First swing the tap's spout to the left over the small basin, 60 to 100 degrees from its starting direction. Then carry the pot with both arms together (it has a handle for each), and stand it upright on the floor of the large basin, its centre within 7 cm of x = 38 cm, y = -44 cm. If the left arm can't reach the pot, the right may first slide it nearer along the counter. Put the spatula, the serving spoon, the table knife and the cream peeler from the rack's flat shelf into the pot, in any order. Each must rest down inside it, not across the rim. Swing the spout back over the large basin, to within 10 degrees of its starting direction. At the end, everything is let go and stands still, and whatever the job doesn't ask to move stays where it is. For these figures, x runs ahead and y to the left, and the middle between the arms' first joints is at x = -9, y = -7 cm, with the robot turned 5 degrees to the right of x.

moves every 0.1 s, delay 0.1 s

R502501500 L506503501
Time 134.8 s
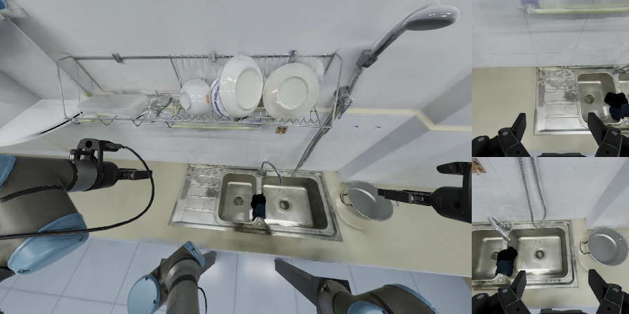C557 R624615287504589545600500491088 L406613307504588548600500492088

R504503500 L511505501
R509507501 L527513502501499500500
R512510502 L537518503
R518515503499500500500 L555526505502498500500
R522518504498501500500 L561529506502498500500
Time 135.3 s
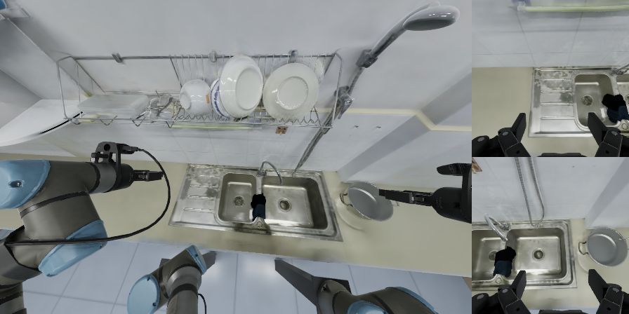C557 R628617288504589545600500491088 L417618308503587549600500493088

R528523504498501500488 L568533506502497500500
R531525505498501500488 L568533506502497500500
R534527505498500500489 L569533506502497500500
R536528506 L569533507
R537529505498501500500 L569534507502498500500
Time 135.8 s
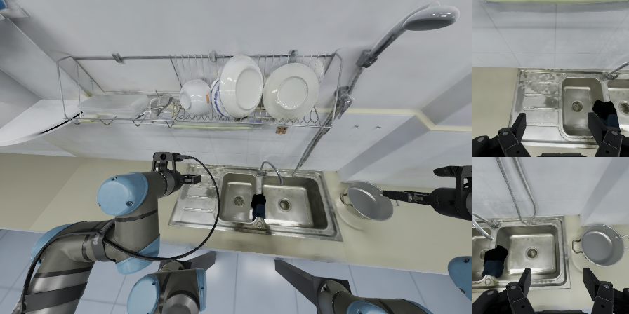C557 R641628290505590542600499491076 L447632311501586552600501497088

R537530505 L569534506502498500500
R536529505497501500492 L569534506502497500500
R536529505498500500492 L569533506501497500500
R536529505497500499492 L569533507502497500500
R536528506 L569532507502498500500
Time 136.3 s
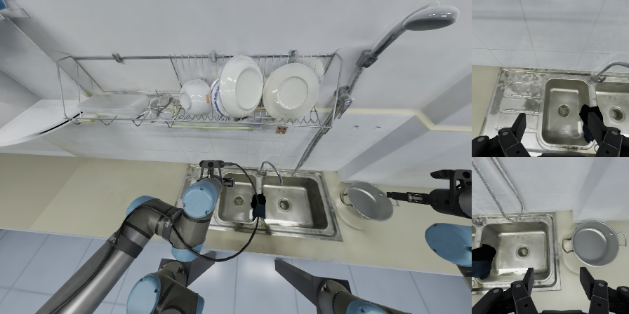C557 R657641292505592539599499490068 L478647314499584554600501501088

R536529506498501500500 L569532507503498500500
R537529505498501500500 L570532507502498500500
R537529505498501500491 L569533506502497500500
R537528506498500500491 L569533507502497500500
R537528506498501500492 L569532506502497500500
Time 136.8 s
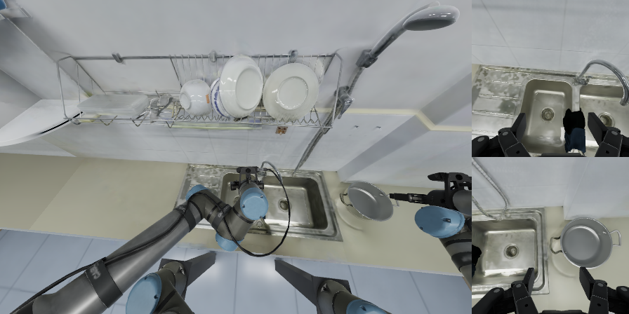C557 R674654295506593536599498489063 L509662317497582557600501505088

R537528506 L570532507502498500500
R536528506498501500500 L569532506502498500500
R537528506 L569533507503498500500
R537528506498500500492 L568534507503498499500
R537528505498501499492 L568535509502498499500
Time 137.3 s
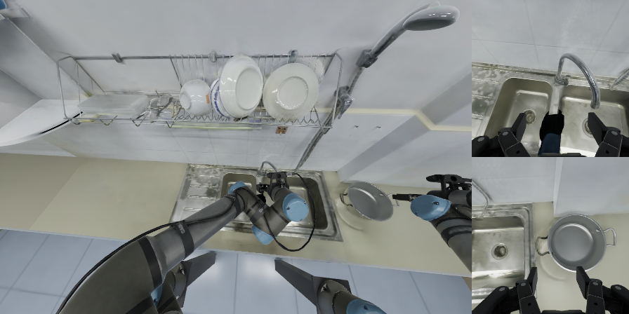C557 R690668297506594533599498488059 L540677320495580559600501508088

R536528506498501499492 L558542516501498500500
R537528506 L548547523501498501500
R538528506498500500500 L528551530
R537528506 L516549532
R537528506498501500491 L499542530
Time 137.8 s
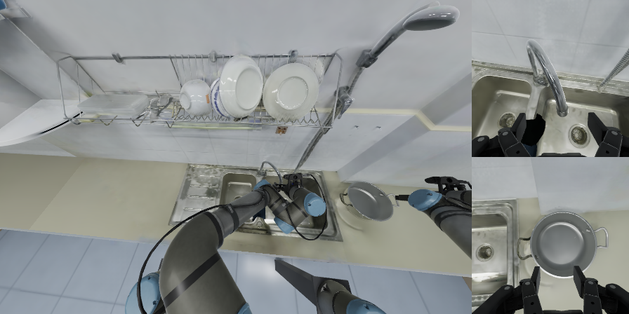C557 R707681300507595530599497487051 L562696329493579561599501511088

R537528505498501500491 L492535526
R537528506498501500492 L478520512500501499500
R538529505 L469511501500502500500
R537529505498501499500 L462503490500506500500
R537528505 L462499489500509500500
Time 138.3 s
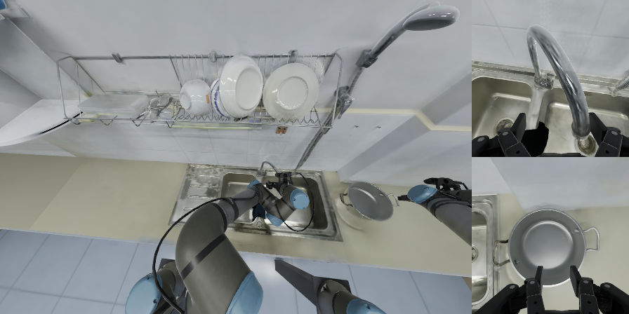C557 R723694302507596527599496486042 L555708336494579561600500509088

R536527506498501499494 L459499489500512500500
R536527505498500500494 L458498491500512500500
R531524505498500500494 L458499495501512500500
R528522504 L458499498500512500500
R521517503 L458499503500512500500
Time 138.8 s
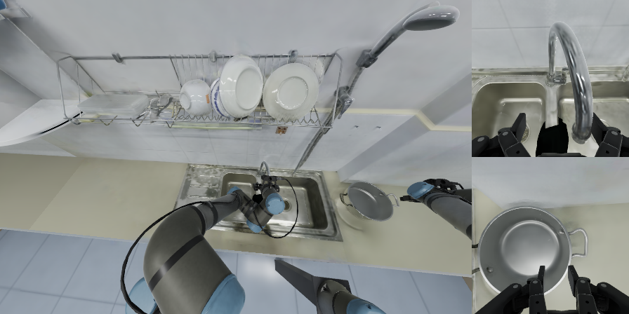C557 R738706305508597524599495486036 L536708332505579561600500491088

R519514503499501500500 L458499506500512500500
R512509502 L459499511500512499500
R509506501 L460499514500512500500
R504503499 L461499518500512500500
R502501500 L463499520501511500500
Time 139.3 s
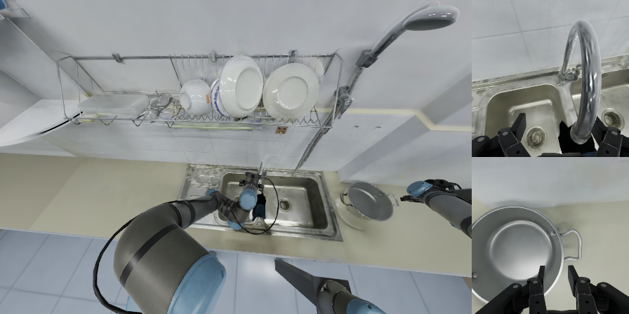C557 R744711306508597523599495485036 L518708336517579559596500472088

L465499524500511500500
L467499526500511500500
L475499522500509500500
L482500516500506500500
L492499508
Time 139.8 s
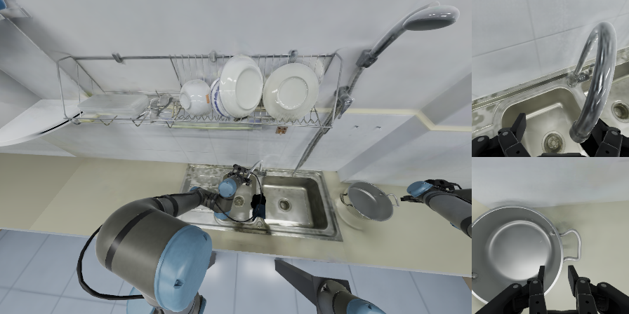C557 R744711306508597523599495485036 L503708345527579555590500457088

L496499504
hold
hold
R504504500 L499494497
R508509501 L498489493
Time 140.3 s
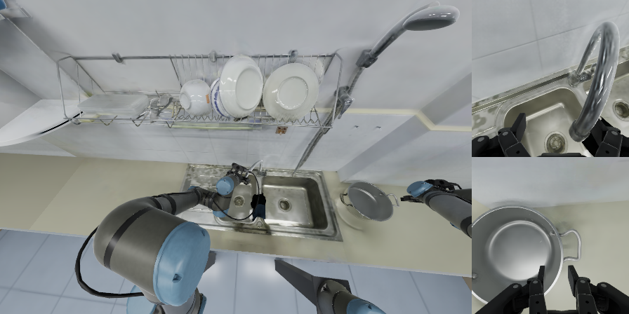C557 R745711306508597523599495485036 L502708347527579555589500455088

R519521502 L496476481
R526530503 L495467472
R534539504 L505465467499500498500
R536542504 L515471468498499497500
R533544506 L538488473495498495488
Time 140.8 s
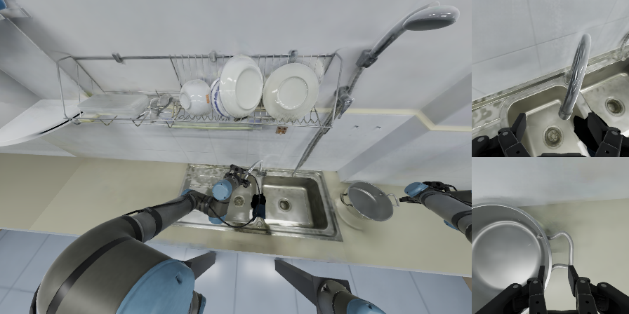C557 R755723307508597523599495485036 L502696337528579554590499455088

R528545506 L552501477493496494488
R517540507 L568513483492496493490
R511536506 L572517483491495492500
R504526506 L575519483491495492490
R502520505 L575520483491495492490
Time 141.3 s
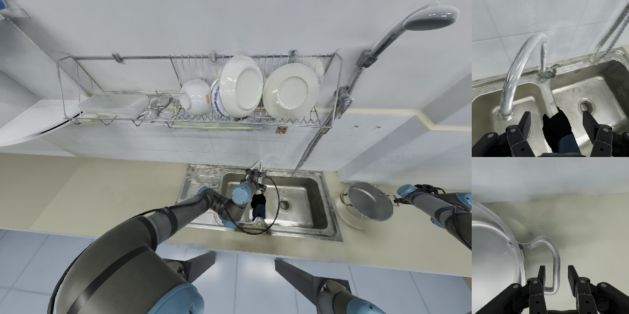C557 R764741310508597523599495485036 L528697328534581547591485462076

R500509503500500500464 L575519483491496492491
R500504501500500500464 L575519483491496492500
R500499501500500500465 L575519483490495492490
R500499501500500500481 L575520483491495492490
R500498500500500500488 L575519483491495492491
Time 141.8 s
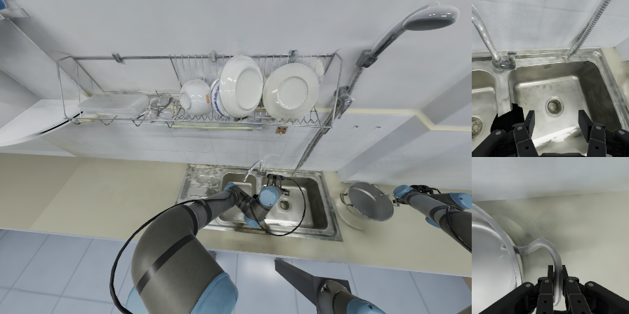C557 R765744311508597523599495485013 L562705321541583539591468472060

R500497500500500500488 L575520482491495492500
R498497506500498500488 L575519483490495492490
R496497511500495500490 L575520483490495491490
R486497519500492500490 L575519483491496491490
R476499522500490500490 L575520482491496492500
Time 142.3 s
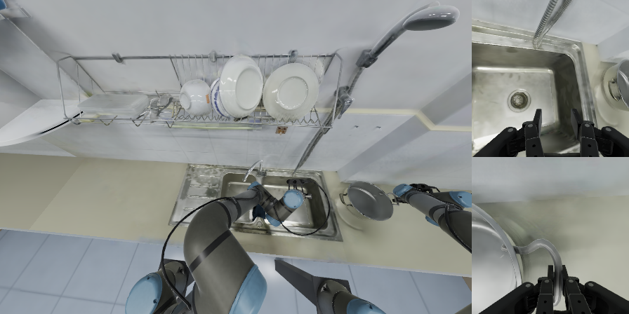C557 R764744313508597523599495489013 L597713314550581530587453485046

R464500520500490500490 L574520483491496492490
R461497516501491500490 L574520483491495492491
R459497507500495500490 L565518485492495493492
R459497503500497500490 L557515486493496494500
R469498499 L538512490495498496500
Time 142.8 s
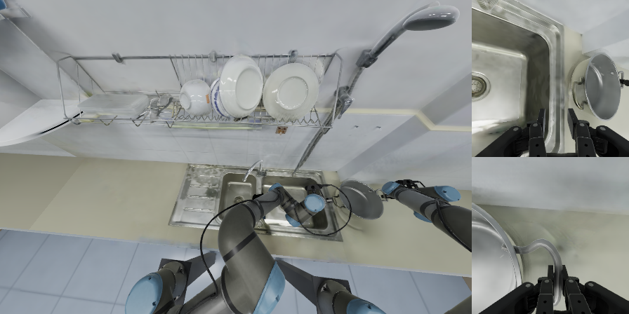C557 R748744320504597524600495501013 L629721307558578524581441498036

R478498498 L526509493497499497500
R491497499 L510506497
R495497500 L504503498
R500497501 L500503499
R500498501 L500503499
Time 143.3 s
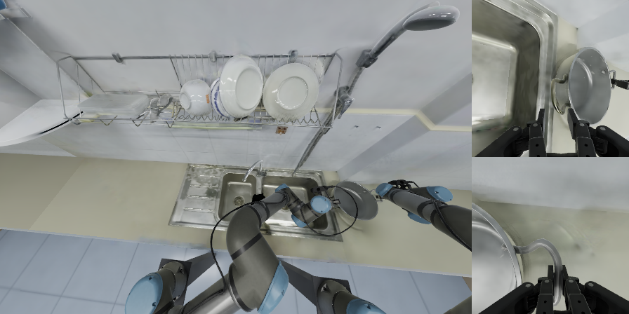C557 R740744319504597524600495502013 L638723305560577522579438501036

R501498501 L500502499
L499502499
L499502499
L500502499
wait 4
L503504502
L506508503
L514519507
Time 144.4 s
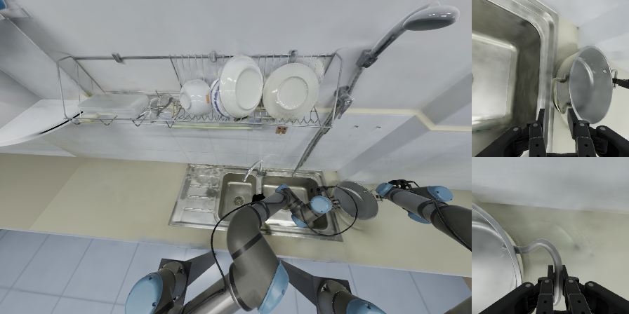C557 R741744320504597524600495502013 L638724305560577522579438501036

L520526509
L526534512
L527536511
L524532510
L520527508
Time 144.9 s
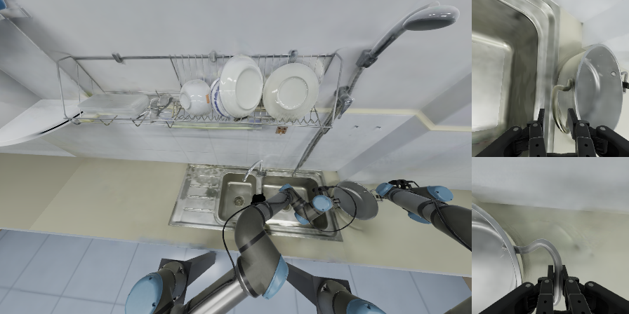C557 R741744320504597524600495502013 L648737309560577522579438501036

L514519505
L511515503
L505507501500500501464
L502503501500500501464
L500500500500500500466
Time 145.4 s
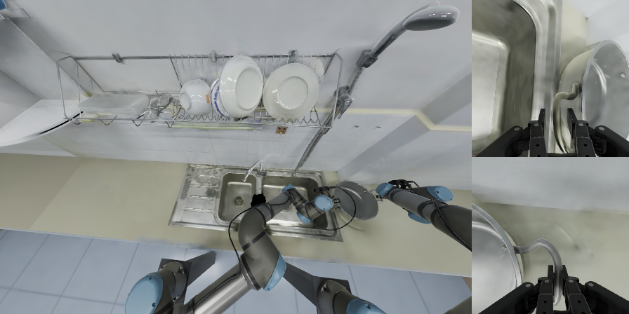C557 R741744320504597524600495502013 L653744311560577522579439501026

L500499500500500500482
L499501500499500500488
L499501500499500500488
L499501500500500500488
hold
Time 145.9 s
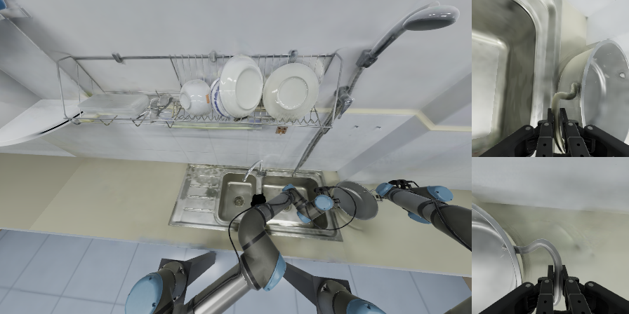C557 R740744320504597524600495502013 L654744311560577521579438501013

hold
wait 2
R500497500 L499497501
R500495500 L499492501
R497484501 L496482500
R495475502500499499490 L494472500500499500490
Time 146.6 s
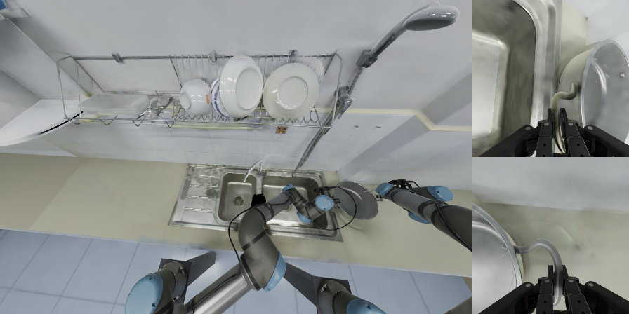C557 R740743320504597524600496502013 L653743311560577522579439501013

R482474506500497499490 L482473498500497501490
R473481509500495499490 L473479497500495503490
R456491514500493500490 L457489495500493507490
R449495517501492500490 L450493494500491510490
R441499519501491500490 L443498492499490513490
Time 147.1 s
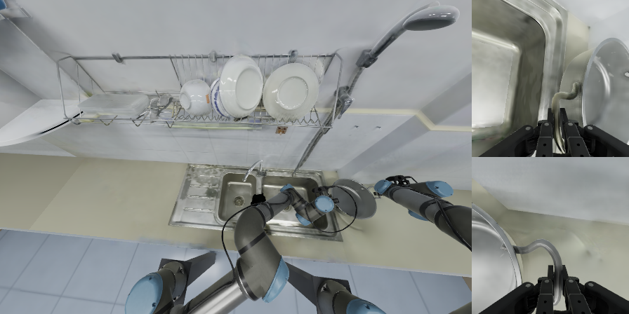C557 R728735323503597524600495509013 L642735309554581525582443507012

R440499519501491499490 L443498492499490513490
R439499519500490499490 L444499491498490513490
R439499519500490500490 L444498491498490513490
R438499519500490500490 L445498490497490513490
R437499519500491500490 L444498490497491513490
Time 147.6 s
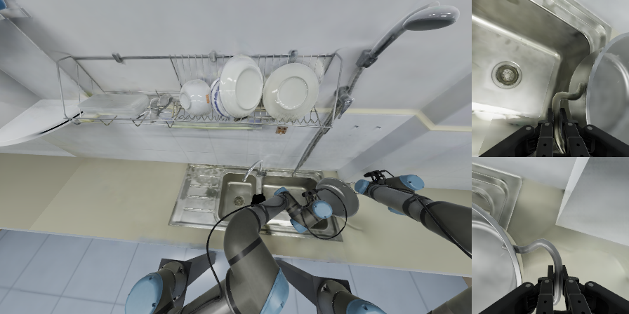C557 R700735331499597524597495524013 L616735304531590529590462522012

R437499518500491499490 L445499490496491512490
R437499518500491500490 L445498491496491512490
R436499518501491500490 L446498491495490513490
R435499518501491500490 L446498491495490513490
R435499518501490500490 L446499491495490513490
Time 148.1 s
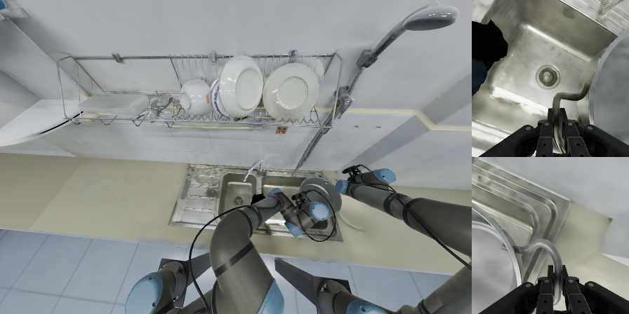C557 R671735339495597524593495538013 L592735300508596525591482537012

R435499518500490500490 L446499491495490512490
R436500517500491500490 L448500491494491512490
R438501516500491499490 L450501491494491511490
R450510513500493499490 L459510492495493509490
R460518511500494499490 L467518494496494507490
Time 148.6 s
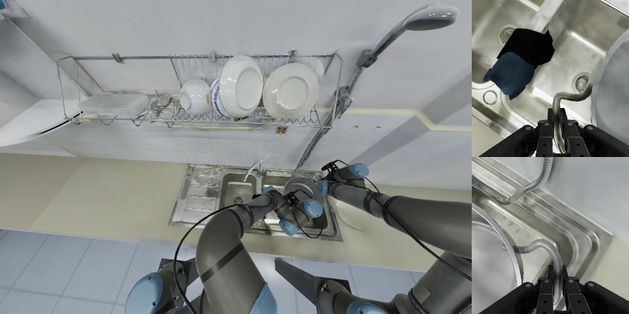C557 R642735347492597523586495551013 L569736295487598516586503550012

R478535506 L481533497497496504490
R487543504 L488544498498498503490
R497551501 L496551499
R499550501 L497551499
R501551500 L499552499
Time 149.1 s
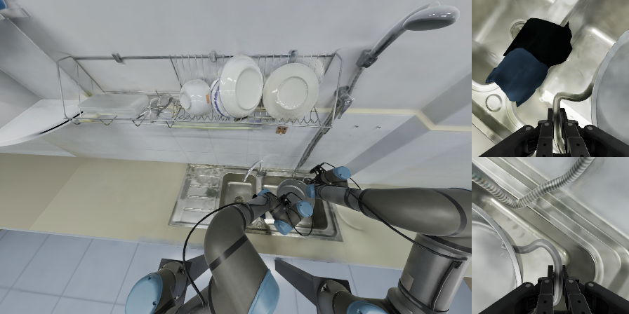C557 R633752349491597522584495554013 L562752294481597513584509554012

R501551500 L499551499
R501551500 L499552499
R501551501 L499551499
R501550501 L499550499
R501549500 L499549499
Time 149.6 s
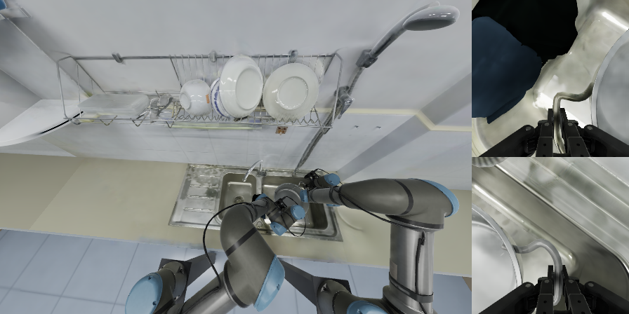C557 R633774349491597522584495554013 L562775294482597513584509554012

R501540500 L498540499
R501532500 L498533499
R501522500 L498522499
R501518500 L499519499
R501514500 L499514499
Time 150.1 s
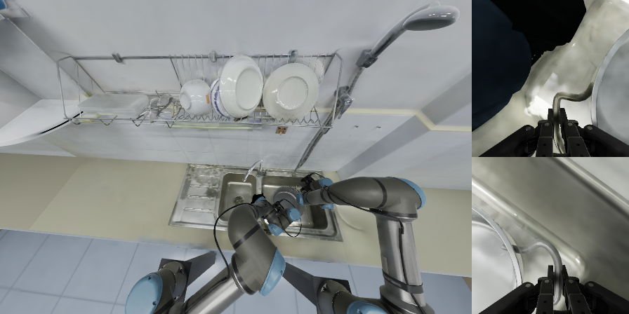C557 R633790349491597522584495554013 L562790294482597513584509554012

R501512501 L499513499
R501507500 L498508499
R501504500 L498504499
R501502499 L498502498
R501502499 L498502498
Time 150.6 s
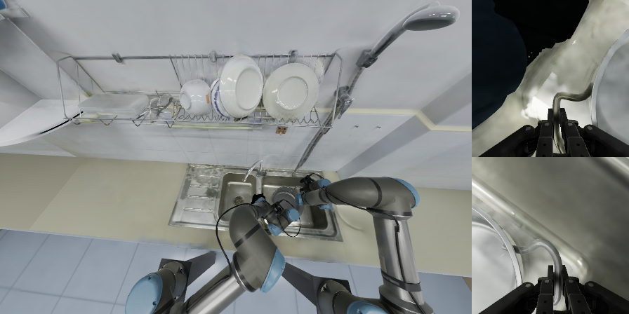C557 R633793349491597523584495554013 L562793295482597513584509554012

L498502498
L498502498
L498502498
L498502498
L498502498
L498502498
L498502498
L498502498
L498502498
R501501499500500500521 L498502498500500500525
R501501499500500500521 L498502498500500500525
R501501499500500500521 L498501498500500500525
R500501499500500500511 L500500500500500500514
R500495497 L501494499
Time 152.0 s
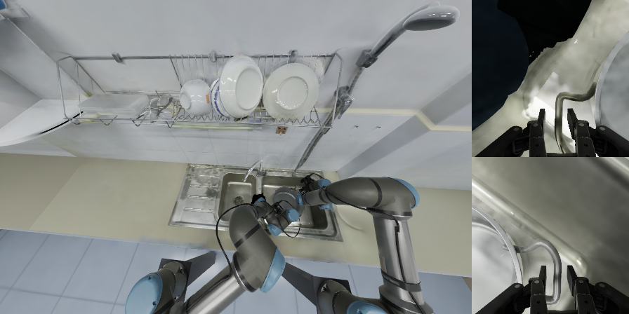C557 R634793349492597523584495554033 L562794294481597513584509554036

R501489496 L503487499
R502472493 L505470498
R503458493 L507456497
R502440494 L506439497
R501431498 L504429499
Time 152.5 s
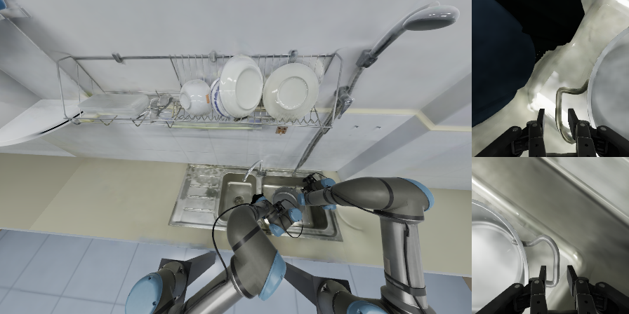C557 R634783347492597523584494554033 L563783293481597513584509554037

R501424499 L500422501
R503423498500501501500 L498422501
R510425491500504503500 L491423502
R516427486499506504500 L485424503501502499500
R526433478499510506500 L475426505501504499500
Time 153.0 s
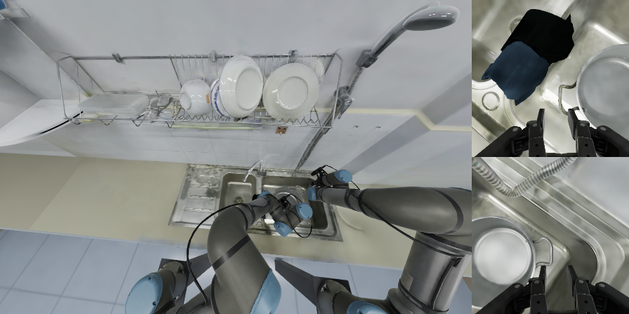C557 R637749345490597523585496552033 L561750293481597513584509554037

R531437474498512507500 L469429505501505499500
R540444467498516509500 L460434507502505500500
R543448465498517509500 L456437507502506499500
R546452462499518510500 L453439507502507499500
R545453463499517510500 L453438507502507499500
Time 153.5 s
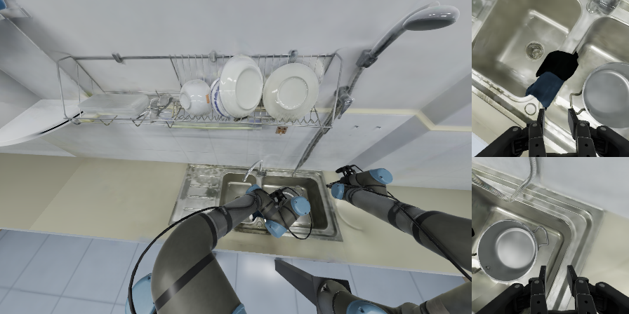C557 R653723332484596523594508532033 L545720295483597516588508547037

R540459467498515509500 L453439507502506500506
R534464472498513507500 L452439507502506499506
R523475482499509505500 L452439507502507499506
R515482487500506503500 L452439507502507499500
R506492495 L452440507502507500500
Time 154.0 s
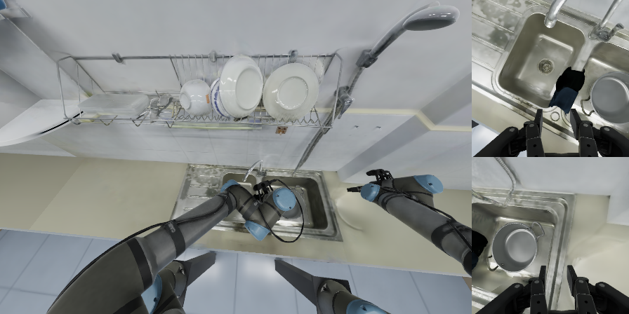C557 R669707320478594525597520512033 L524692298486597520593505537043

R502496498 L452440507502506499500
L452440506502507499500
L452440506502506499500
L452440506502507500500
L451440506502506499500
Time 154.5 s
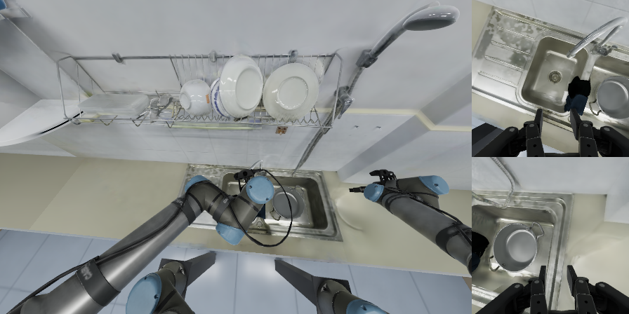C557 R670705319478594525597520510033 L502665300489596524596504527043

L452440507502507499500
L452439507502506499500
L453439507502507499507
L452439506502507499507
L452439506502507499506
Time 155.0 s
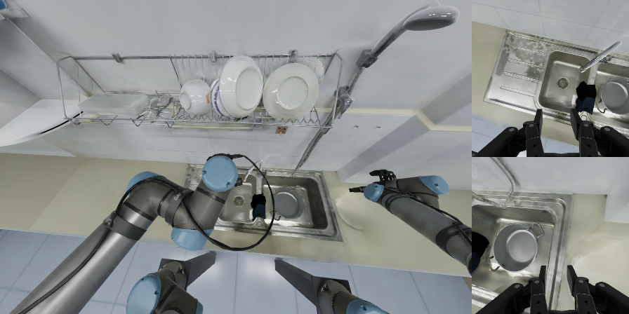C557 R670705319478594525597520510033 L480639303493596527598502517047

L452439506502506500500
L453439507502506499500
L453440507502507499500
L452440507502507499500
L452440506502507500500
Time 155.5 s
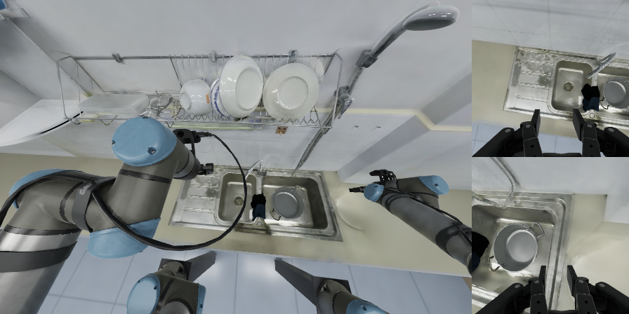C557 R670705319478594525597520510033 L459612306497595530600501507050

L452440509502506500500
L452441513502506499500
L453445524502506499500
L453449532502505499500
L457458545502504500500
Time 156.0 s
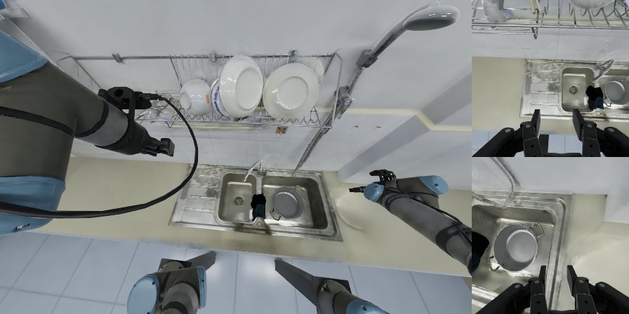C557 R670705319478594525597520510033 L437586312501595533600500497050

L460463552501503500500
L466474561
L469479565
L476487560
L481489553
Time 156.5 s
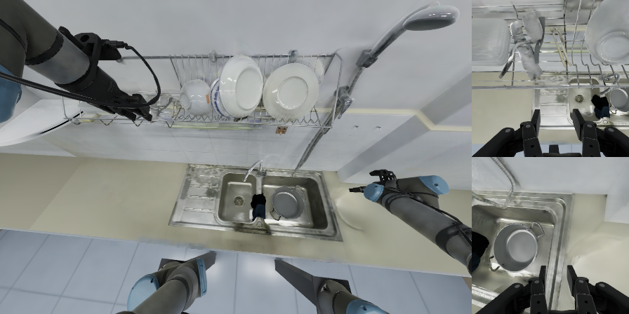C557 R670705319478594525597520510033 L421572338502594533600500493050

L488494535
L491495524
L496498510
L498498504
hold
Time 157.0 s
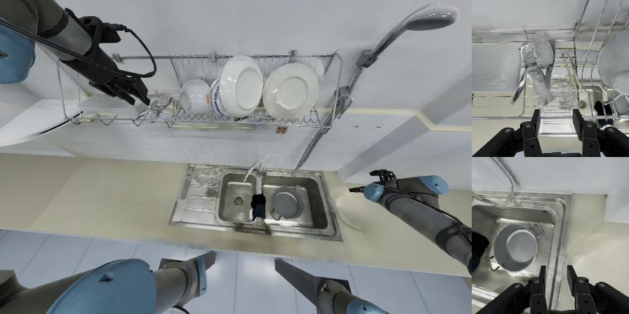C557 R670705319478594525597520510033 L416570351502594533600500493050

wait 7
L503503506500499499491
L506507511500498497491
L514516526498496493492
L519522537497494490500
L525528547495492488500
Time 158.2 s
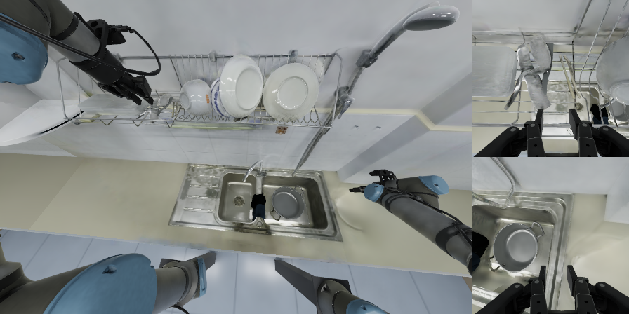C557 R670705319478594525597520510033 L419573356506594533600495497041

L526530549495491487500
L522537539496493490500
L516543528498496493500
L508537513
L505525507
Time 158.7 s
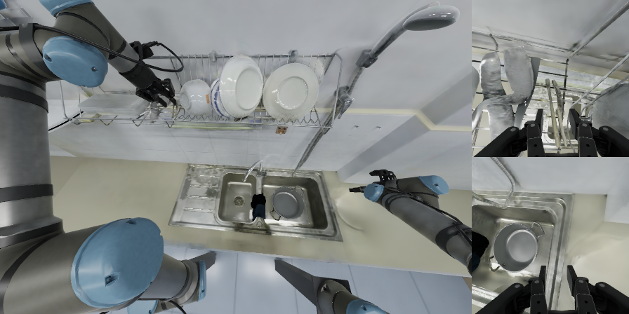C557 R670705319478594525597520510033 L428589374518594529598480507041

L502512502
L502507501
L500501500500500500460
L500500500500500500460
L500499500500500500461
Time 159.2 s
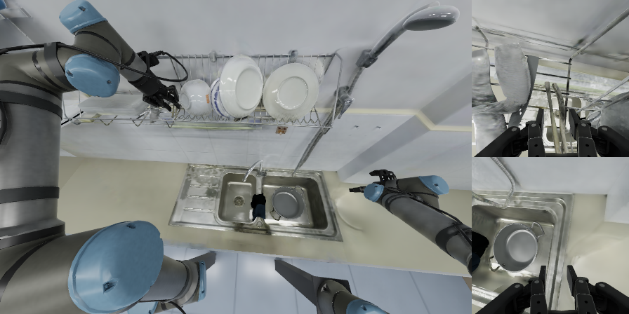C557 R670705319478594525597520510033 L429594375518594529597479507032

L500499500500500500476
L500495500500500500476
L499491500500500500476
L497478501
L495470501
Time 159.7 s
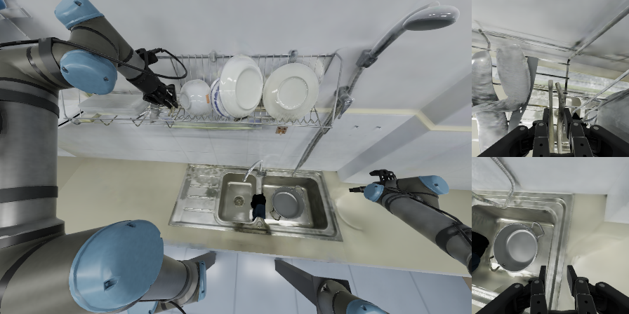C557 R670705319478594525597520510033 L428591375518594529597479507024

L494463501
L494464501
L496472501
L497482501
L499494501
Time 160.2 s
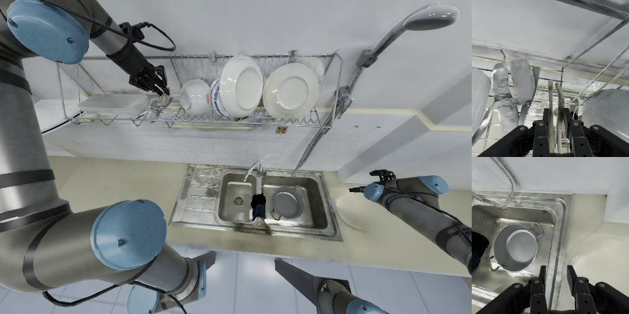C557 R670705319478594525597520510033 L426576375518594529597479507024

L499498501
hold
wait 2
L500501494
L500501488500499501490
L501500469
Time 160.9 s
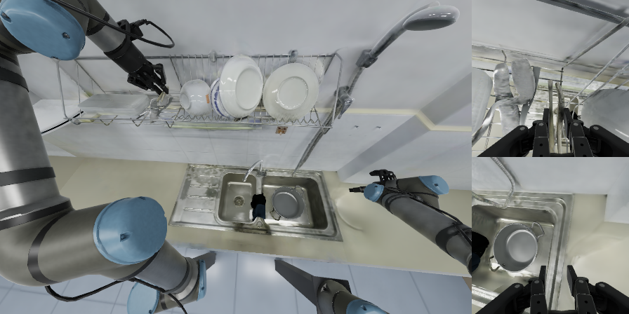C557 R670705319478594525597520510033 L426576374518594529597479508024

L501499456500498502490
L502499437
L502499429500498502490
L503500422500498502490
L503501422500498503490
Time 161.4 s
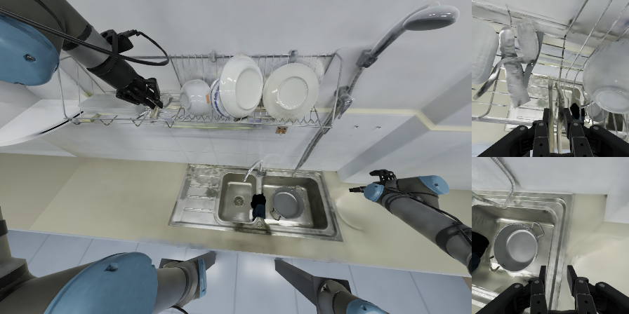C557 R670705319478594525597520510033 L427576350515595529598481510024

L509508424500498503490
L515514426500498503490
L529528438500497502490
L538537448500497502490
L548549468500498502490
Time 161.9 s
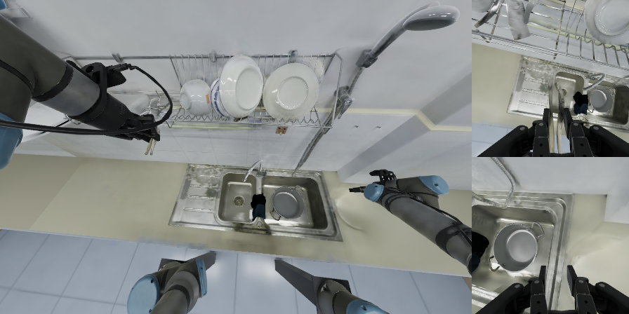C557 R670705319478594525597520510033 L434583318510595529598485514024

L551552481500498502490
L554555494
L554555498500498502490
L554556501
L554557501499499502490
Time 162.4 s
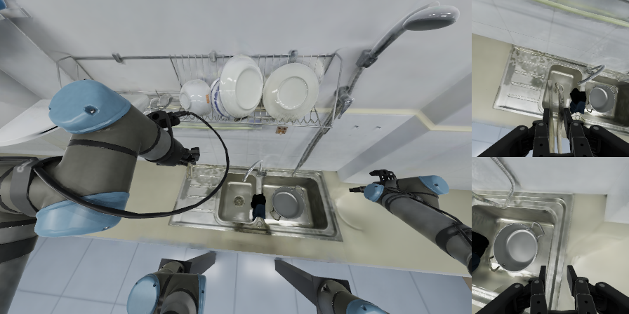C557 R670705319478594525597520510033 L458606311507595530598488516024

L554557501499499501490
L554557501500498502490
L554557501
L554557501500499502490
L554556501
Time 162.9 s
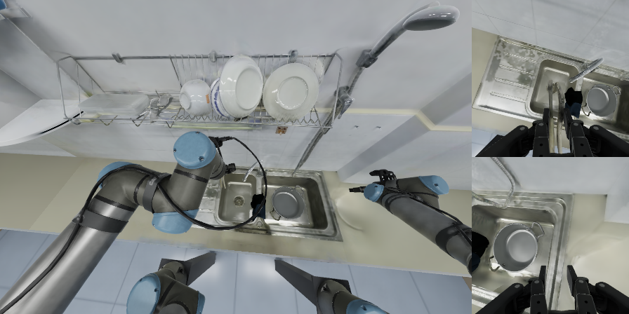C557 R670705319478594525597520510033 L483632312504595530598490519024

L555557501499498502490
L554557500
L554557501500498502490
L553557501
L554557501500499502490
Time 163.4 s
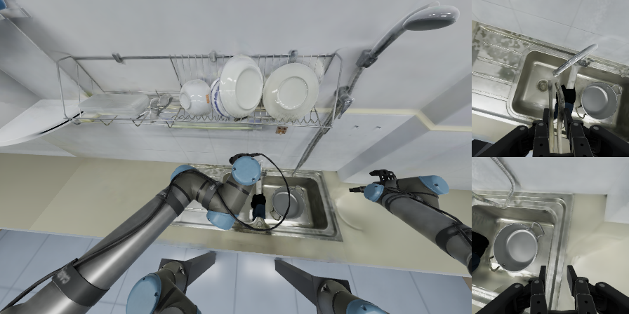C557 R670705319478594525597520510033 L507658313501596529598493521024

L555556501
L555555501500498502490
L555556501
L554556502500498502490
L554557502
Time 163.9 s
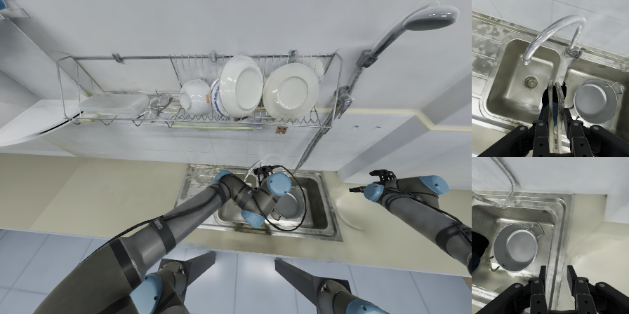C557 R670705319478594525597520510033 L532683313498596529597495523024

L555556502500498501490
L555556501500498501490
L555556501
L553557501500499502490
L553558501
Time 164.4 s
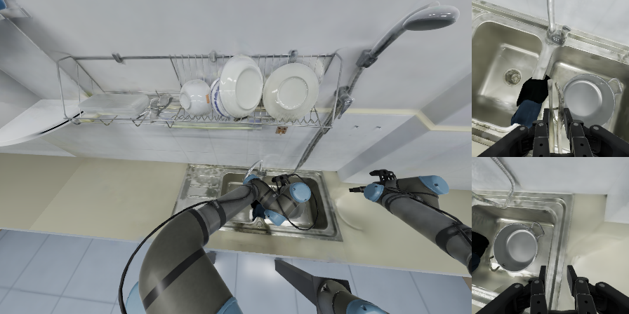C557 R670705319478594525597520510033 L556709314496596529597497525024

L550561502500499502490
L547564502
L541567503500499501490
L537569503
L531572505500499501490
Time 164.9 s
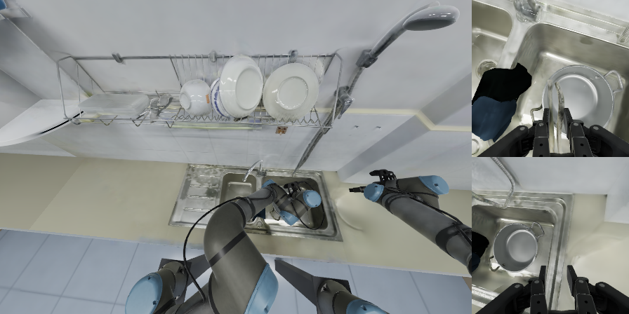C557 R670705319478594525597520510033 L577737315493596528596499526024

L527573505
L520575506
L516577506
L511578506
L508578506
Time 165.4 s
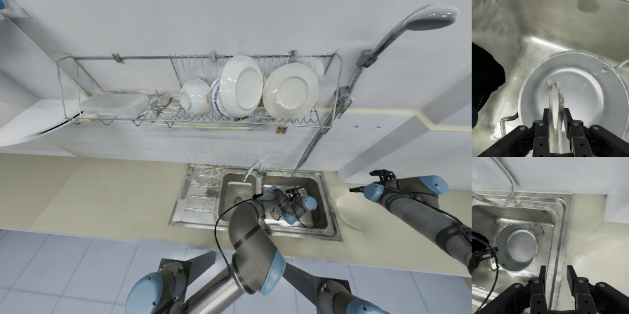C557 R670705319478594525597520510033 L588771318492596528596500527024

L505573506
L505569506
L503554505
L501542503
L499527501
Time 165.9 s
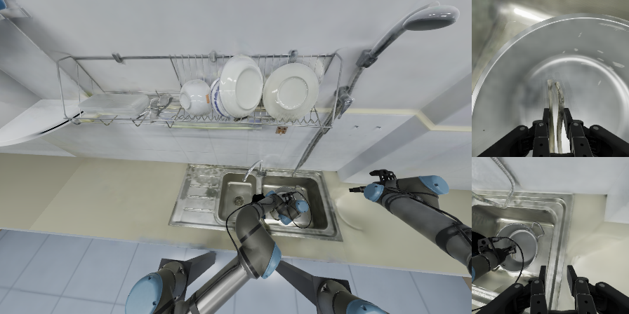C557 R670705319478594525597520510033 L590801321492596528596500527024

L500521500
L500511500500499501518
L500505500500499501518
L500501500500500500518
L500501499500500500510
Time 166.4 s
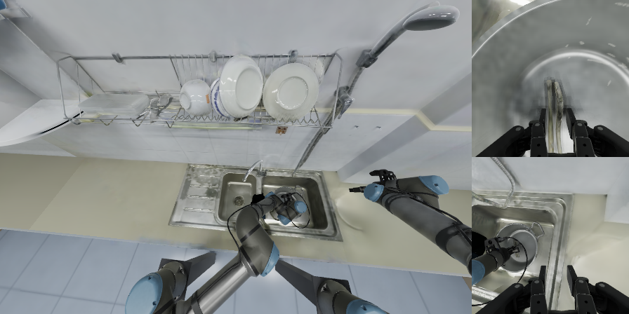C557 R670705319478594525597520510033 L590807321491596528596500528037

hold
hold
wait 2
L500495499
L500488499
L499470498
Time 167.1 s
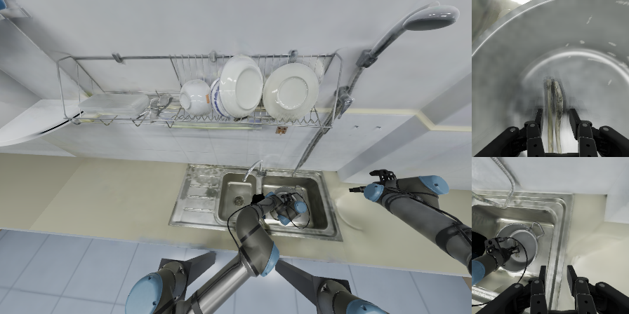C557 R670705319478594525597520510033 L590807320491596528596501528041

L499454498
L497436496
L497427495
L496420495
L495421494
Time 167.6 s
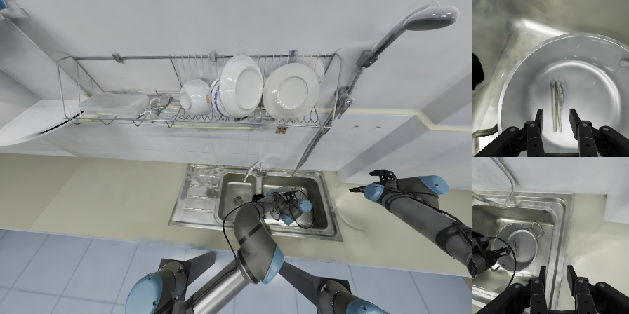C557 R670705319478594525597520510033 L588784319491596528596501528041

L490421495
L486422495
L479423495
L475425496501501500500
L469427497501501500507
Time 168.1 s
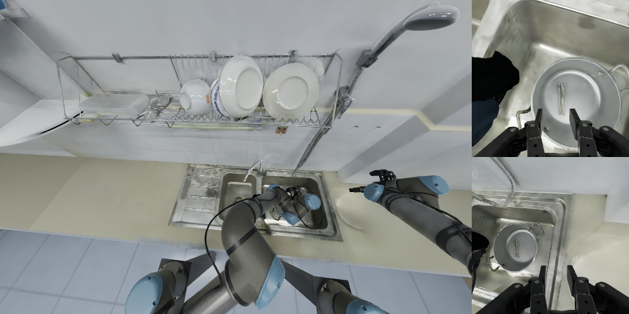C557 R670705319478594525597520510033 L582749316491596528596501528041

L465429498502501500507
L459432498502500500506
L455435498
L451438499502501500500
L448440499
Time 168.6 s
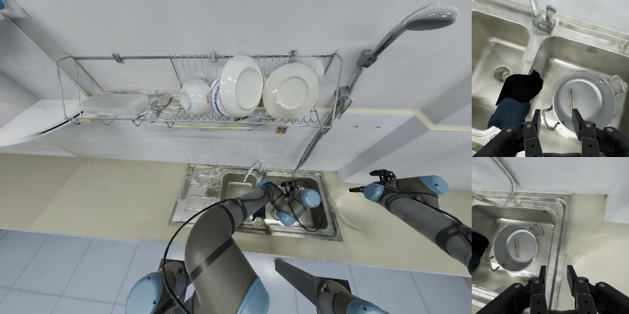C557 R670705319478594525597520510033 L565719314491595530596500526048

L447442499503501500500
L446442500
L446443500503501501500
L446442500
L446443499
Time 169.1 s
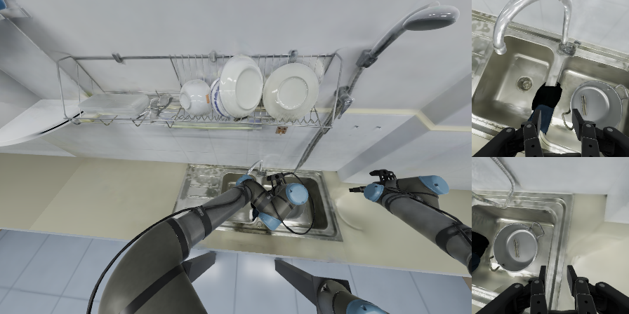C557 R670705319478594525597520510033 L541694314491594534597500525048

L445443499502500500500
L446443498
L446443498503501500500
L446443499
L445444499502501501500
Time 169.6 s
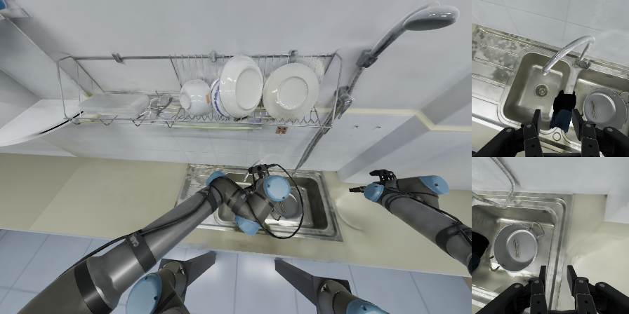C557 R670705319478594525597520510033 L517668313491593537597500524048

L445443499502501501507
L446444498503501501507
L446444498503501500506
L446444498
L445443498502501500500
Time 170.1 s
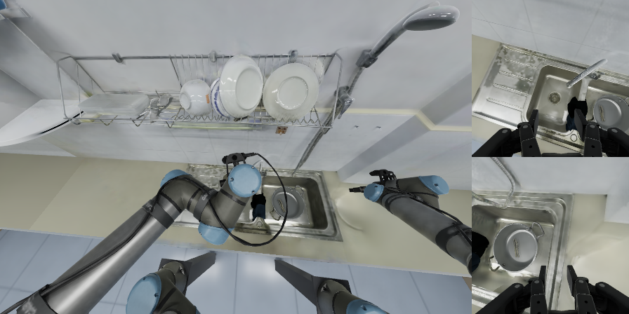C557 R670705319478594525597520510033 L492643312491591540598500522055

L446443499
L446443498502501500500
L446443498502500500500
L446442498503501501500
L446443499
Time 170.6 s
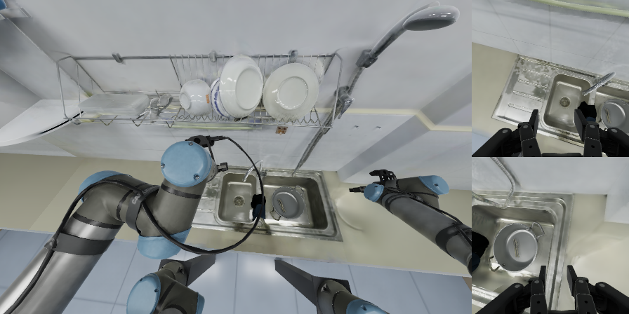C557 R670705319478594525597520510033 L468618311491590542598500521055

L446443499502501500500
L446443498502500500500
L446444504503501500500
L446446509
L448452526502501500500
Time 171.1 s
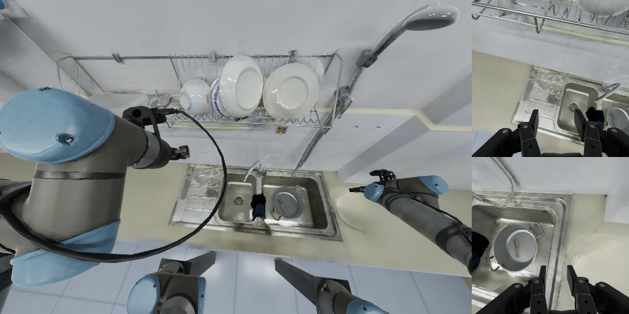C557 R670705319478594525597520510033 L443593312491589546598500520055

L451457537
L459472555
L466481563501500500500
L476493572
L481497574
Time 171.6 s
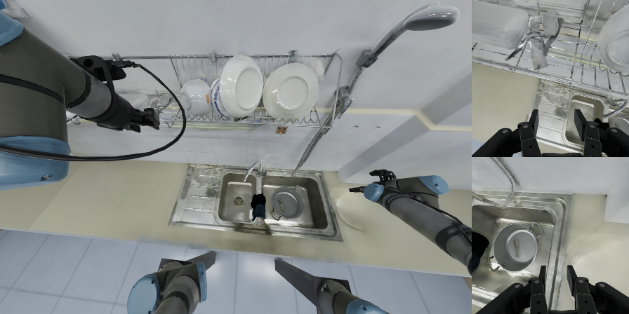C557 R670705319478594525597520510033 L424578333491588547598500519055

L484501574
L485502574
L487502565
L489501557
L492500538
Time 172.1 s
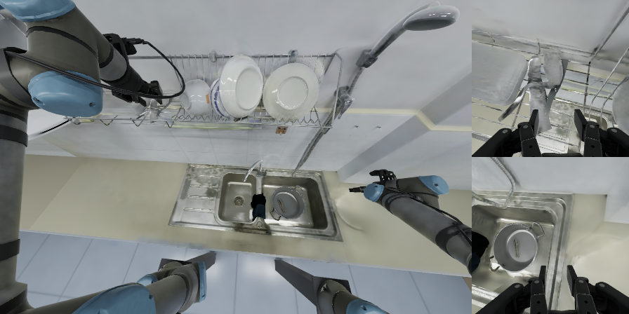C557 R670705319478594525597520510033 L417579365491588547598500519055

L495500526
L498500510
L499499504
hold
hold
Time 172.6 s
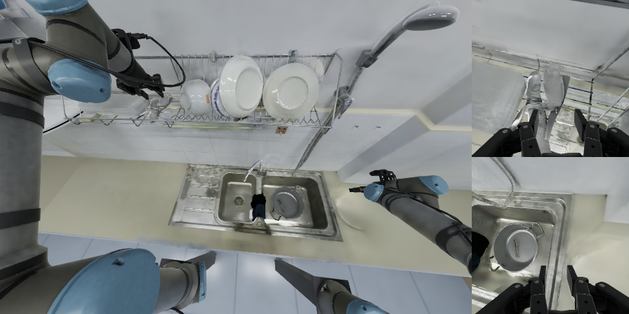C557 R670705319478594525597520510033 L415579374491588547598500519055

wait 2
L499502503501500499500
L499505507501499497500
L498514517502498493500
L498520525502498490500
L498529525501499492500
L499532519500499495500
L500528511
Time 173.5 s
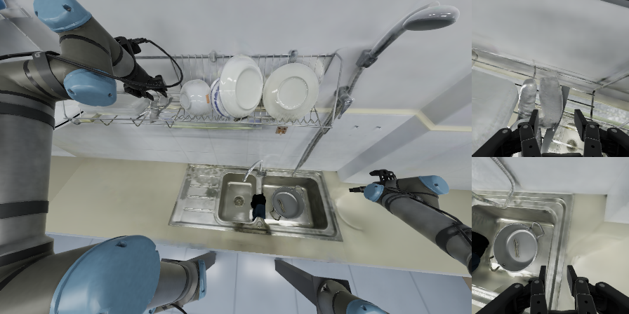C557 R670705319478594525597520510033 L414586382499587550597489521055

L500519507
L500511503
L500508502
L504505501
L507504500
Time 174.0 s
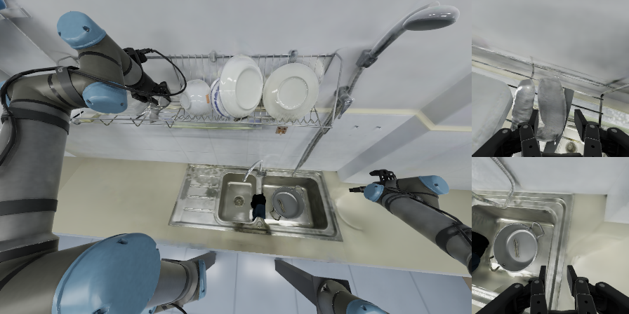C557 R670705319478594525597520510033 L414592385500587550597488521055

L512504499
L513504499
L513503499
L511503500
L505498500
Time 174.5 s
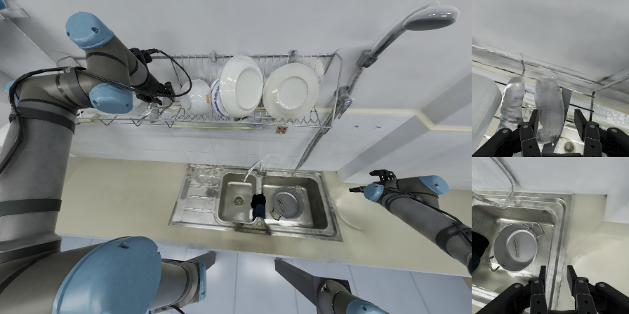C557 R670705319478594525597520510033 L419593385500587550597488521055

L501493501
L494491505499496502500
L491493508499492505500
L488495512498488507500
L488496514498487508500
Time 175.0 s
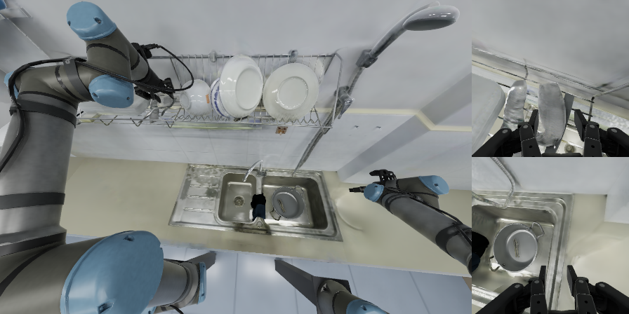C557 R670705319478594525597520510033 L417589386493587549596492528055

L490497512499489507500
L493499509499492505500
L497500504499497502500
L499501502
hold
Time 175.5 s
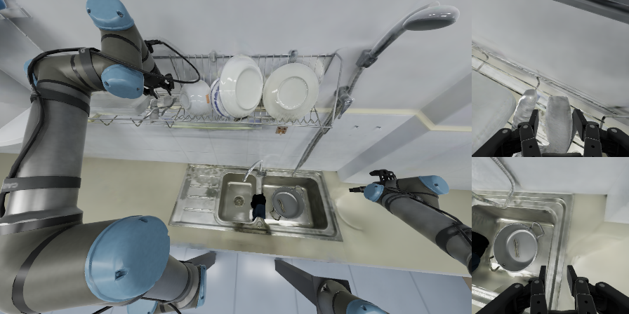C557 R670705319478594525597520510033 L414588390480587545592500540055

hold
hold
hold
L501499496499502500494
L502497491498505500494
L503493478495512499495
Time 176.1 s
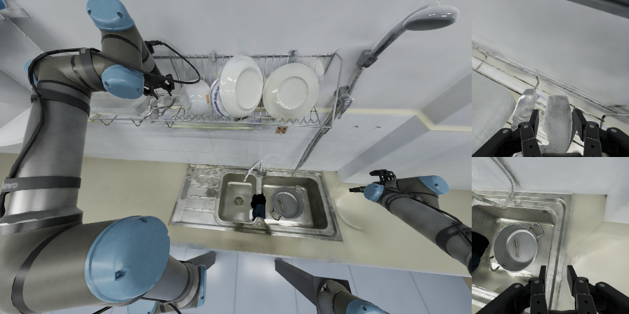C557 R670705319478594525597520510033 L414588390481587545592500538052

L504490468493518499500
L505485456489525499488
L506483450488528499488
L505483452488527499490
L505485458490524498500
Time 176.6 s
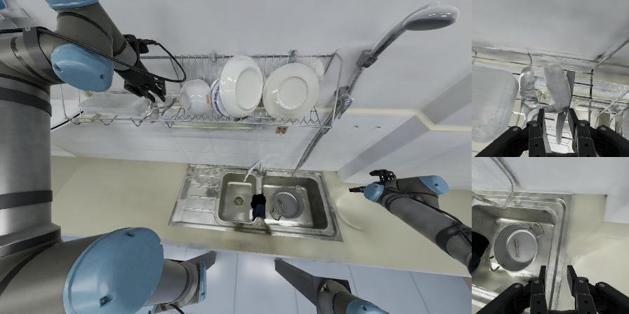C557 R670705319478594525597520510033 L417583373496593535600502506037

L503489472493516499500
L502492481496511499500
L501497492499504500500
L500498496
hold
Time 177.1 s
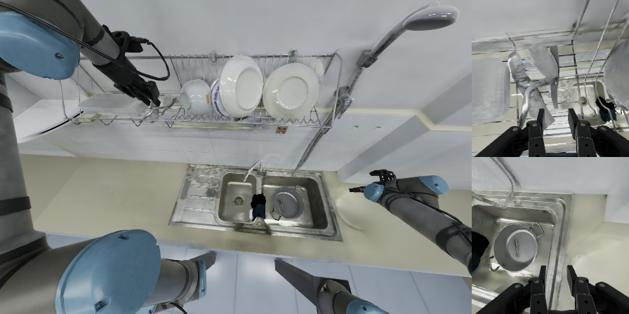C557 R670705319478594525597520510033 L418579362504596527599500485037

hold
hold
L501506504500500500489
L502512508500499500489
L503528515500497500490
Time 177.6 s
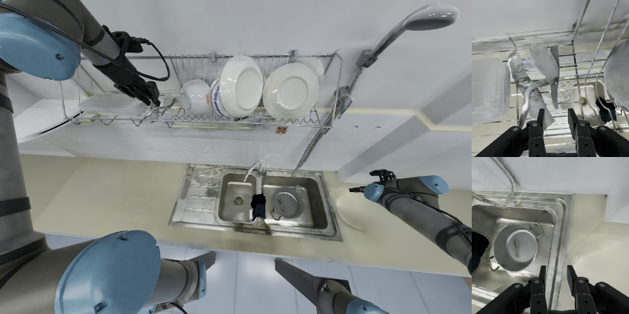C557 R670705319478594525597520510033 L418580363504596528599500485032

L504540518499497500500
L503540514
L502528508
L500515503
L501507501
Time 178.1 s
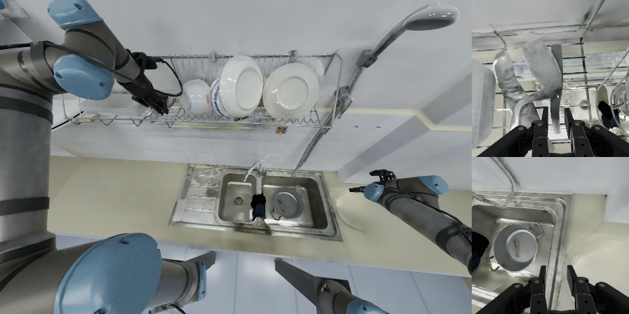C557 R670705319478594525597520510033 L419594368503596527599500488026

L501502500500500500473
L501501500500500500474
L500500500500500500476
L500500500500500500483
L506497499500503500483
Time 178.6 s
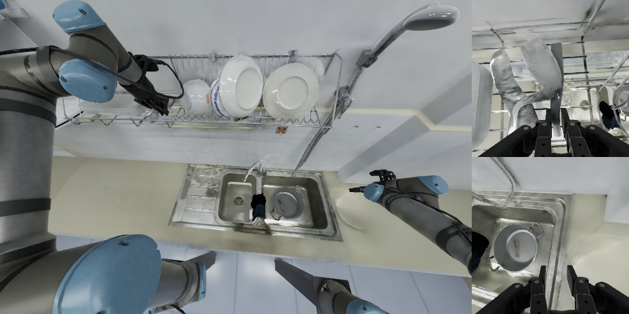C557 R670705319478594525597520510033 L419595368503596527599500488017

L513495498500507500483
L514485497500508500490
L510479498500506500490
L504464500
L501456501
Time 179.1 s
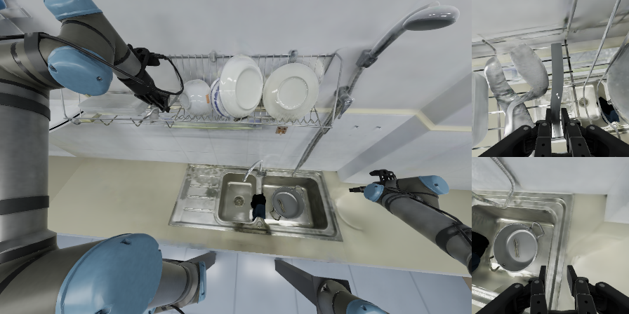C557 R670705319478594525597520510033 L423589367505596527598500480017

L499461501
L499473501
L499490501
L499495501
L499502501
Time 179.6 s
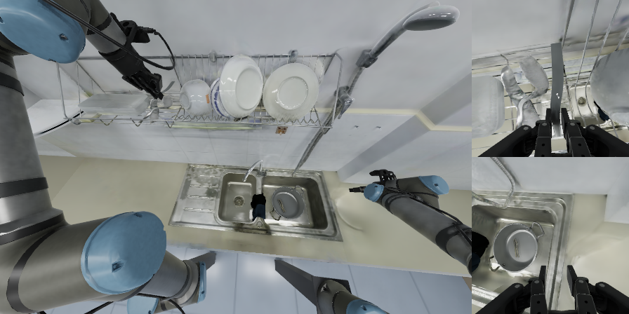C557 R670705319478594525597520510033 L423575367506596527598500479017

hold
hold
L500500494
L501500488
L502500469500498500490
L503500457
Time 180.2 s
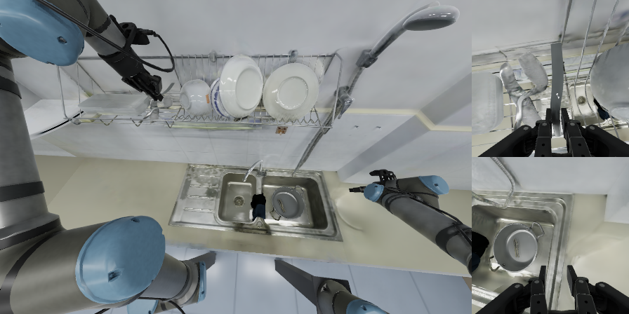C557 R670705319478594525597520510033 L423576365506596526598500479017

L503500438500497500490
L504499430500497500490
L505500422499497500490
L505500423499497500490
L510506424499497500490
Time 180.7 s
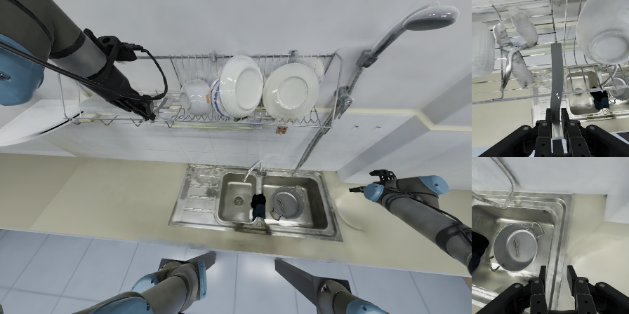C557 R670705319478594525597520510033 L425576336505596526599500484017

L516511426500496500490
L529524436500496500490
L538533445500496500490
L548544464499497500490
L552549477
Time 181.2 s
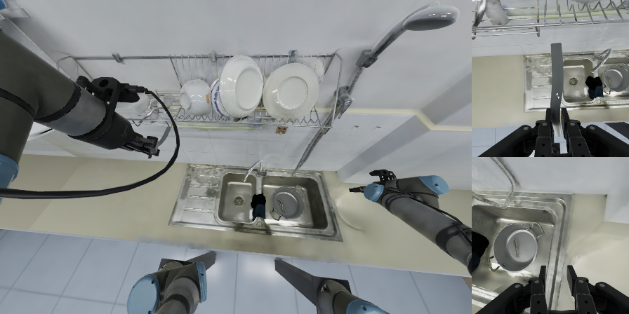C557 R670705319478594525597520510033 L437585306503597526599500490017

L556553492499498500490
L556554497
L556553501500497500490
L556554502
L557554501499497500490
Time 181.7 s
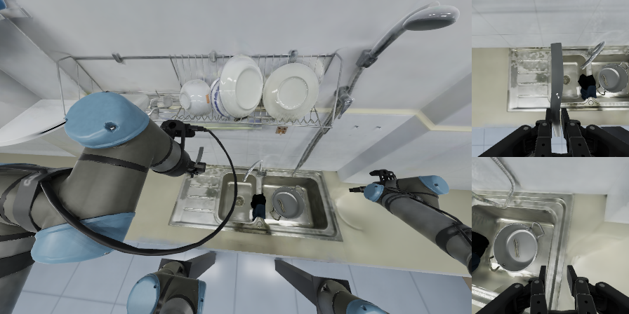C557 R670705319478594525597520510033 L462608303502597526600500493017

L556555501
L556554501499498501490
L556555501500498501490
L556554501
L556555501499498500490
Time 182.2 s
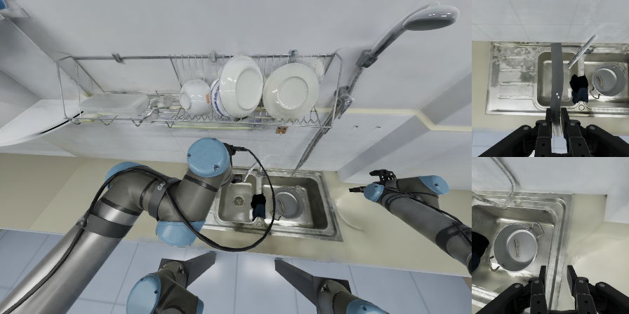C557 R670705319478594525597520510033 L488632304501597525600500496017

L556554501499498500490
L556555501
L556555501500498500490
L556555501499498500490
L556555501499497500490
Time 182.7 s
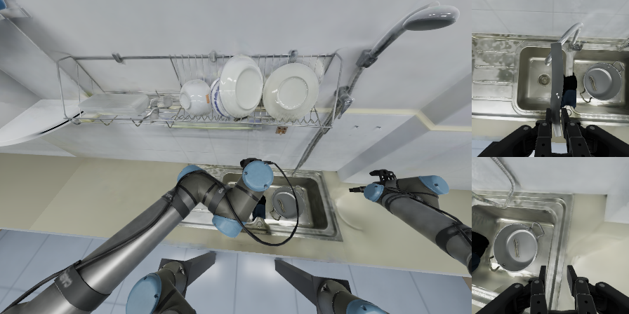C557 R670705319478594525597520510033 L513657305500597524600500499017

L556553502
L556554501500498500490
L556554501
L556554501500498500490
L556554502500498500490
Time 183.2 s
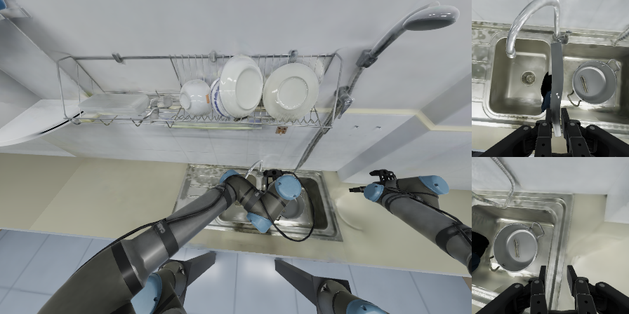C557 R670705319478594525597520510033 L538681306500597524600500502017

L556554502500497500490
L556554501
L556554501499498501490
L556554501499498501490
L555555502
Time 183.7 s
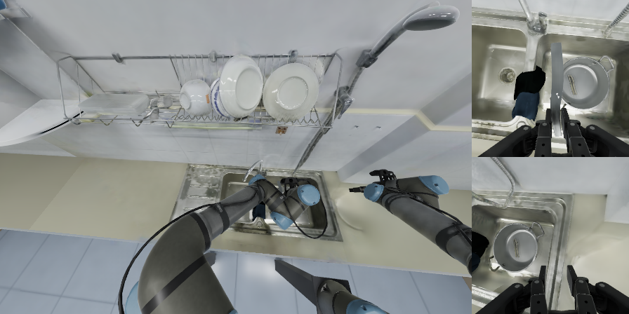C557 R670705319478594525597520510033 L564706307499597523600500506017

L554556501500498500490
L551559502
L548562502500498500490
L542566503
L538568503500498500490
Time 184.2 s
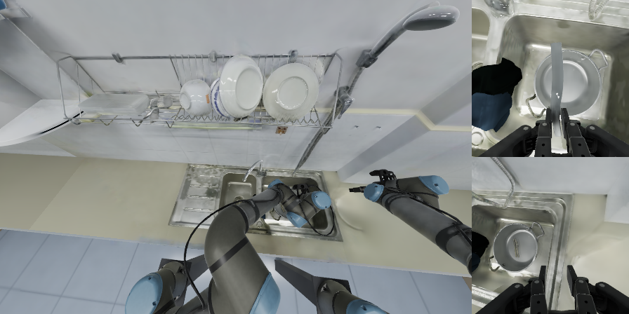C557 R670705319478594525597520510033 L587732308498597523600500509017

L531572504
L527573505
L520576506
L516576506
L511578506
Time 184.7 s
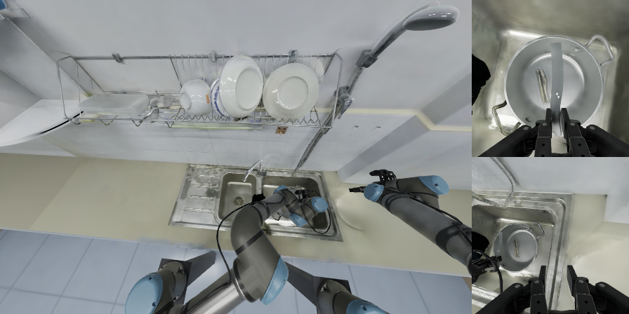C557 R670705319478594525597520510033 L600764310498597523600500510017

L508578506
L505574506
L504569505
L502553504
L500542502
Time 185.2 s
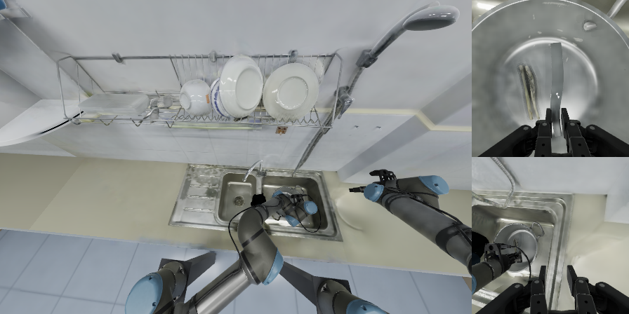C557 R670705319478594525597520510033 L604797313498597523600500510017

L499527500
L499522500
L499511499499499500518
L499506499499499500518
L499501500499499500518
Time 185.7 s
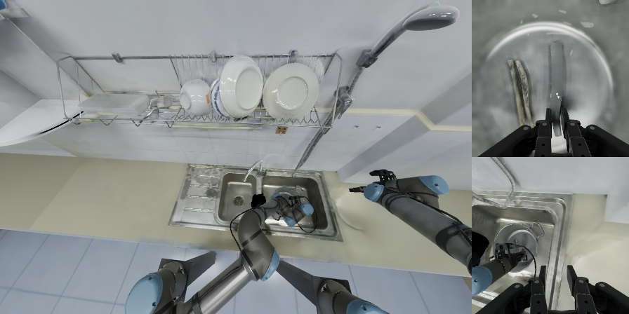C557 R670705319478594525597520510033 L604807313498597522599500510021

L500500501500500500509
L499501500
hold
hold
hold
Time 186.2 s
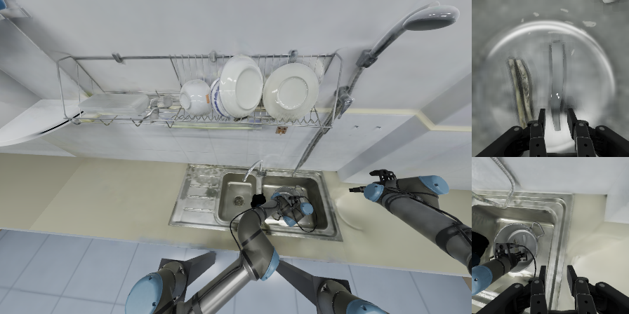C557 R670705319478594525597520510033 L604807313498598522599500511035

hold
L500494500
L500487500
L499469498
L499454498
L497437495
L498428494
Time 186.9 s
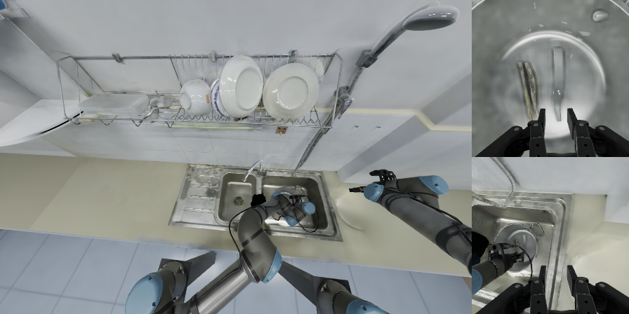C557 R670705319478594525597520510033 L603796313497598522599500511035

L496421493
L495421494
L489422494
L485423495501500500500
L478424495
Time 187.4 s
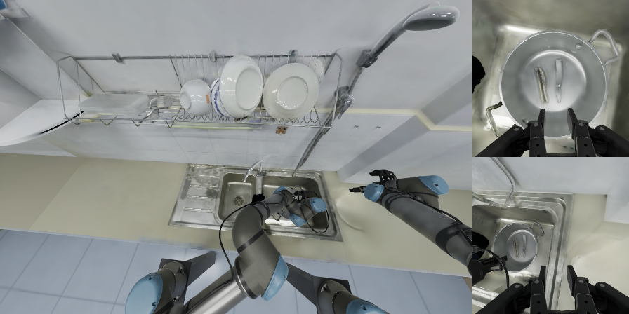C557 R670705319478594525597520510033 L599763310497598522599500511035

L474426497502499500500
L467429497502499500507
L463431499502499501507
L457434500502499501507
L454437500503498500500
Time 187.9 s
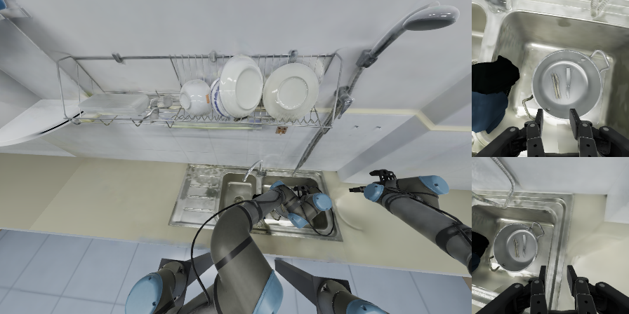C557 R670705319478594525597520510033 L586730308496597524599501512042

L448441500503498500500
L446443501503498500500
L444444502503499501500
L444445501503498500500
L444445501503498500500
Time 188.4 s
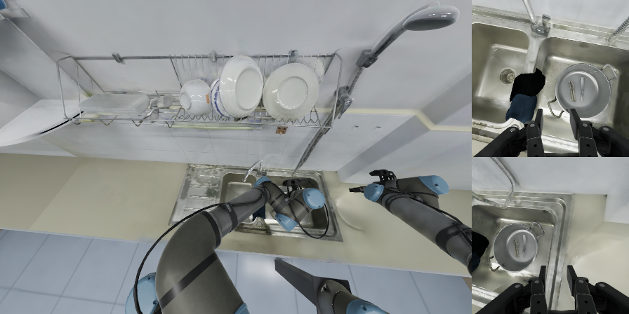C557 R670705319478594525597520510033 L562704308495596529599501514042

L444446501503498500500
L444446501503499501500
L443446501503499501500
L444445501503498501507
L444445501504498500507
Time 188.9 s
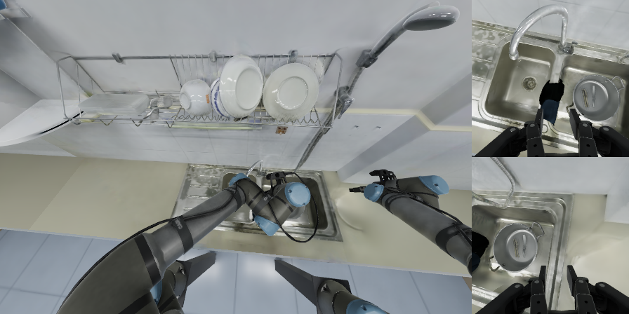C557 R670705319478594525597520510033 L537680308493594533599501517042

L444446501504498500506
L443447501503498500500
L443446501503498501500
L443446501503498501500
L444446500503499501500
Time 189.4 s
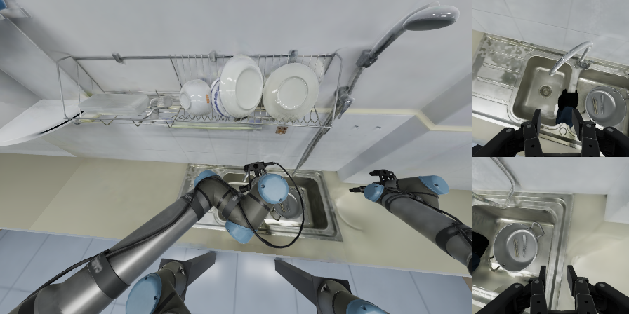C557 R670705319478594525597520510033 L511655309491592537598501520049

L444447501503498500500
L444447500503498500500
L443447501503498500500
L444446500503499501506
L444445501503499500506
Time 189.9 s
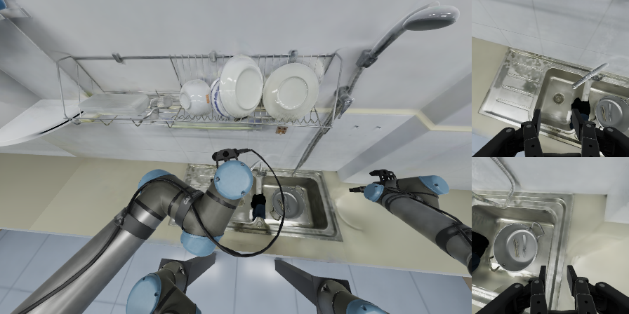C557 R670705319478594525597520510033 L486631309489590541597501523049

L444445501503498500506
L444446501503498500500
L444446501504498501500
L444446501504499501500
L444445502503498500500
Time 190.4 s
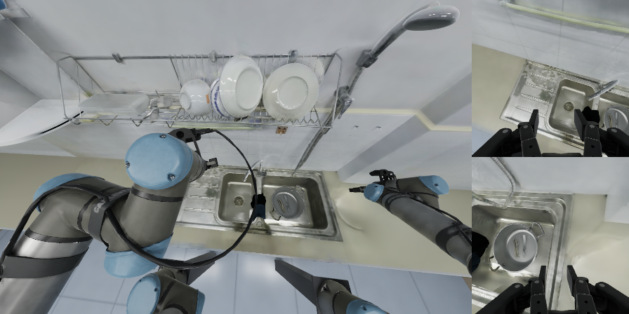C557 R670705319478594525597520510033 L460607310487588545597501525055

L444446503503498500500
L445449513503498500500
L445452522503499501500
L451461541
L456470552502499500500
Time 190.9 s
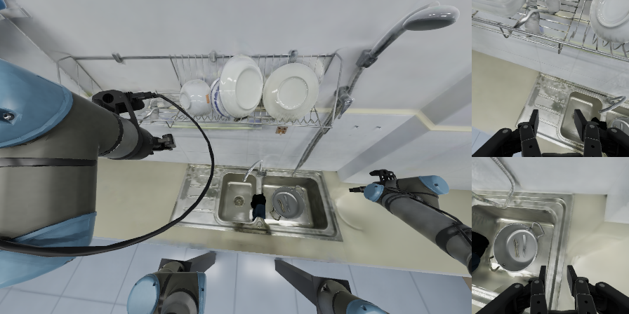C557 R670705319478594525597520510033 L435584315486586549596500528055

L468484566
L475492570
L483500575
L484502575
L487504576
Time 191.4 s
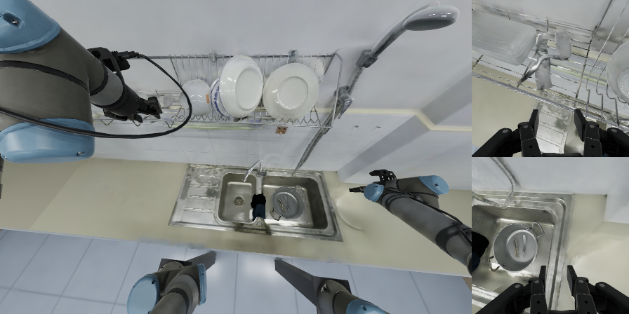C557 R670705319478594525597520510033 L422578345485585550596500528055

L487505575
L489504567
L490504558
L493502539
L495502526
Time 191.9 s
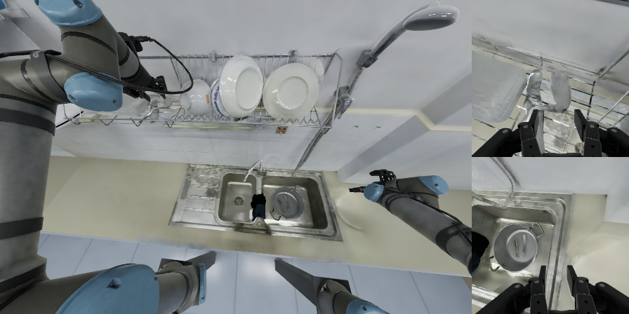C557 R670705319478594525597520510033 L416580375485585550596500528055

L498500511
L499500505
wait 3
L500503504
L500506509
L501514521
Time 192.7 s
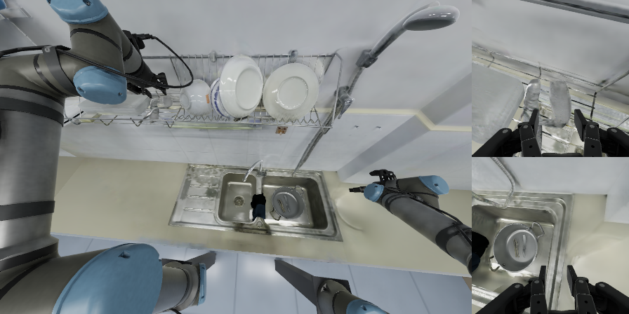C557 R670705319478594525597520510033 L415581381485585550596500528055

L501519530501501501500
L500528529
L499533522
L499530512
L500521508
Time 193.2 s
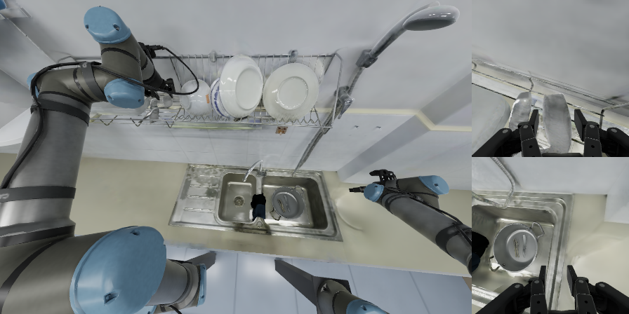C557 R670705319478594525597520510033 L415592391485585551596500527055

L500511503
L500507502
L500503501500500500460
L500501501500500500460
L500501500500500500460
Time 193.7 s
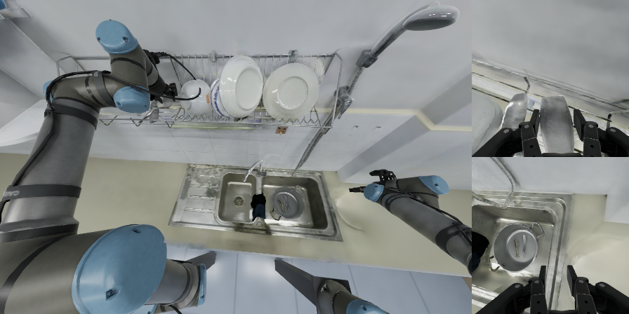C557 R670705319478594525597520510033 L415596393485585551596500527050

L500501500500500500460
L500496500500500500460
L500491500499500500460
L500476500
L500465500
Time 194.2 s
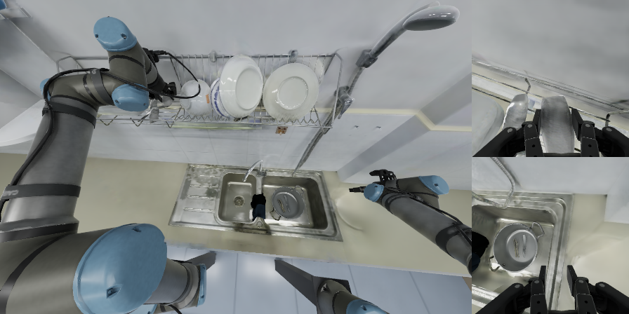C557 R670705319478594525597520510033 L415594393485585551596500527047

L500457500
L500458500
L500468501
L500478500
L500491500
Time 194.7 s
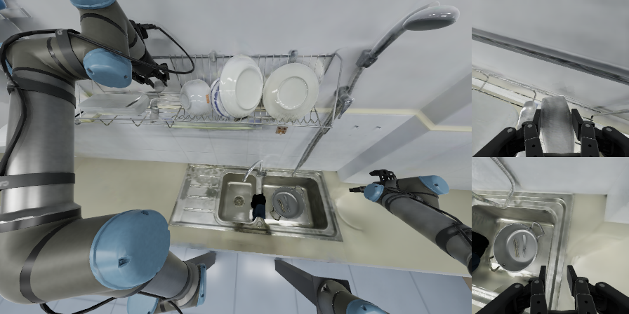C557 R670705319478594525597520510033 L415577393485585550596500527047

L500496500
hold
hold
L501500494
L502500488
L505500469499501499490
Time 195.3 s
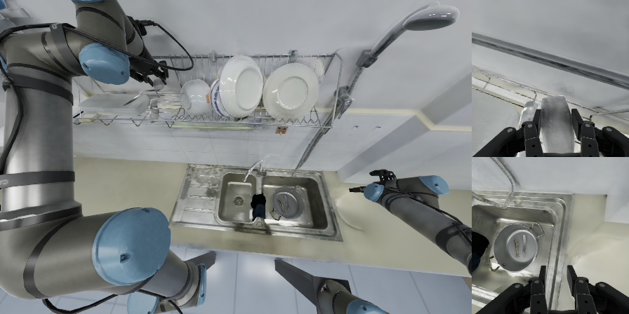C557 R670705319478594525597520510033 L415576392485585550596501527047

L507498456
L509498437498500498490
L510497429498500498490
L510498422497500497490
L511499422498500498490
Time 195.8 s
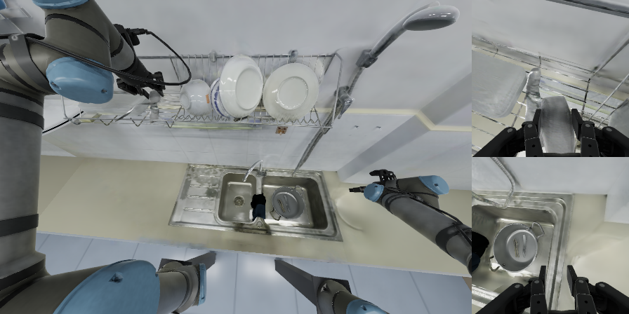C557 R670705319478594525597520510033 L418576368488587548596499527047

L511499422497500498490
L511499422497500498490
L515503424497500497490
L519508425498500497490
L531519434497500497490
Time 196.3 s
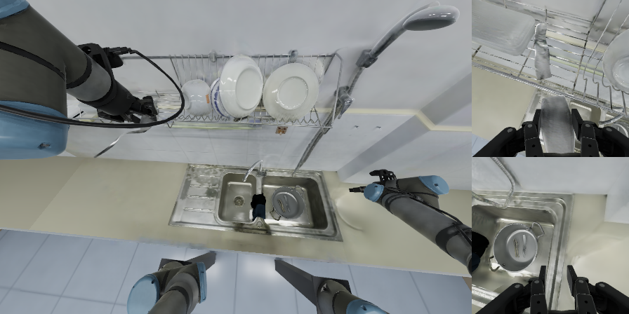C557 R670705319478594525597520510033 L424577333491589544596497527047

L539528442497501498490
L549541461497501498490
L552546473497500498490
L556551489497500498490
L556552496497500498490
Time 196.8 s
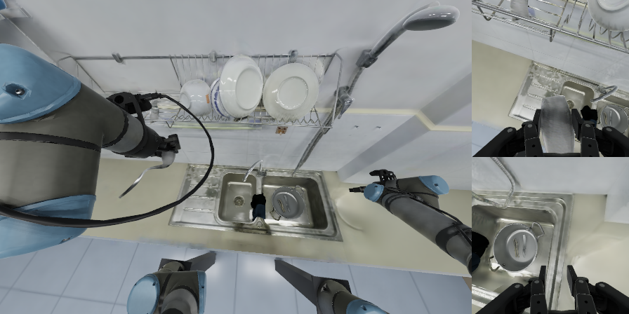C557 R670705319478594525597520510033 L444592313495592540596494526047

L556554502
L556554503498500498490
L556554503
L556554504497500498490
L556554503497500498490
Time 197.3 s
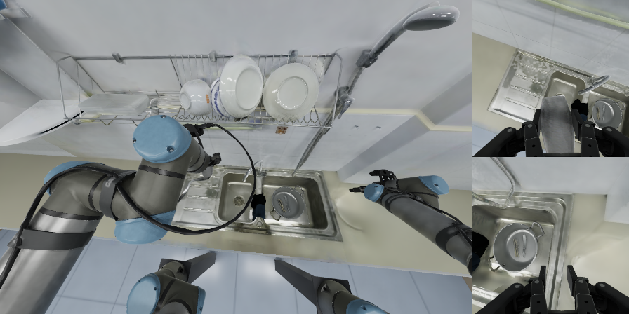C557 R670705319478594525597520510033 L469617314497593537596493526047

L556554503497500498490
L556554503
L556554503498500499490
L556554503498500498490
L556555503497500498490
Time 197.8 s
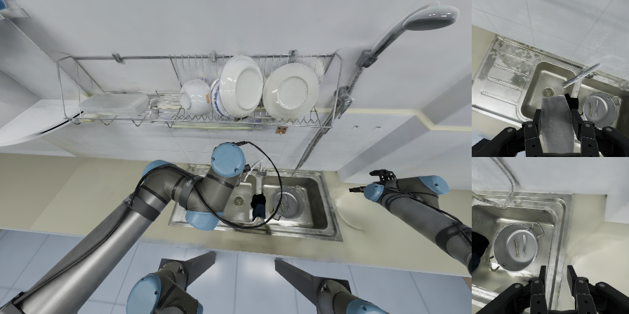C557 R670705319478594525597520510033 L495641316499594533596491527047

L556555503497500498490
L556554503497500498490
L556552504
L556553504498501498490
L556553504
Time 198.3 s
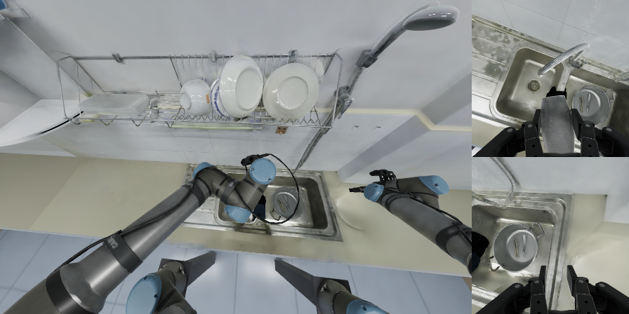C557 R670705319478594525597520510033 L520666317502595530596489527047

L557553503497500498490
L557553503
L557554504497500498490
L557554504
L557553504498500498490
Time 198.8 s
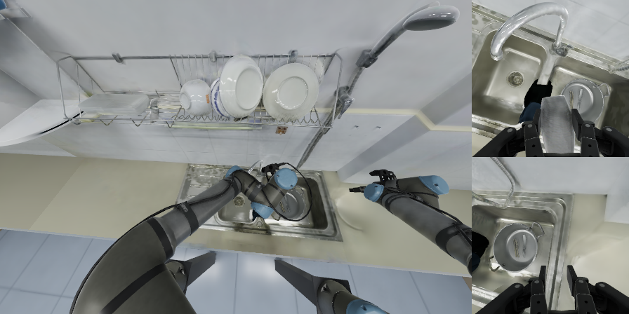C557 R670705319478594525597520510033 L545691319505596526596488527047

L557553503498500498490
L556554503497500497490
L555555504497501498490
L554556504
L551558506498500499490
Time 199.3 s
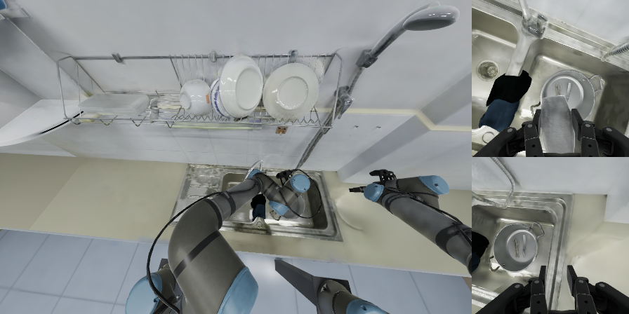C557 R670705319478594525597520510033 L571715321508597522595486527047

L547561507
L541565511498500498490
L538567512
L531570514
L527571515499500499490
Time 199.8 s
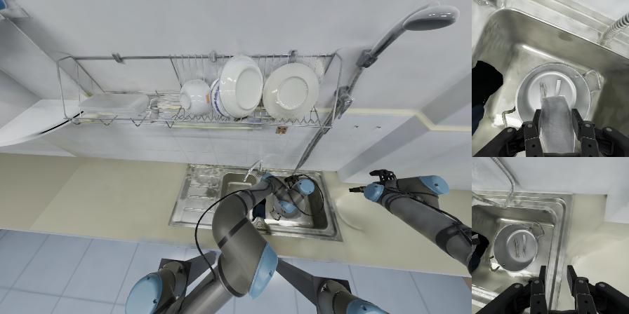C557 R670705319478594525597520510033 L590744326510598520595485527047

L520573517
L516573519
L510574521
L508574521
L506570520
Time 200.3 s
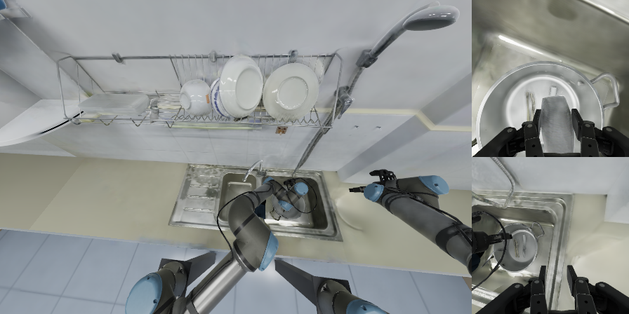C557 R670705319478594525597520510033 L598777334510598519595485527047

L506565518
L503551512
L502540506
L500527501
L500521501
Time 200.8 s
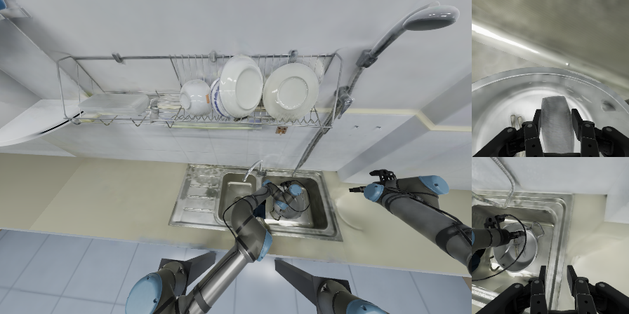C557 R670705319478594525597520510033 L600802340510598519595485527047

L499510500500500500518
L500504500500500500518
L500500500500500500518
L501498501500500500512
hold
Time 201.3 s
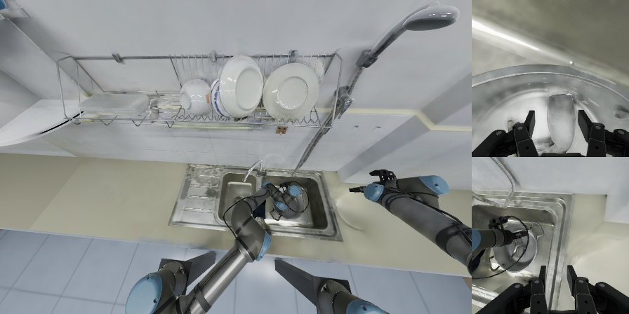C557 R670705319478594525597520510033 L600806340510598519595485527065

hold
hold
hold
L500493500
L500487500
L499470495
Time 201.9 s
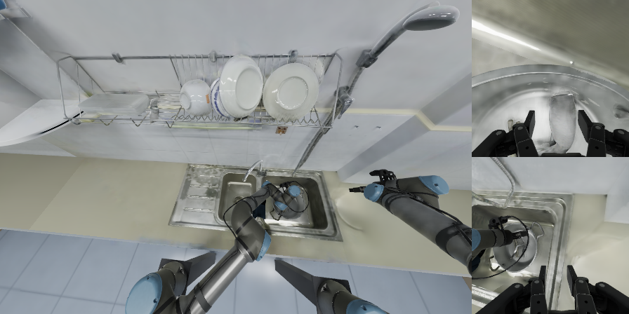C557 R670705319478594525597520510033 L600805339510598519595485527065

L498457492
L496440485
L496431483
L495424480
L494423480
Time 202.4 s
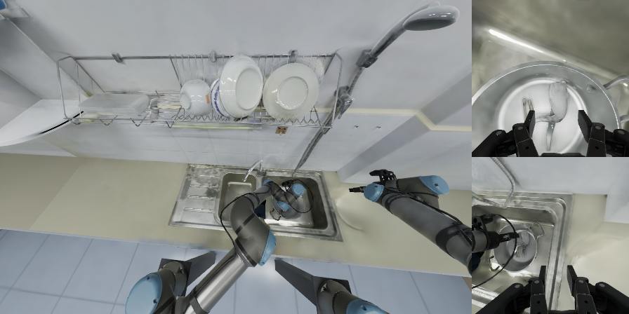C557 R670705319478594525597520510033 L598783334510598519595485527065

L490424481
L486425482
L480427484
L476428484
L469430487501500501500
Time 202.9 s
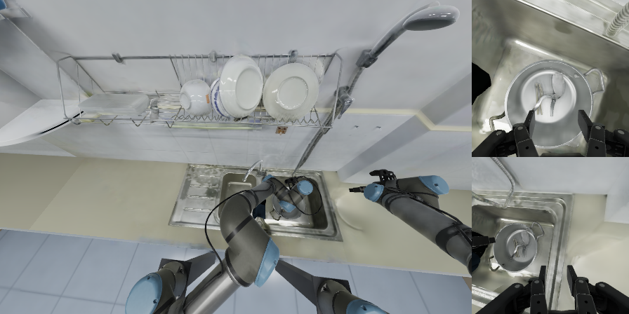C557 R670705319478594525597520510033 L592749326510598519595485527065

L464432489
L457435491501499502500
L454438491
L449441493500500502500
L447444495500500502500
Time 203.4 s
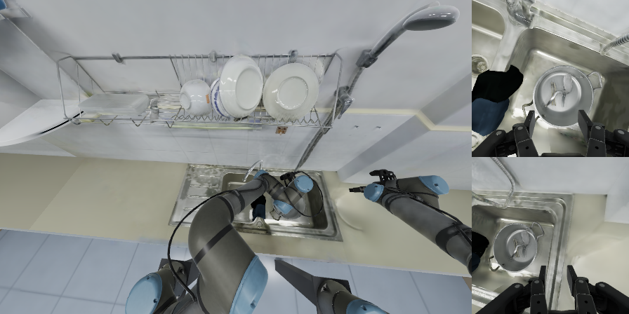C557 R670705319478594525597520510033 L574720321508598520595487528065

L444445496500500503500
L444446496
L443446496501500502500
L443447496501500502500
L443447496501500503500
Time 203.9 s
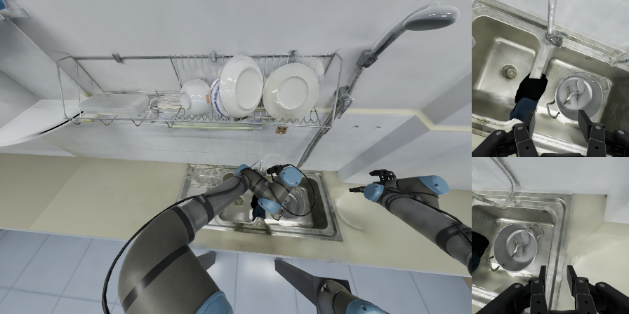C557 R670705319478594525597520510033 L549695319504598520596490528065

L443447496
L444447496501499502500
L444447495
L444447495501500502500
L443447495500500503500
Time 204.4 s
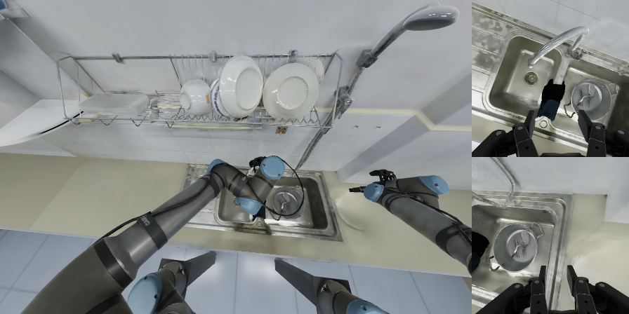C557 R670705319478594525597520510033 L524671317501598522596493528065

L443447496
L443448496501499502500
L443447496501500502500
L444448495
L444447496500500502500
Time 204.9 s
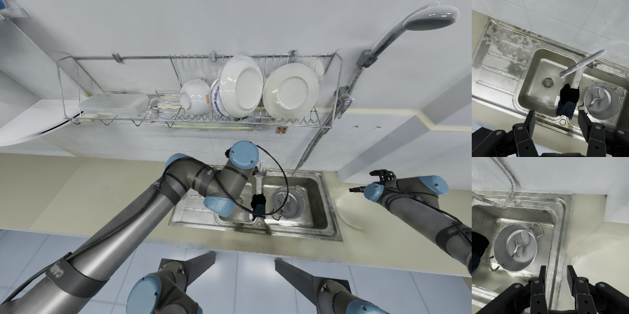C557 R670705319478594525597520510033 L498647315497597522596496528065

L444446496501499502500
L444447496
L443446496501500502500
L444447496501500502500
L444446496501500503500
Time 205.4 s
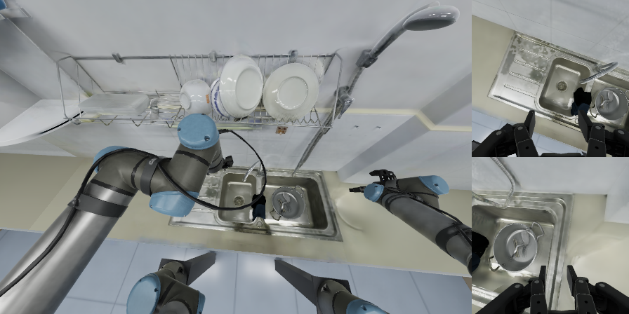C557 R670705319478594525597520510033 L472623313494597523596499529065

L444447496
L444447496501500502500
L444447496501500502500
L444447496
L443449504501500502500
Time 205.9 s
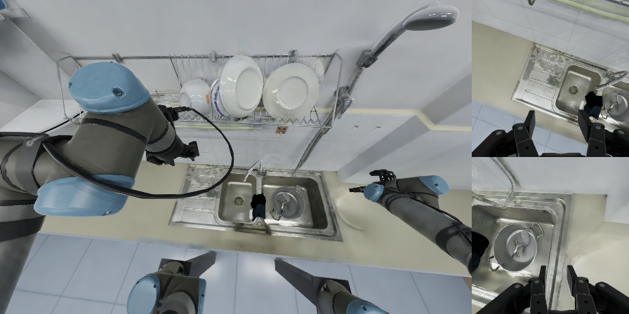C557 R670705319478594525597520510033 L447599312490597524596502529065

L443451511501499502500
L446458528
L449465540500500502500
L458478557
L465486564
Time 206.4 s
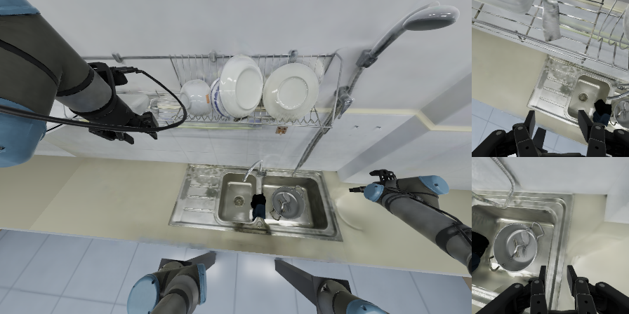C557 R670705319478594525597520510033 L422580322488596525596505529065

L473496571
L477500572
L483504565
L485503556
L490502537
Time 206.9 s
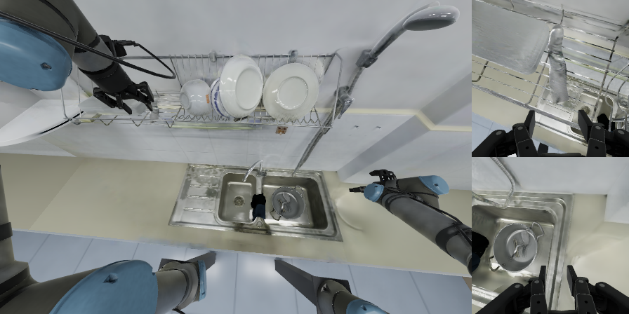C557 R670705319478594525597520510033 L411578353487596525596505529065

L493501525
L498501510
L499501504
hold
hold
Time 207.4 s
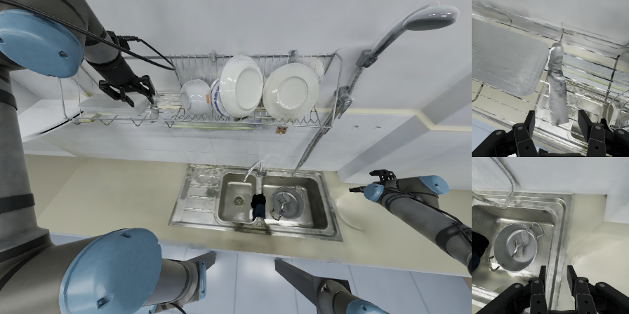C557 R670705319478594525597520510033 L408578361487596525596505529065

L500506504500499499489
L500513508501499497489
L499529514501499496489
L498540516501500496500
L498536512
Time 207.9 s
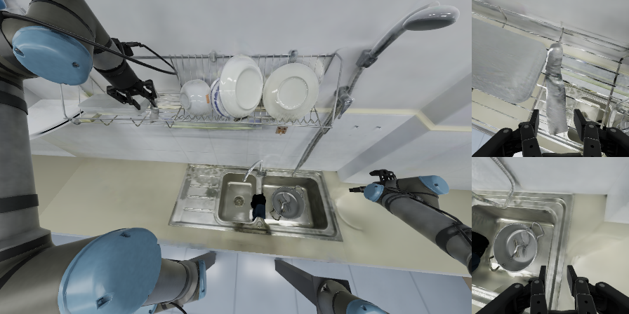C557 R670705319478594525597520510033 L408585365490596526595502530053

L499526506
L500513501
L500508500
L500501500500500500460
L500500500500500500460
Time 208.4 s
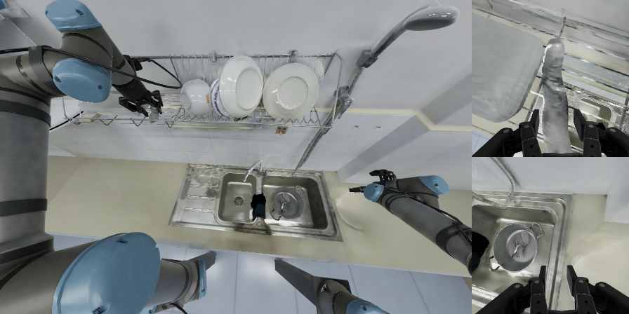C557 R670705319478594525597520510033 L408595367491596526596501530052

L500499499500500500460
L500500500500500500461
L503497500500503500461
L506494499500507500461
L505484499500507500490
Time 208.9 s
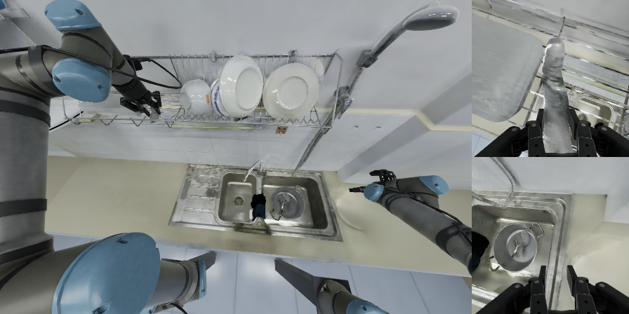C557 R670705319478594525597520510033 L408594367492596526596501528039

L503476500500504499490
L501463501
L500458501
L500464500
L500475500
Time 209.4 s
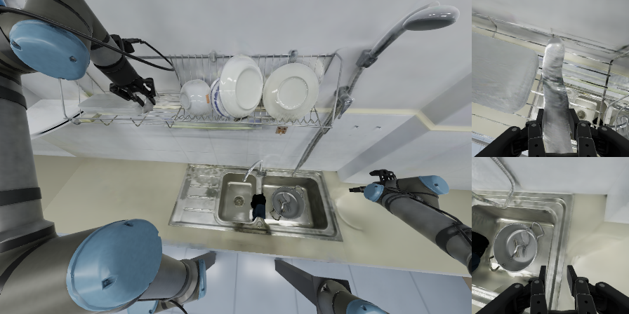C557 R670705319478594525597520510033 L409580367494596527597500523039

L500490500
L500496501
hold
hold
L501500494
L502500487
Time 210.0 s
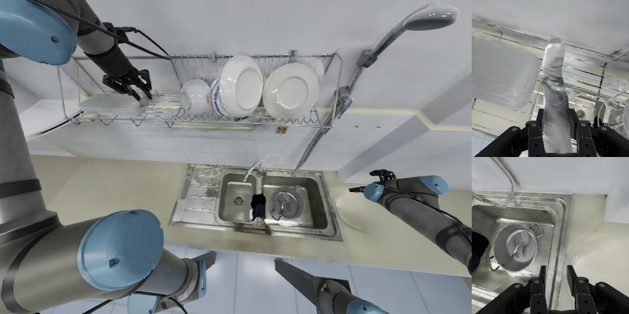C557 R670705319478594525597520510033 L409576367494596526597500523039

L506500469501501500490
L508499457
L511499439501502501490
L513498431501503501490
L514499423501503500490
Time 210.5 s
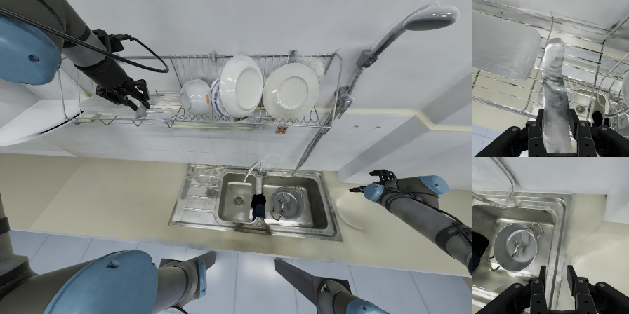C557 R670705319478594525597520510033 L413576349494596527598500521039

L514499423501503500490
L518503425501502500490
L523508427501503500490
L533519435501503500490
L540526442501503500490
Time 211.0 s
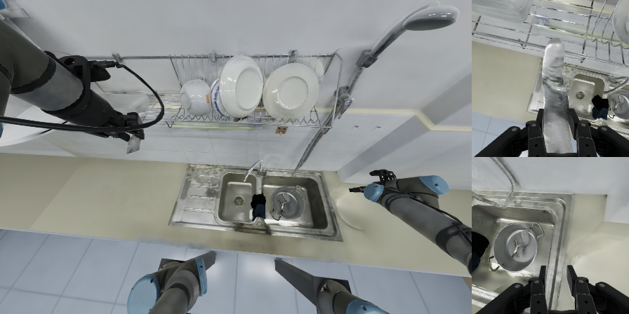C557 R670705319478594525597520510033 L421578316495596529599500517039

L550538459501503500490
L553543471
L557550487501502500490
L557551494501502500490
L558553500
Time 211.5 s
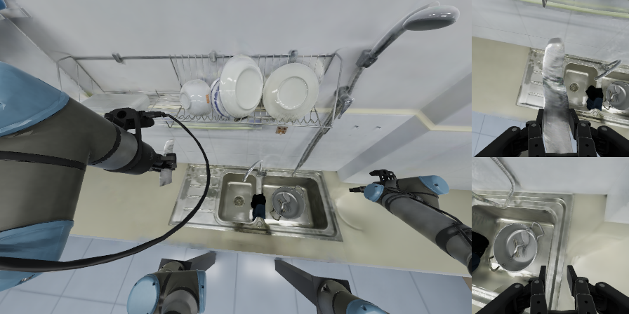C557 R670705319478594525597520510033 L444596301496595530599500513039

L557552500501502500490
L557553501
L557552501500502501490
L558553501500502501490
L557553501
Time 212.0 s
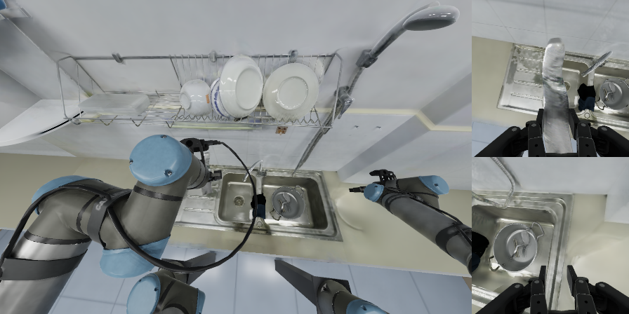C557 R670705319478594525597520510033 L470620301497595532599500510039

L557553500501502500490
L557553501
L557553500501502500490
L557553501
L557553500500502500490
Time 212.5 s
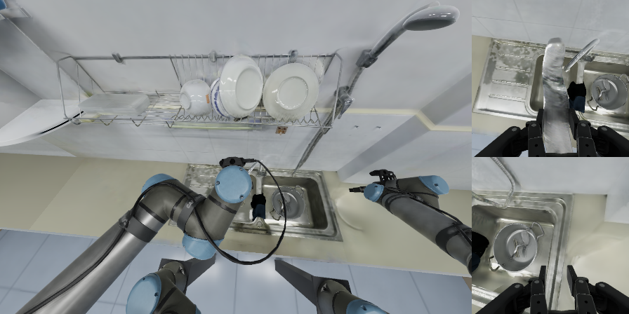C557 R670705319478594525597520510033 L496644302498594533600500507039

L557553501
L557554501500502500490
L557553501501502500490
L557552501
L557552501501502500490
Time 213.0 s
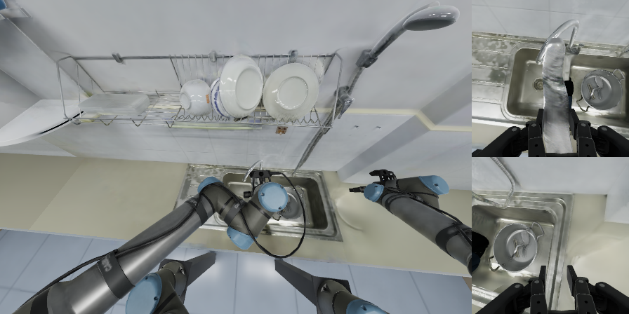C557 R670705319478594525597520510033 L522668302499594533600500505039

L558552501
L558552501501502500490
L558552501
L557553502501502500490
L558553502
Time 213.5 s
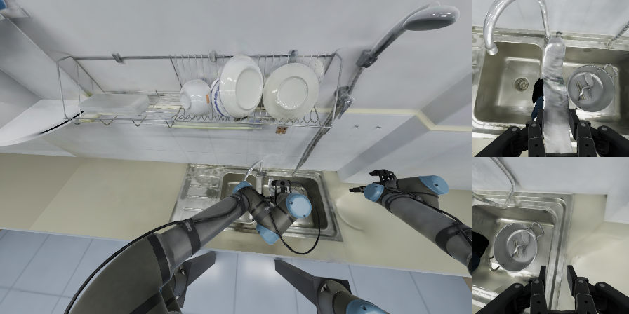C557 R670705319478594525597520510033 L548692303499594534600500502039

L557553501500502500490
L557553501500502500490
L556554501
L553557502501502500490
L549560502
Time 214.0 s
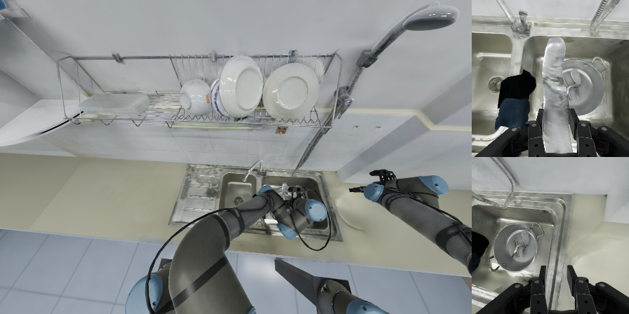C557 R670705319478594525597520510033 L574716304500594535600500499039

L543565503
L540567504501501500490
L533571505
L528572505
L521575505
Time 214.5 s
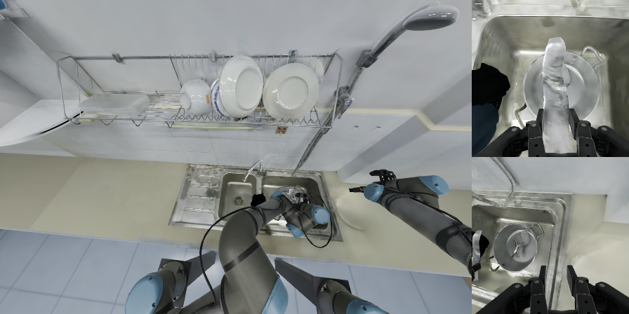C557 R670705319478594525597520510033 L592746306501593536600500497039

L517575506
L511577506
L508577507
L505573506
L505568507
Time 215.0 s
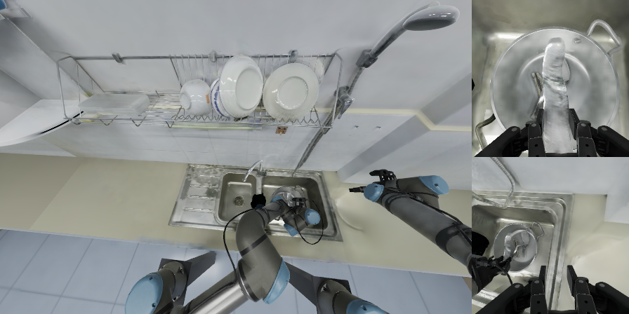C557 R670705319478594525597520510033 L598780309501593536600500497039

L503553504
L501541503
L500526500
L500521501
L500511500500501500518
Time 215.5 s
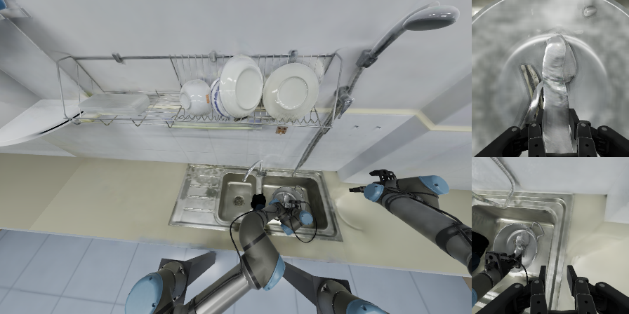C557 R670705319478594525597520510033 L599801310501593536600500497039

L500505500500501500518
L500500500500501500518
L500499500500500500511
hold
hold
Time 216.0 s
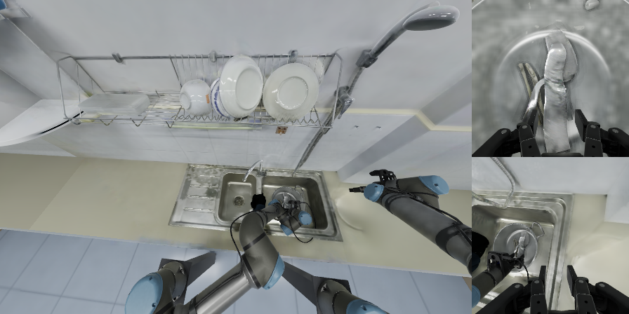C557 R670705319478594525597520510033 L599803310501593536600500496057

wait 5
L500494500
L500487500
L499469498
L498456497
L496438495
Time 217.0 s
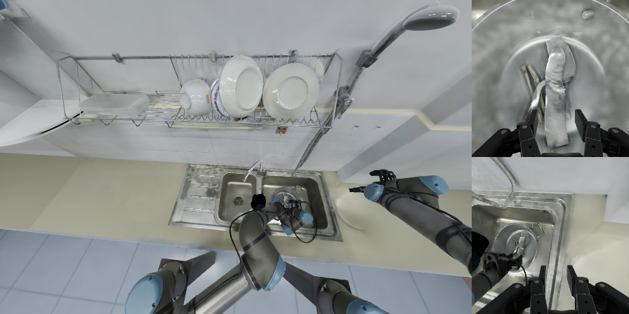C557 R670705319478594525597520510033 L599796310501593536600500496057

L496429493
L494423493
L493423493
L486424496501501500507
L480425498501502500507
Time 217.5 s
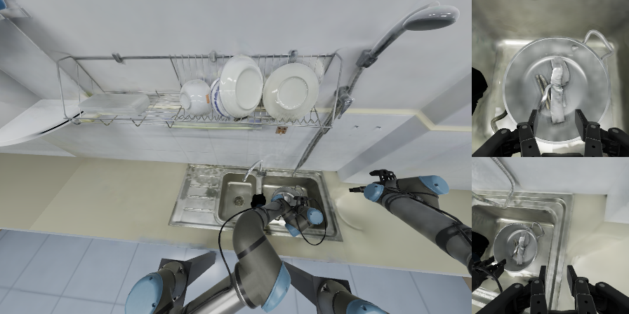C557 R670705319478594525597520510033 L596763307501593536600500496057

L470429502502504499507
L464432505503505499500
L455438508504506499500
L450442511505506499500
L442451514505507499508
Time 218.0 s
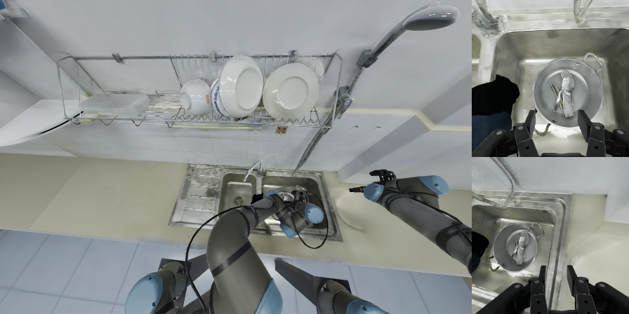C557 R670705319478594525597520510033 L581732309505592540599499490064

L438456516506508498508
L435462517506509498507
L434464518506510498500
L433466518506510499508
L433466519506509499508
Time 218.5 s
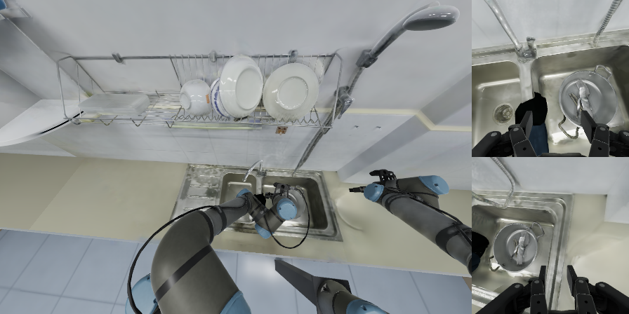C557 R670705319478594525597520510033 L552713316513588547597498476072

L433466518506509498508
L434466518506509498500
L434467518506509498508
L435468519506509499508
L446481523505508499507
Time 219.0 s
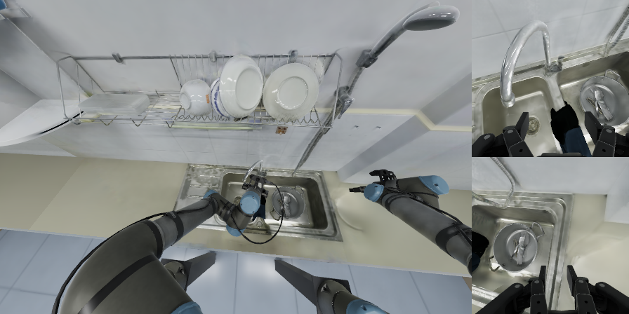C557 R670705319478594525597520510033 L521698324522582552593499462084

L457492526505507499500
L479516531503504499500
L492531534502503499500
L509539530
L515536525
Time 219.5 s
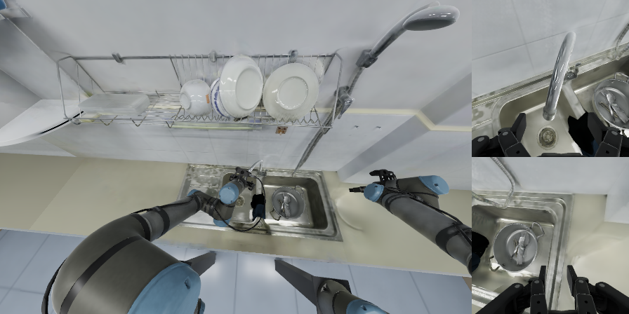C557 R670705319478594525597520510033 L508700337528579555589500455088

L525523507500499500500
L530513494
L535503481500494500500
L536503478499491500500
L539501478499488500500
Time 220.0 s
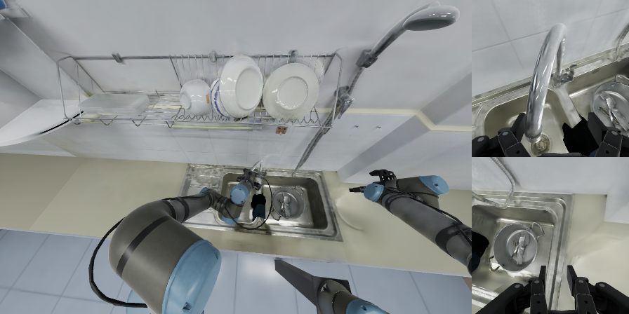C557 R670705319478594525597520510033 L520708337526579556591500458088

L539501481500488500500
L541501485500488500500
L542502488500488500500
L544502492500488500500
L544502496500488500500
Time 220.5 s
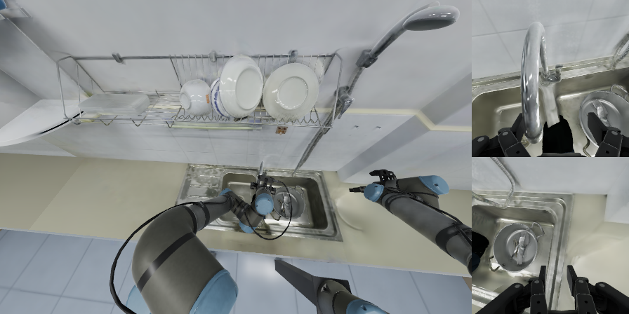C557 R670705319478594525597520510033 L538708330515579560597500477088

L544502500500488500500
L543502504500488500500
L543502508500488500500
L542502511500488500500
L541502515500488500500
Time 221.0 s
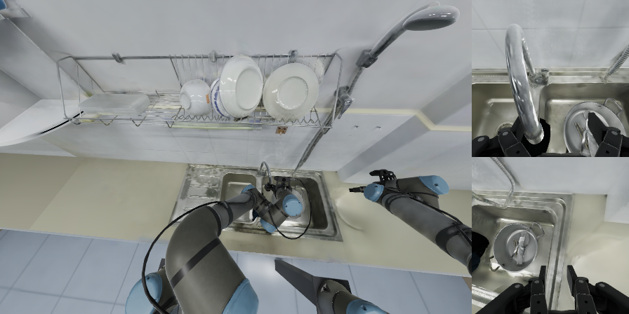C557 R670705319478594525597520510033 L557708331503579562600500496088

L539502518500489500500
L530502516499491500500
L522502511499494500500
L508498501500497500500
L500494494
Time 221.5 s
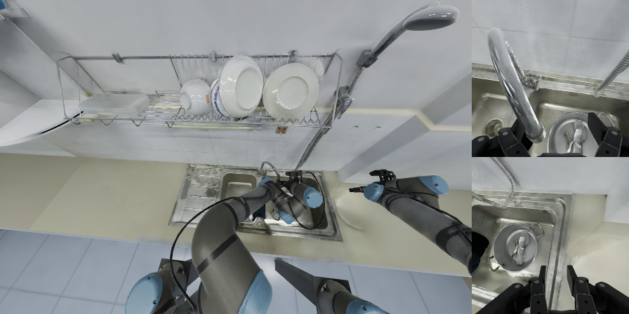C557 R670705319478594525597520510033 L571707338494579561599500510088

L491480481
L489467473
L491459466
L495459466
L499469474
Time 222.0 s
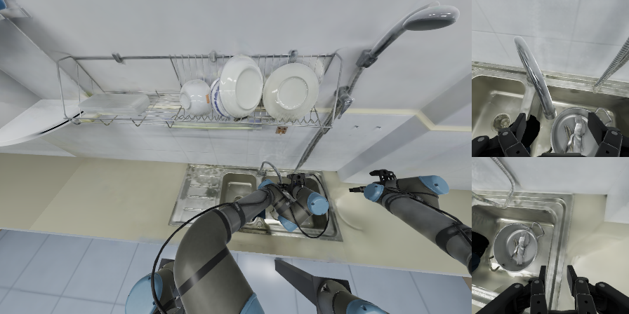C557 R670705319478594525597520510033 L567696328494579561599500510088

L499479483
L500492493
L500496496
hold
hold
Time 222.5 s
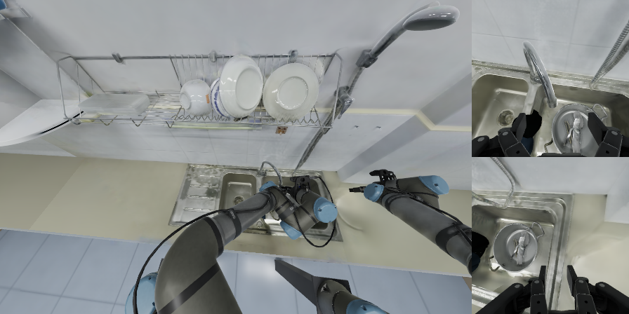C557 R670705319478594525597520510033 L567688322494579561599500510088

hold
hold
hold
hold
hold
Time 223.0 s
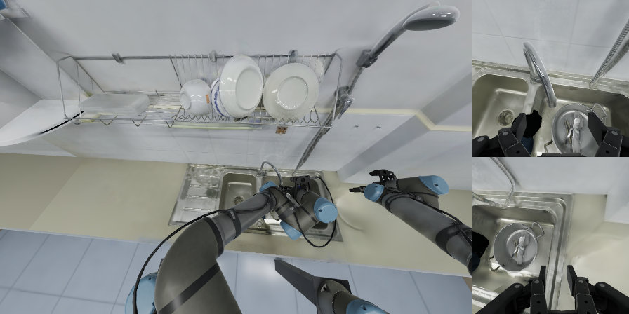C557 R670705319478594525597520510033 L567688322494579561599500510088

hold
hold
hold
hold
hold
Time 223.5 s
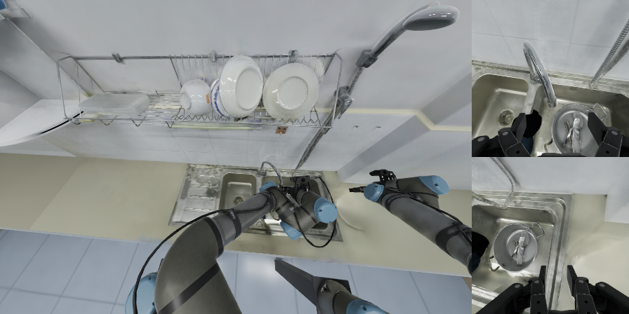C557 R670705319478594525597520510033 L567688322494579561599500510088

done
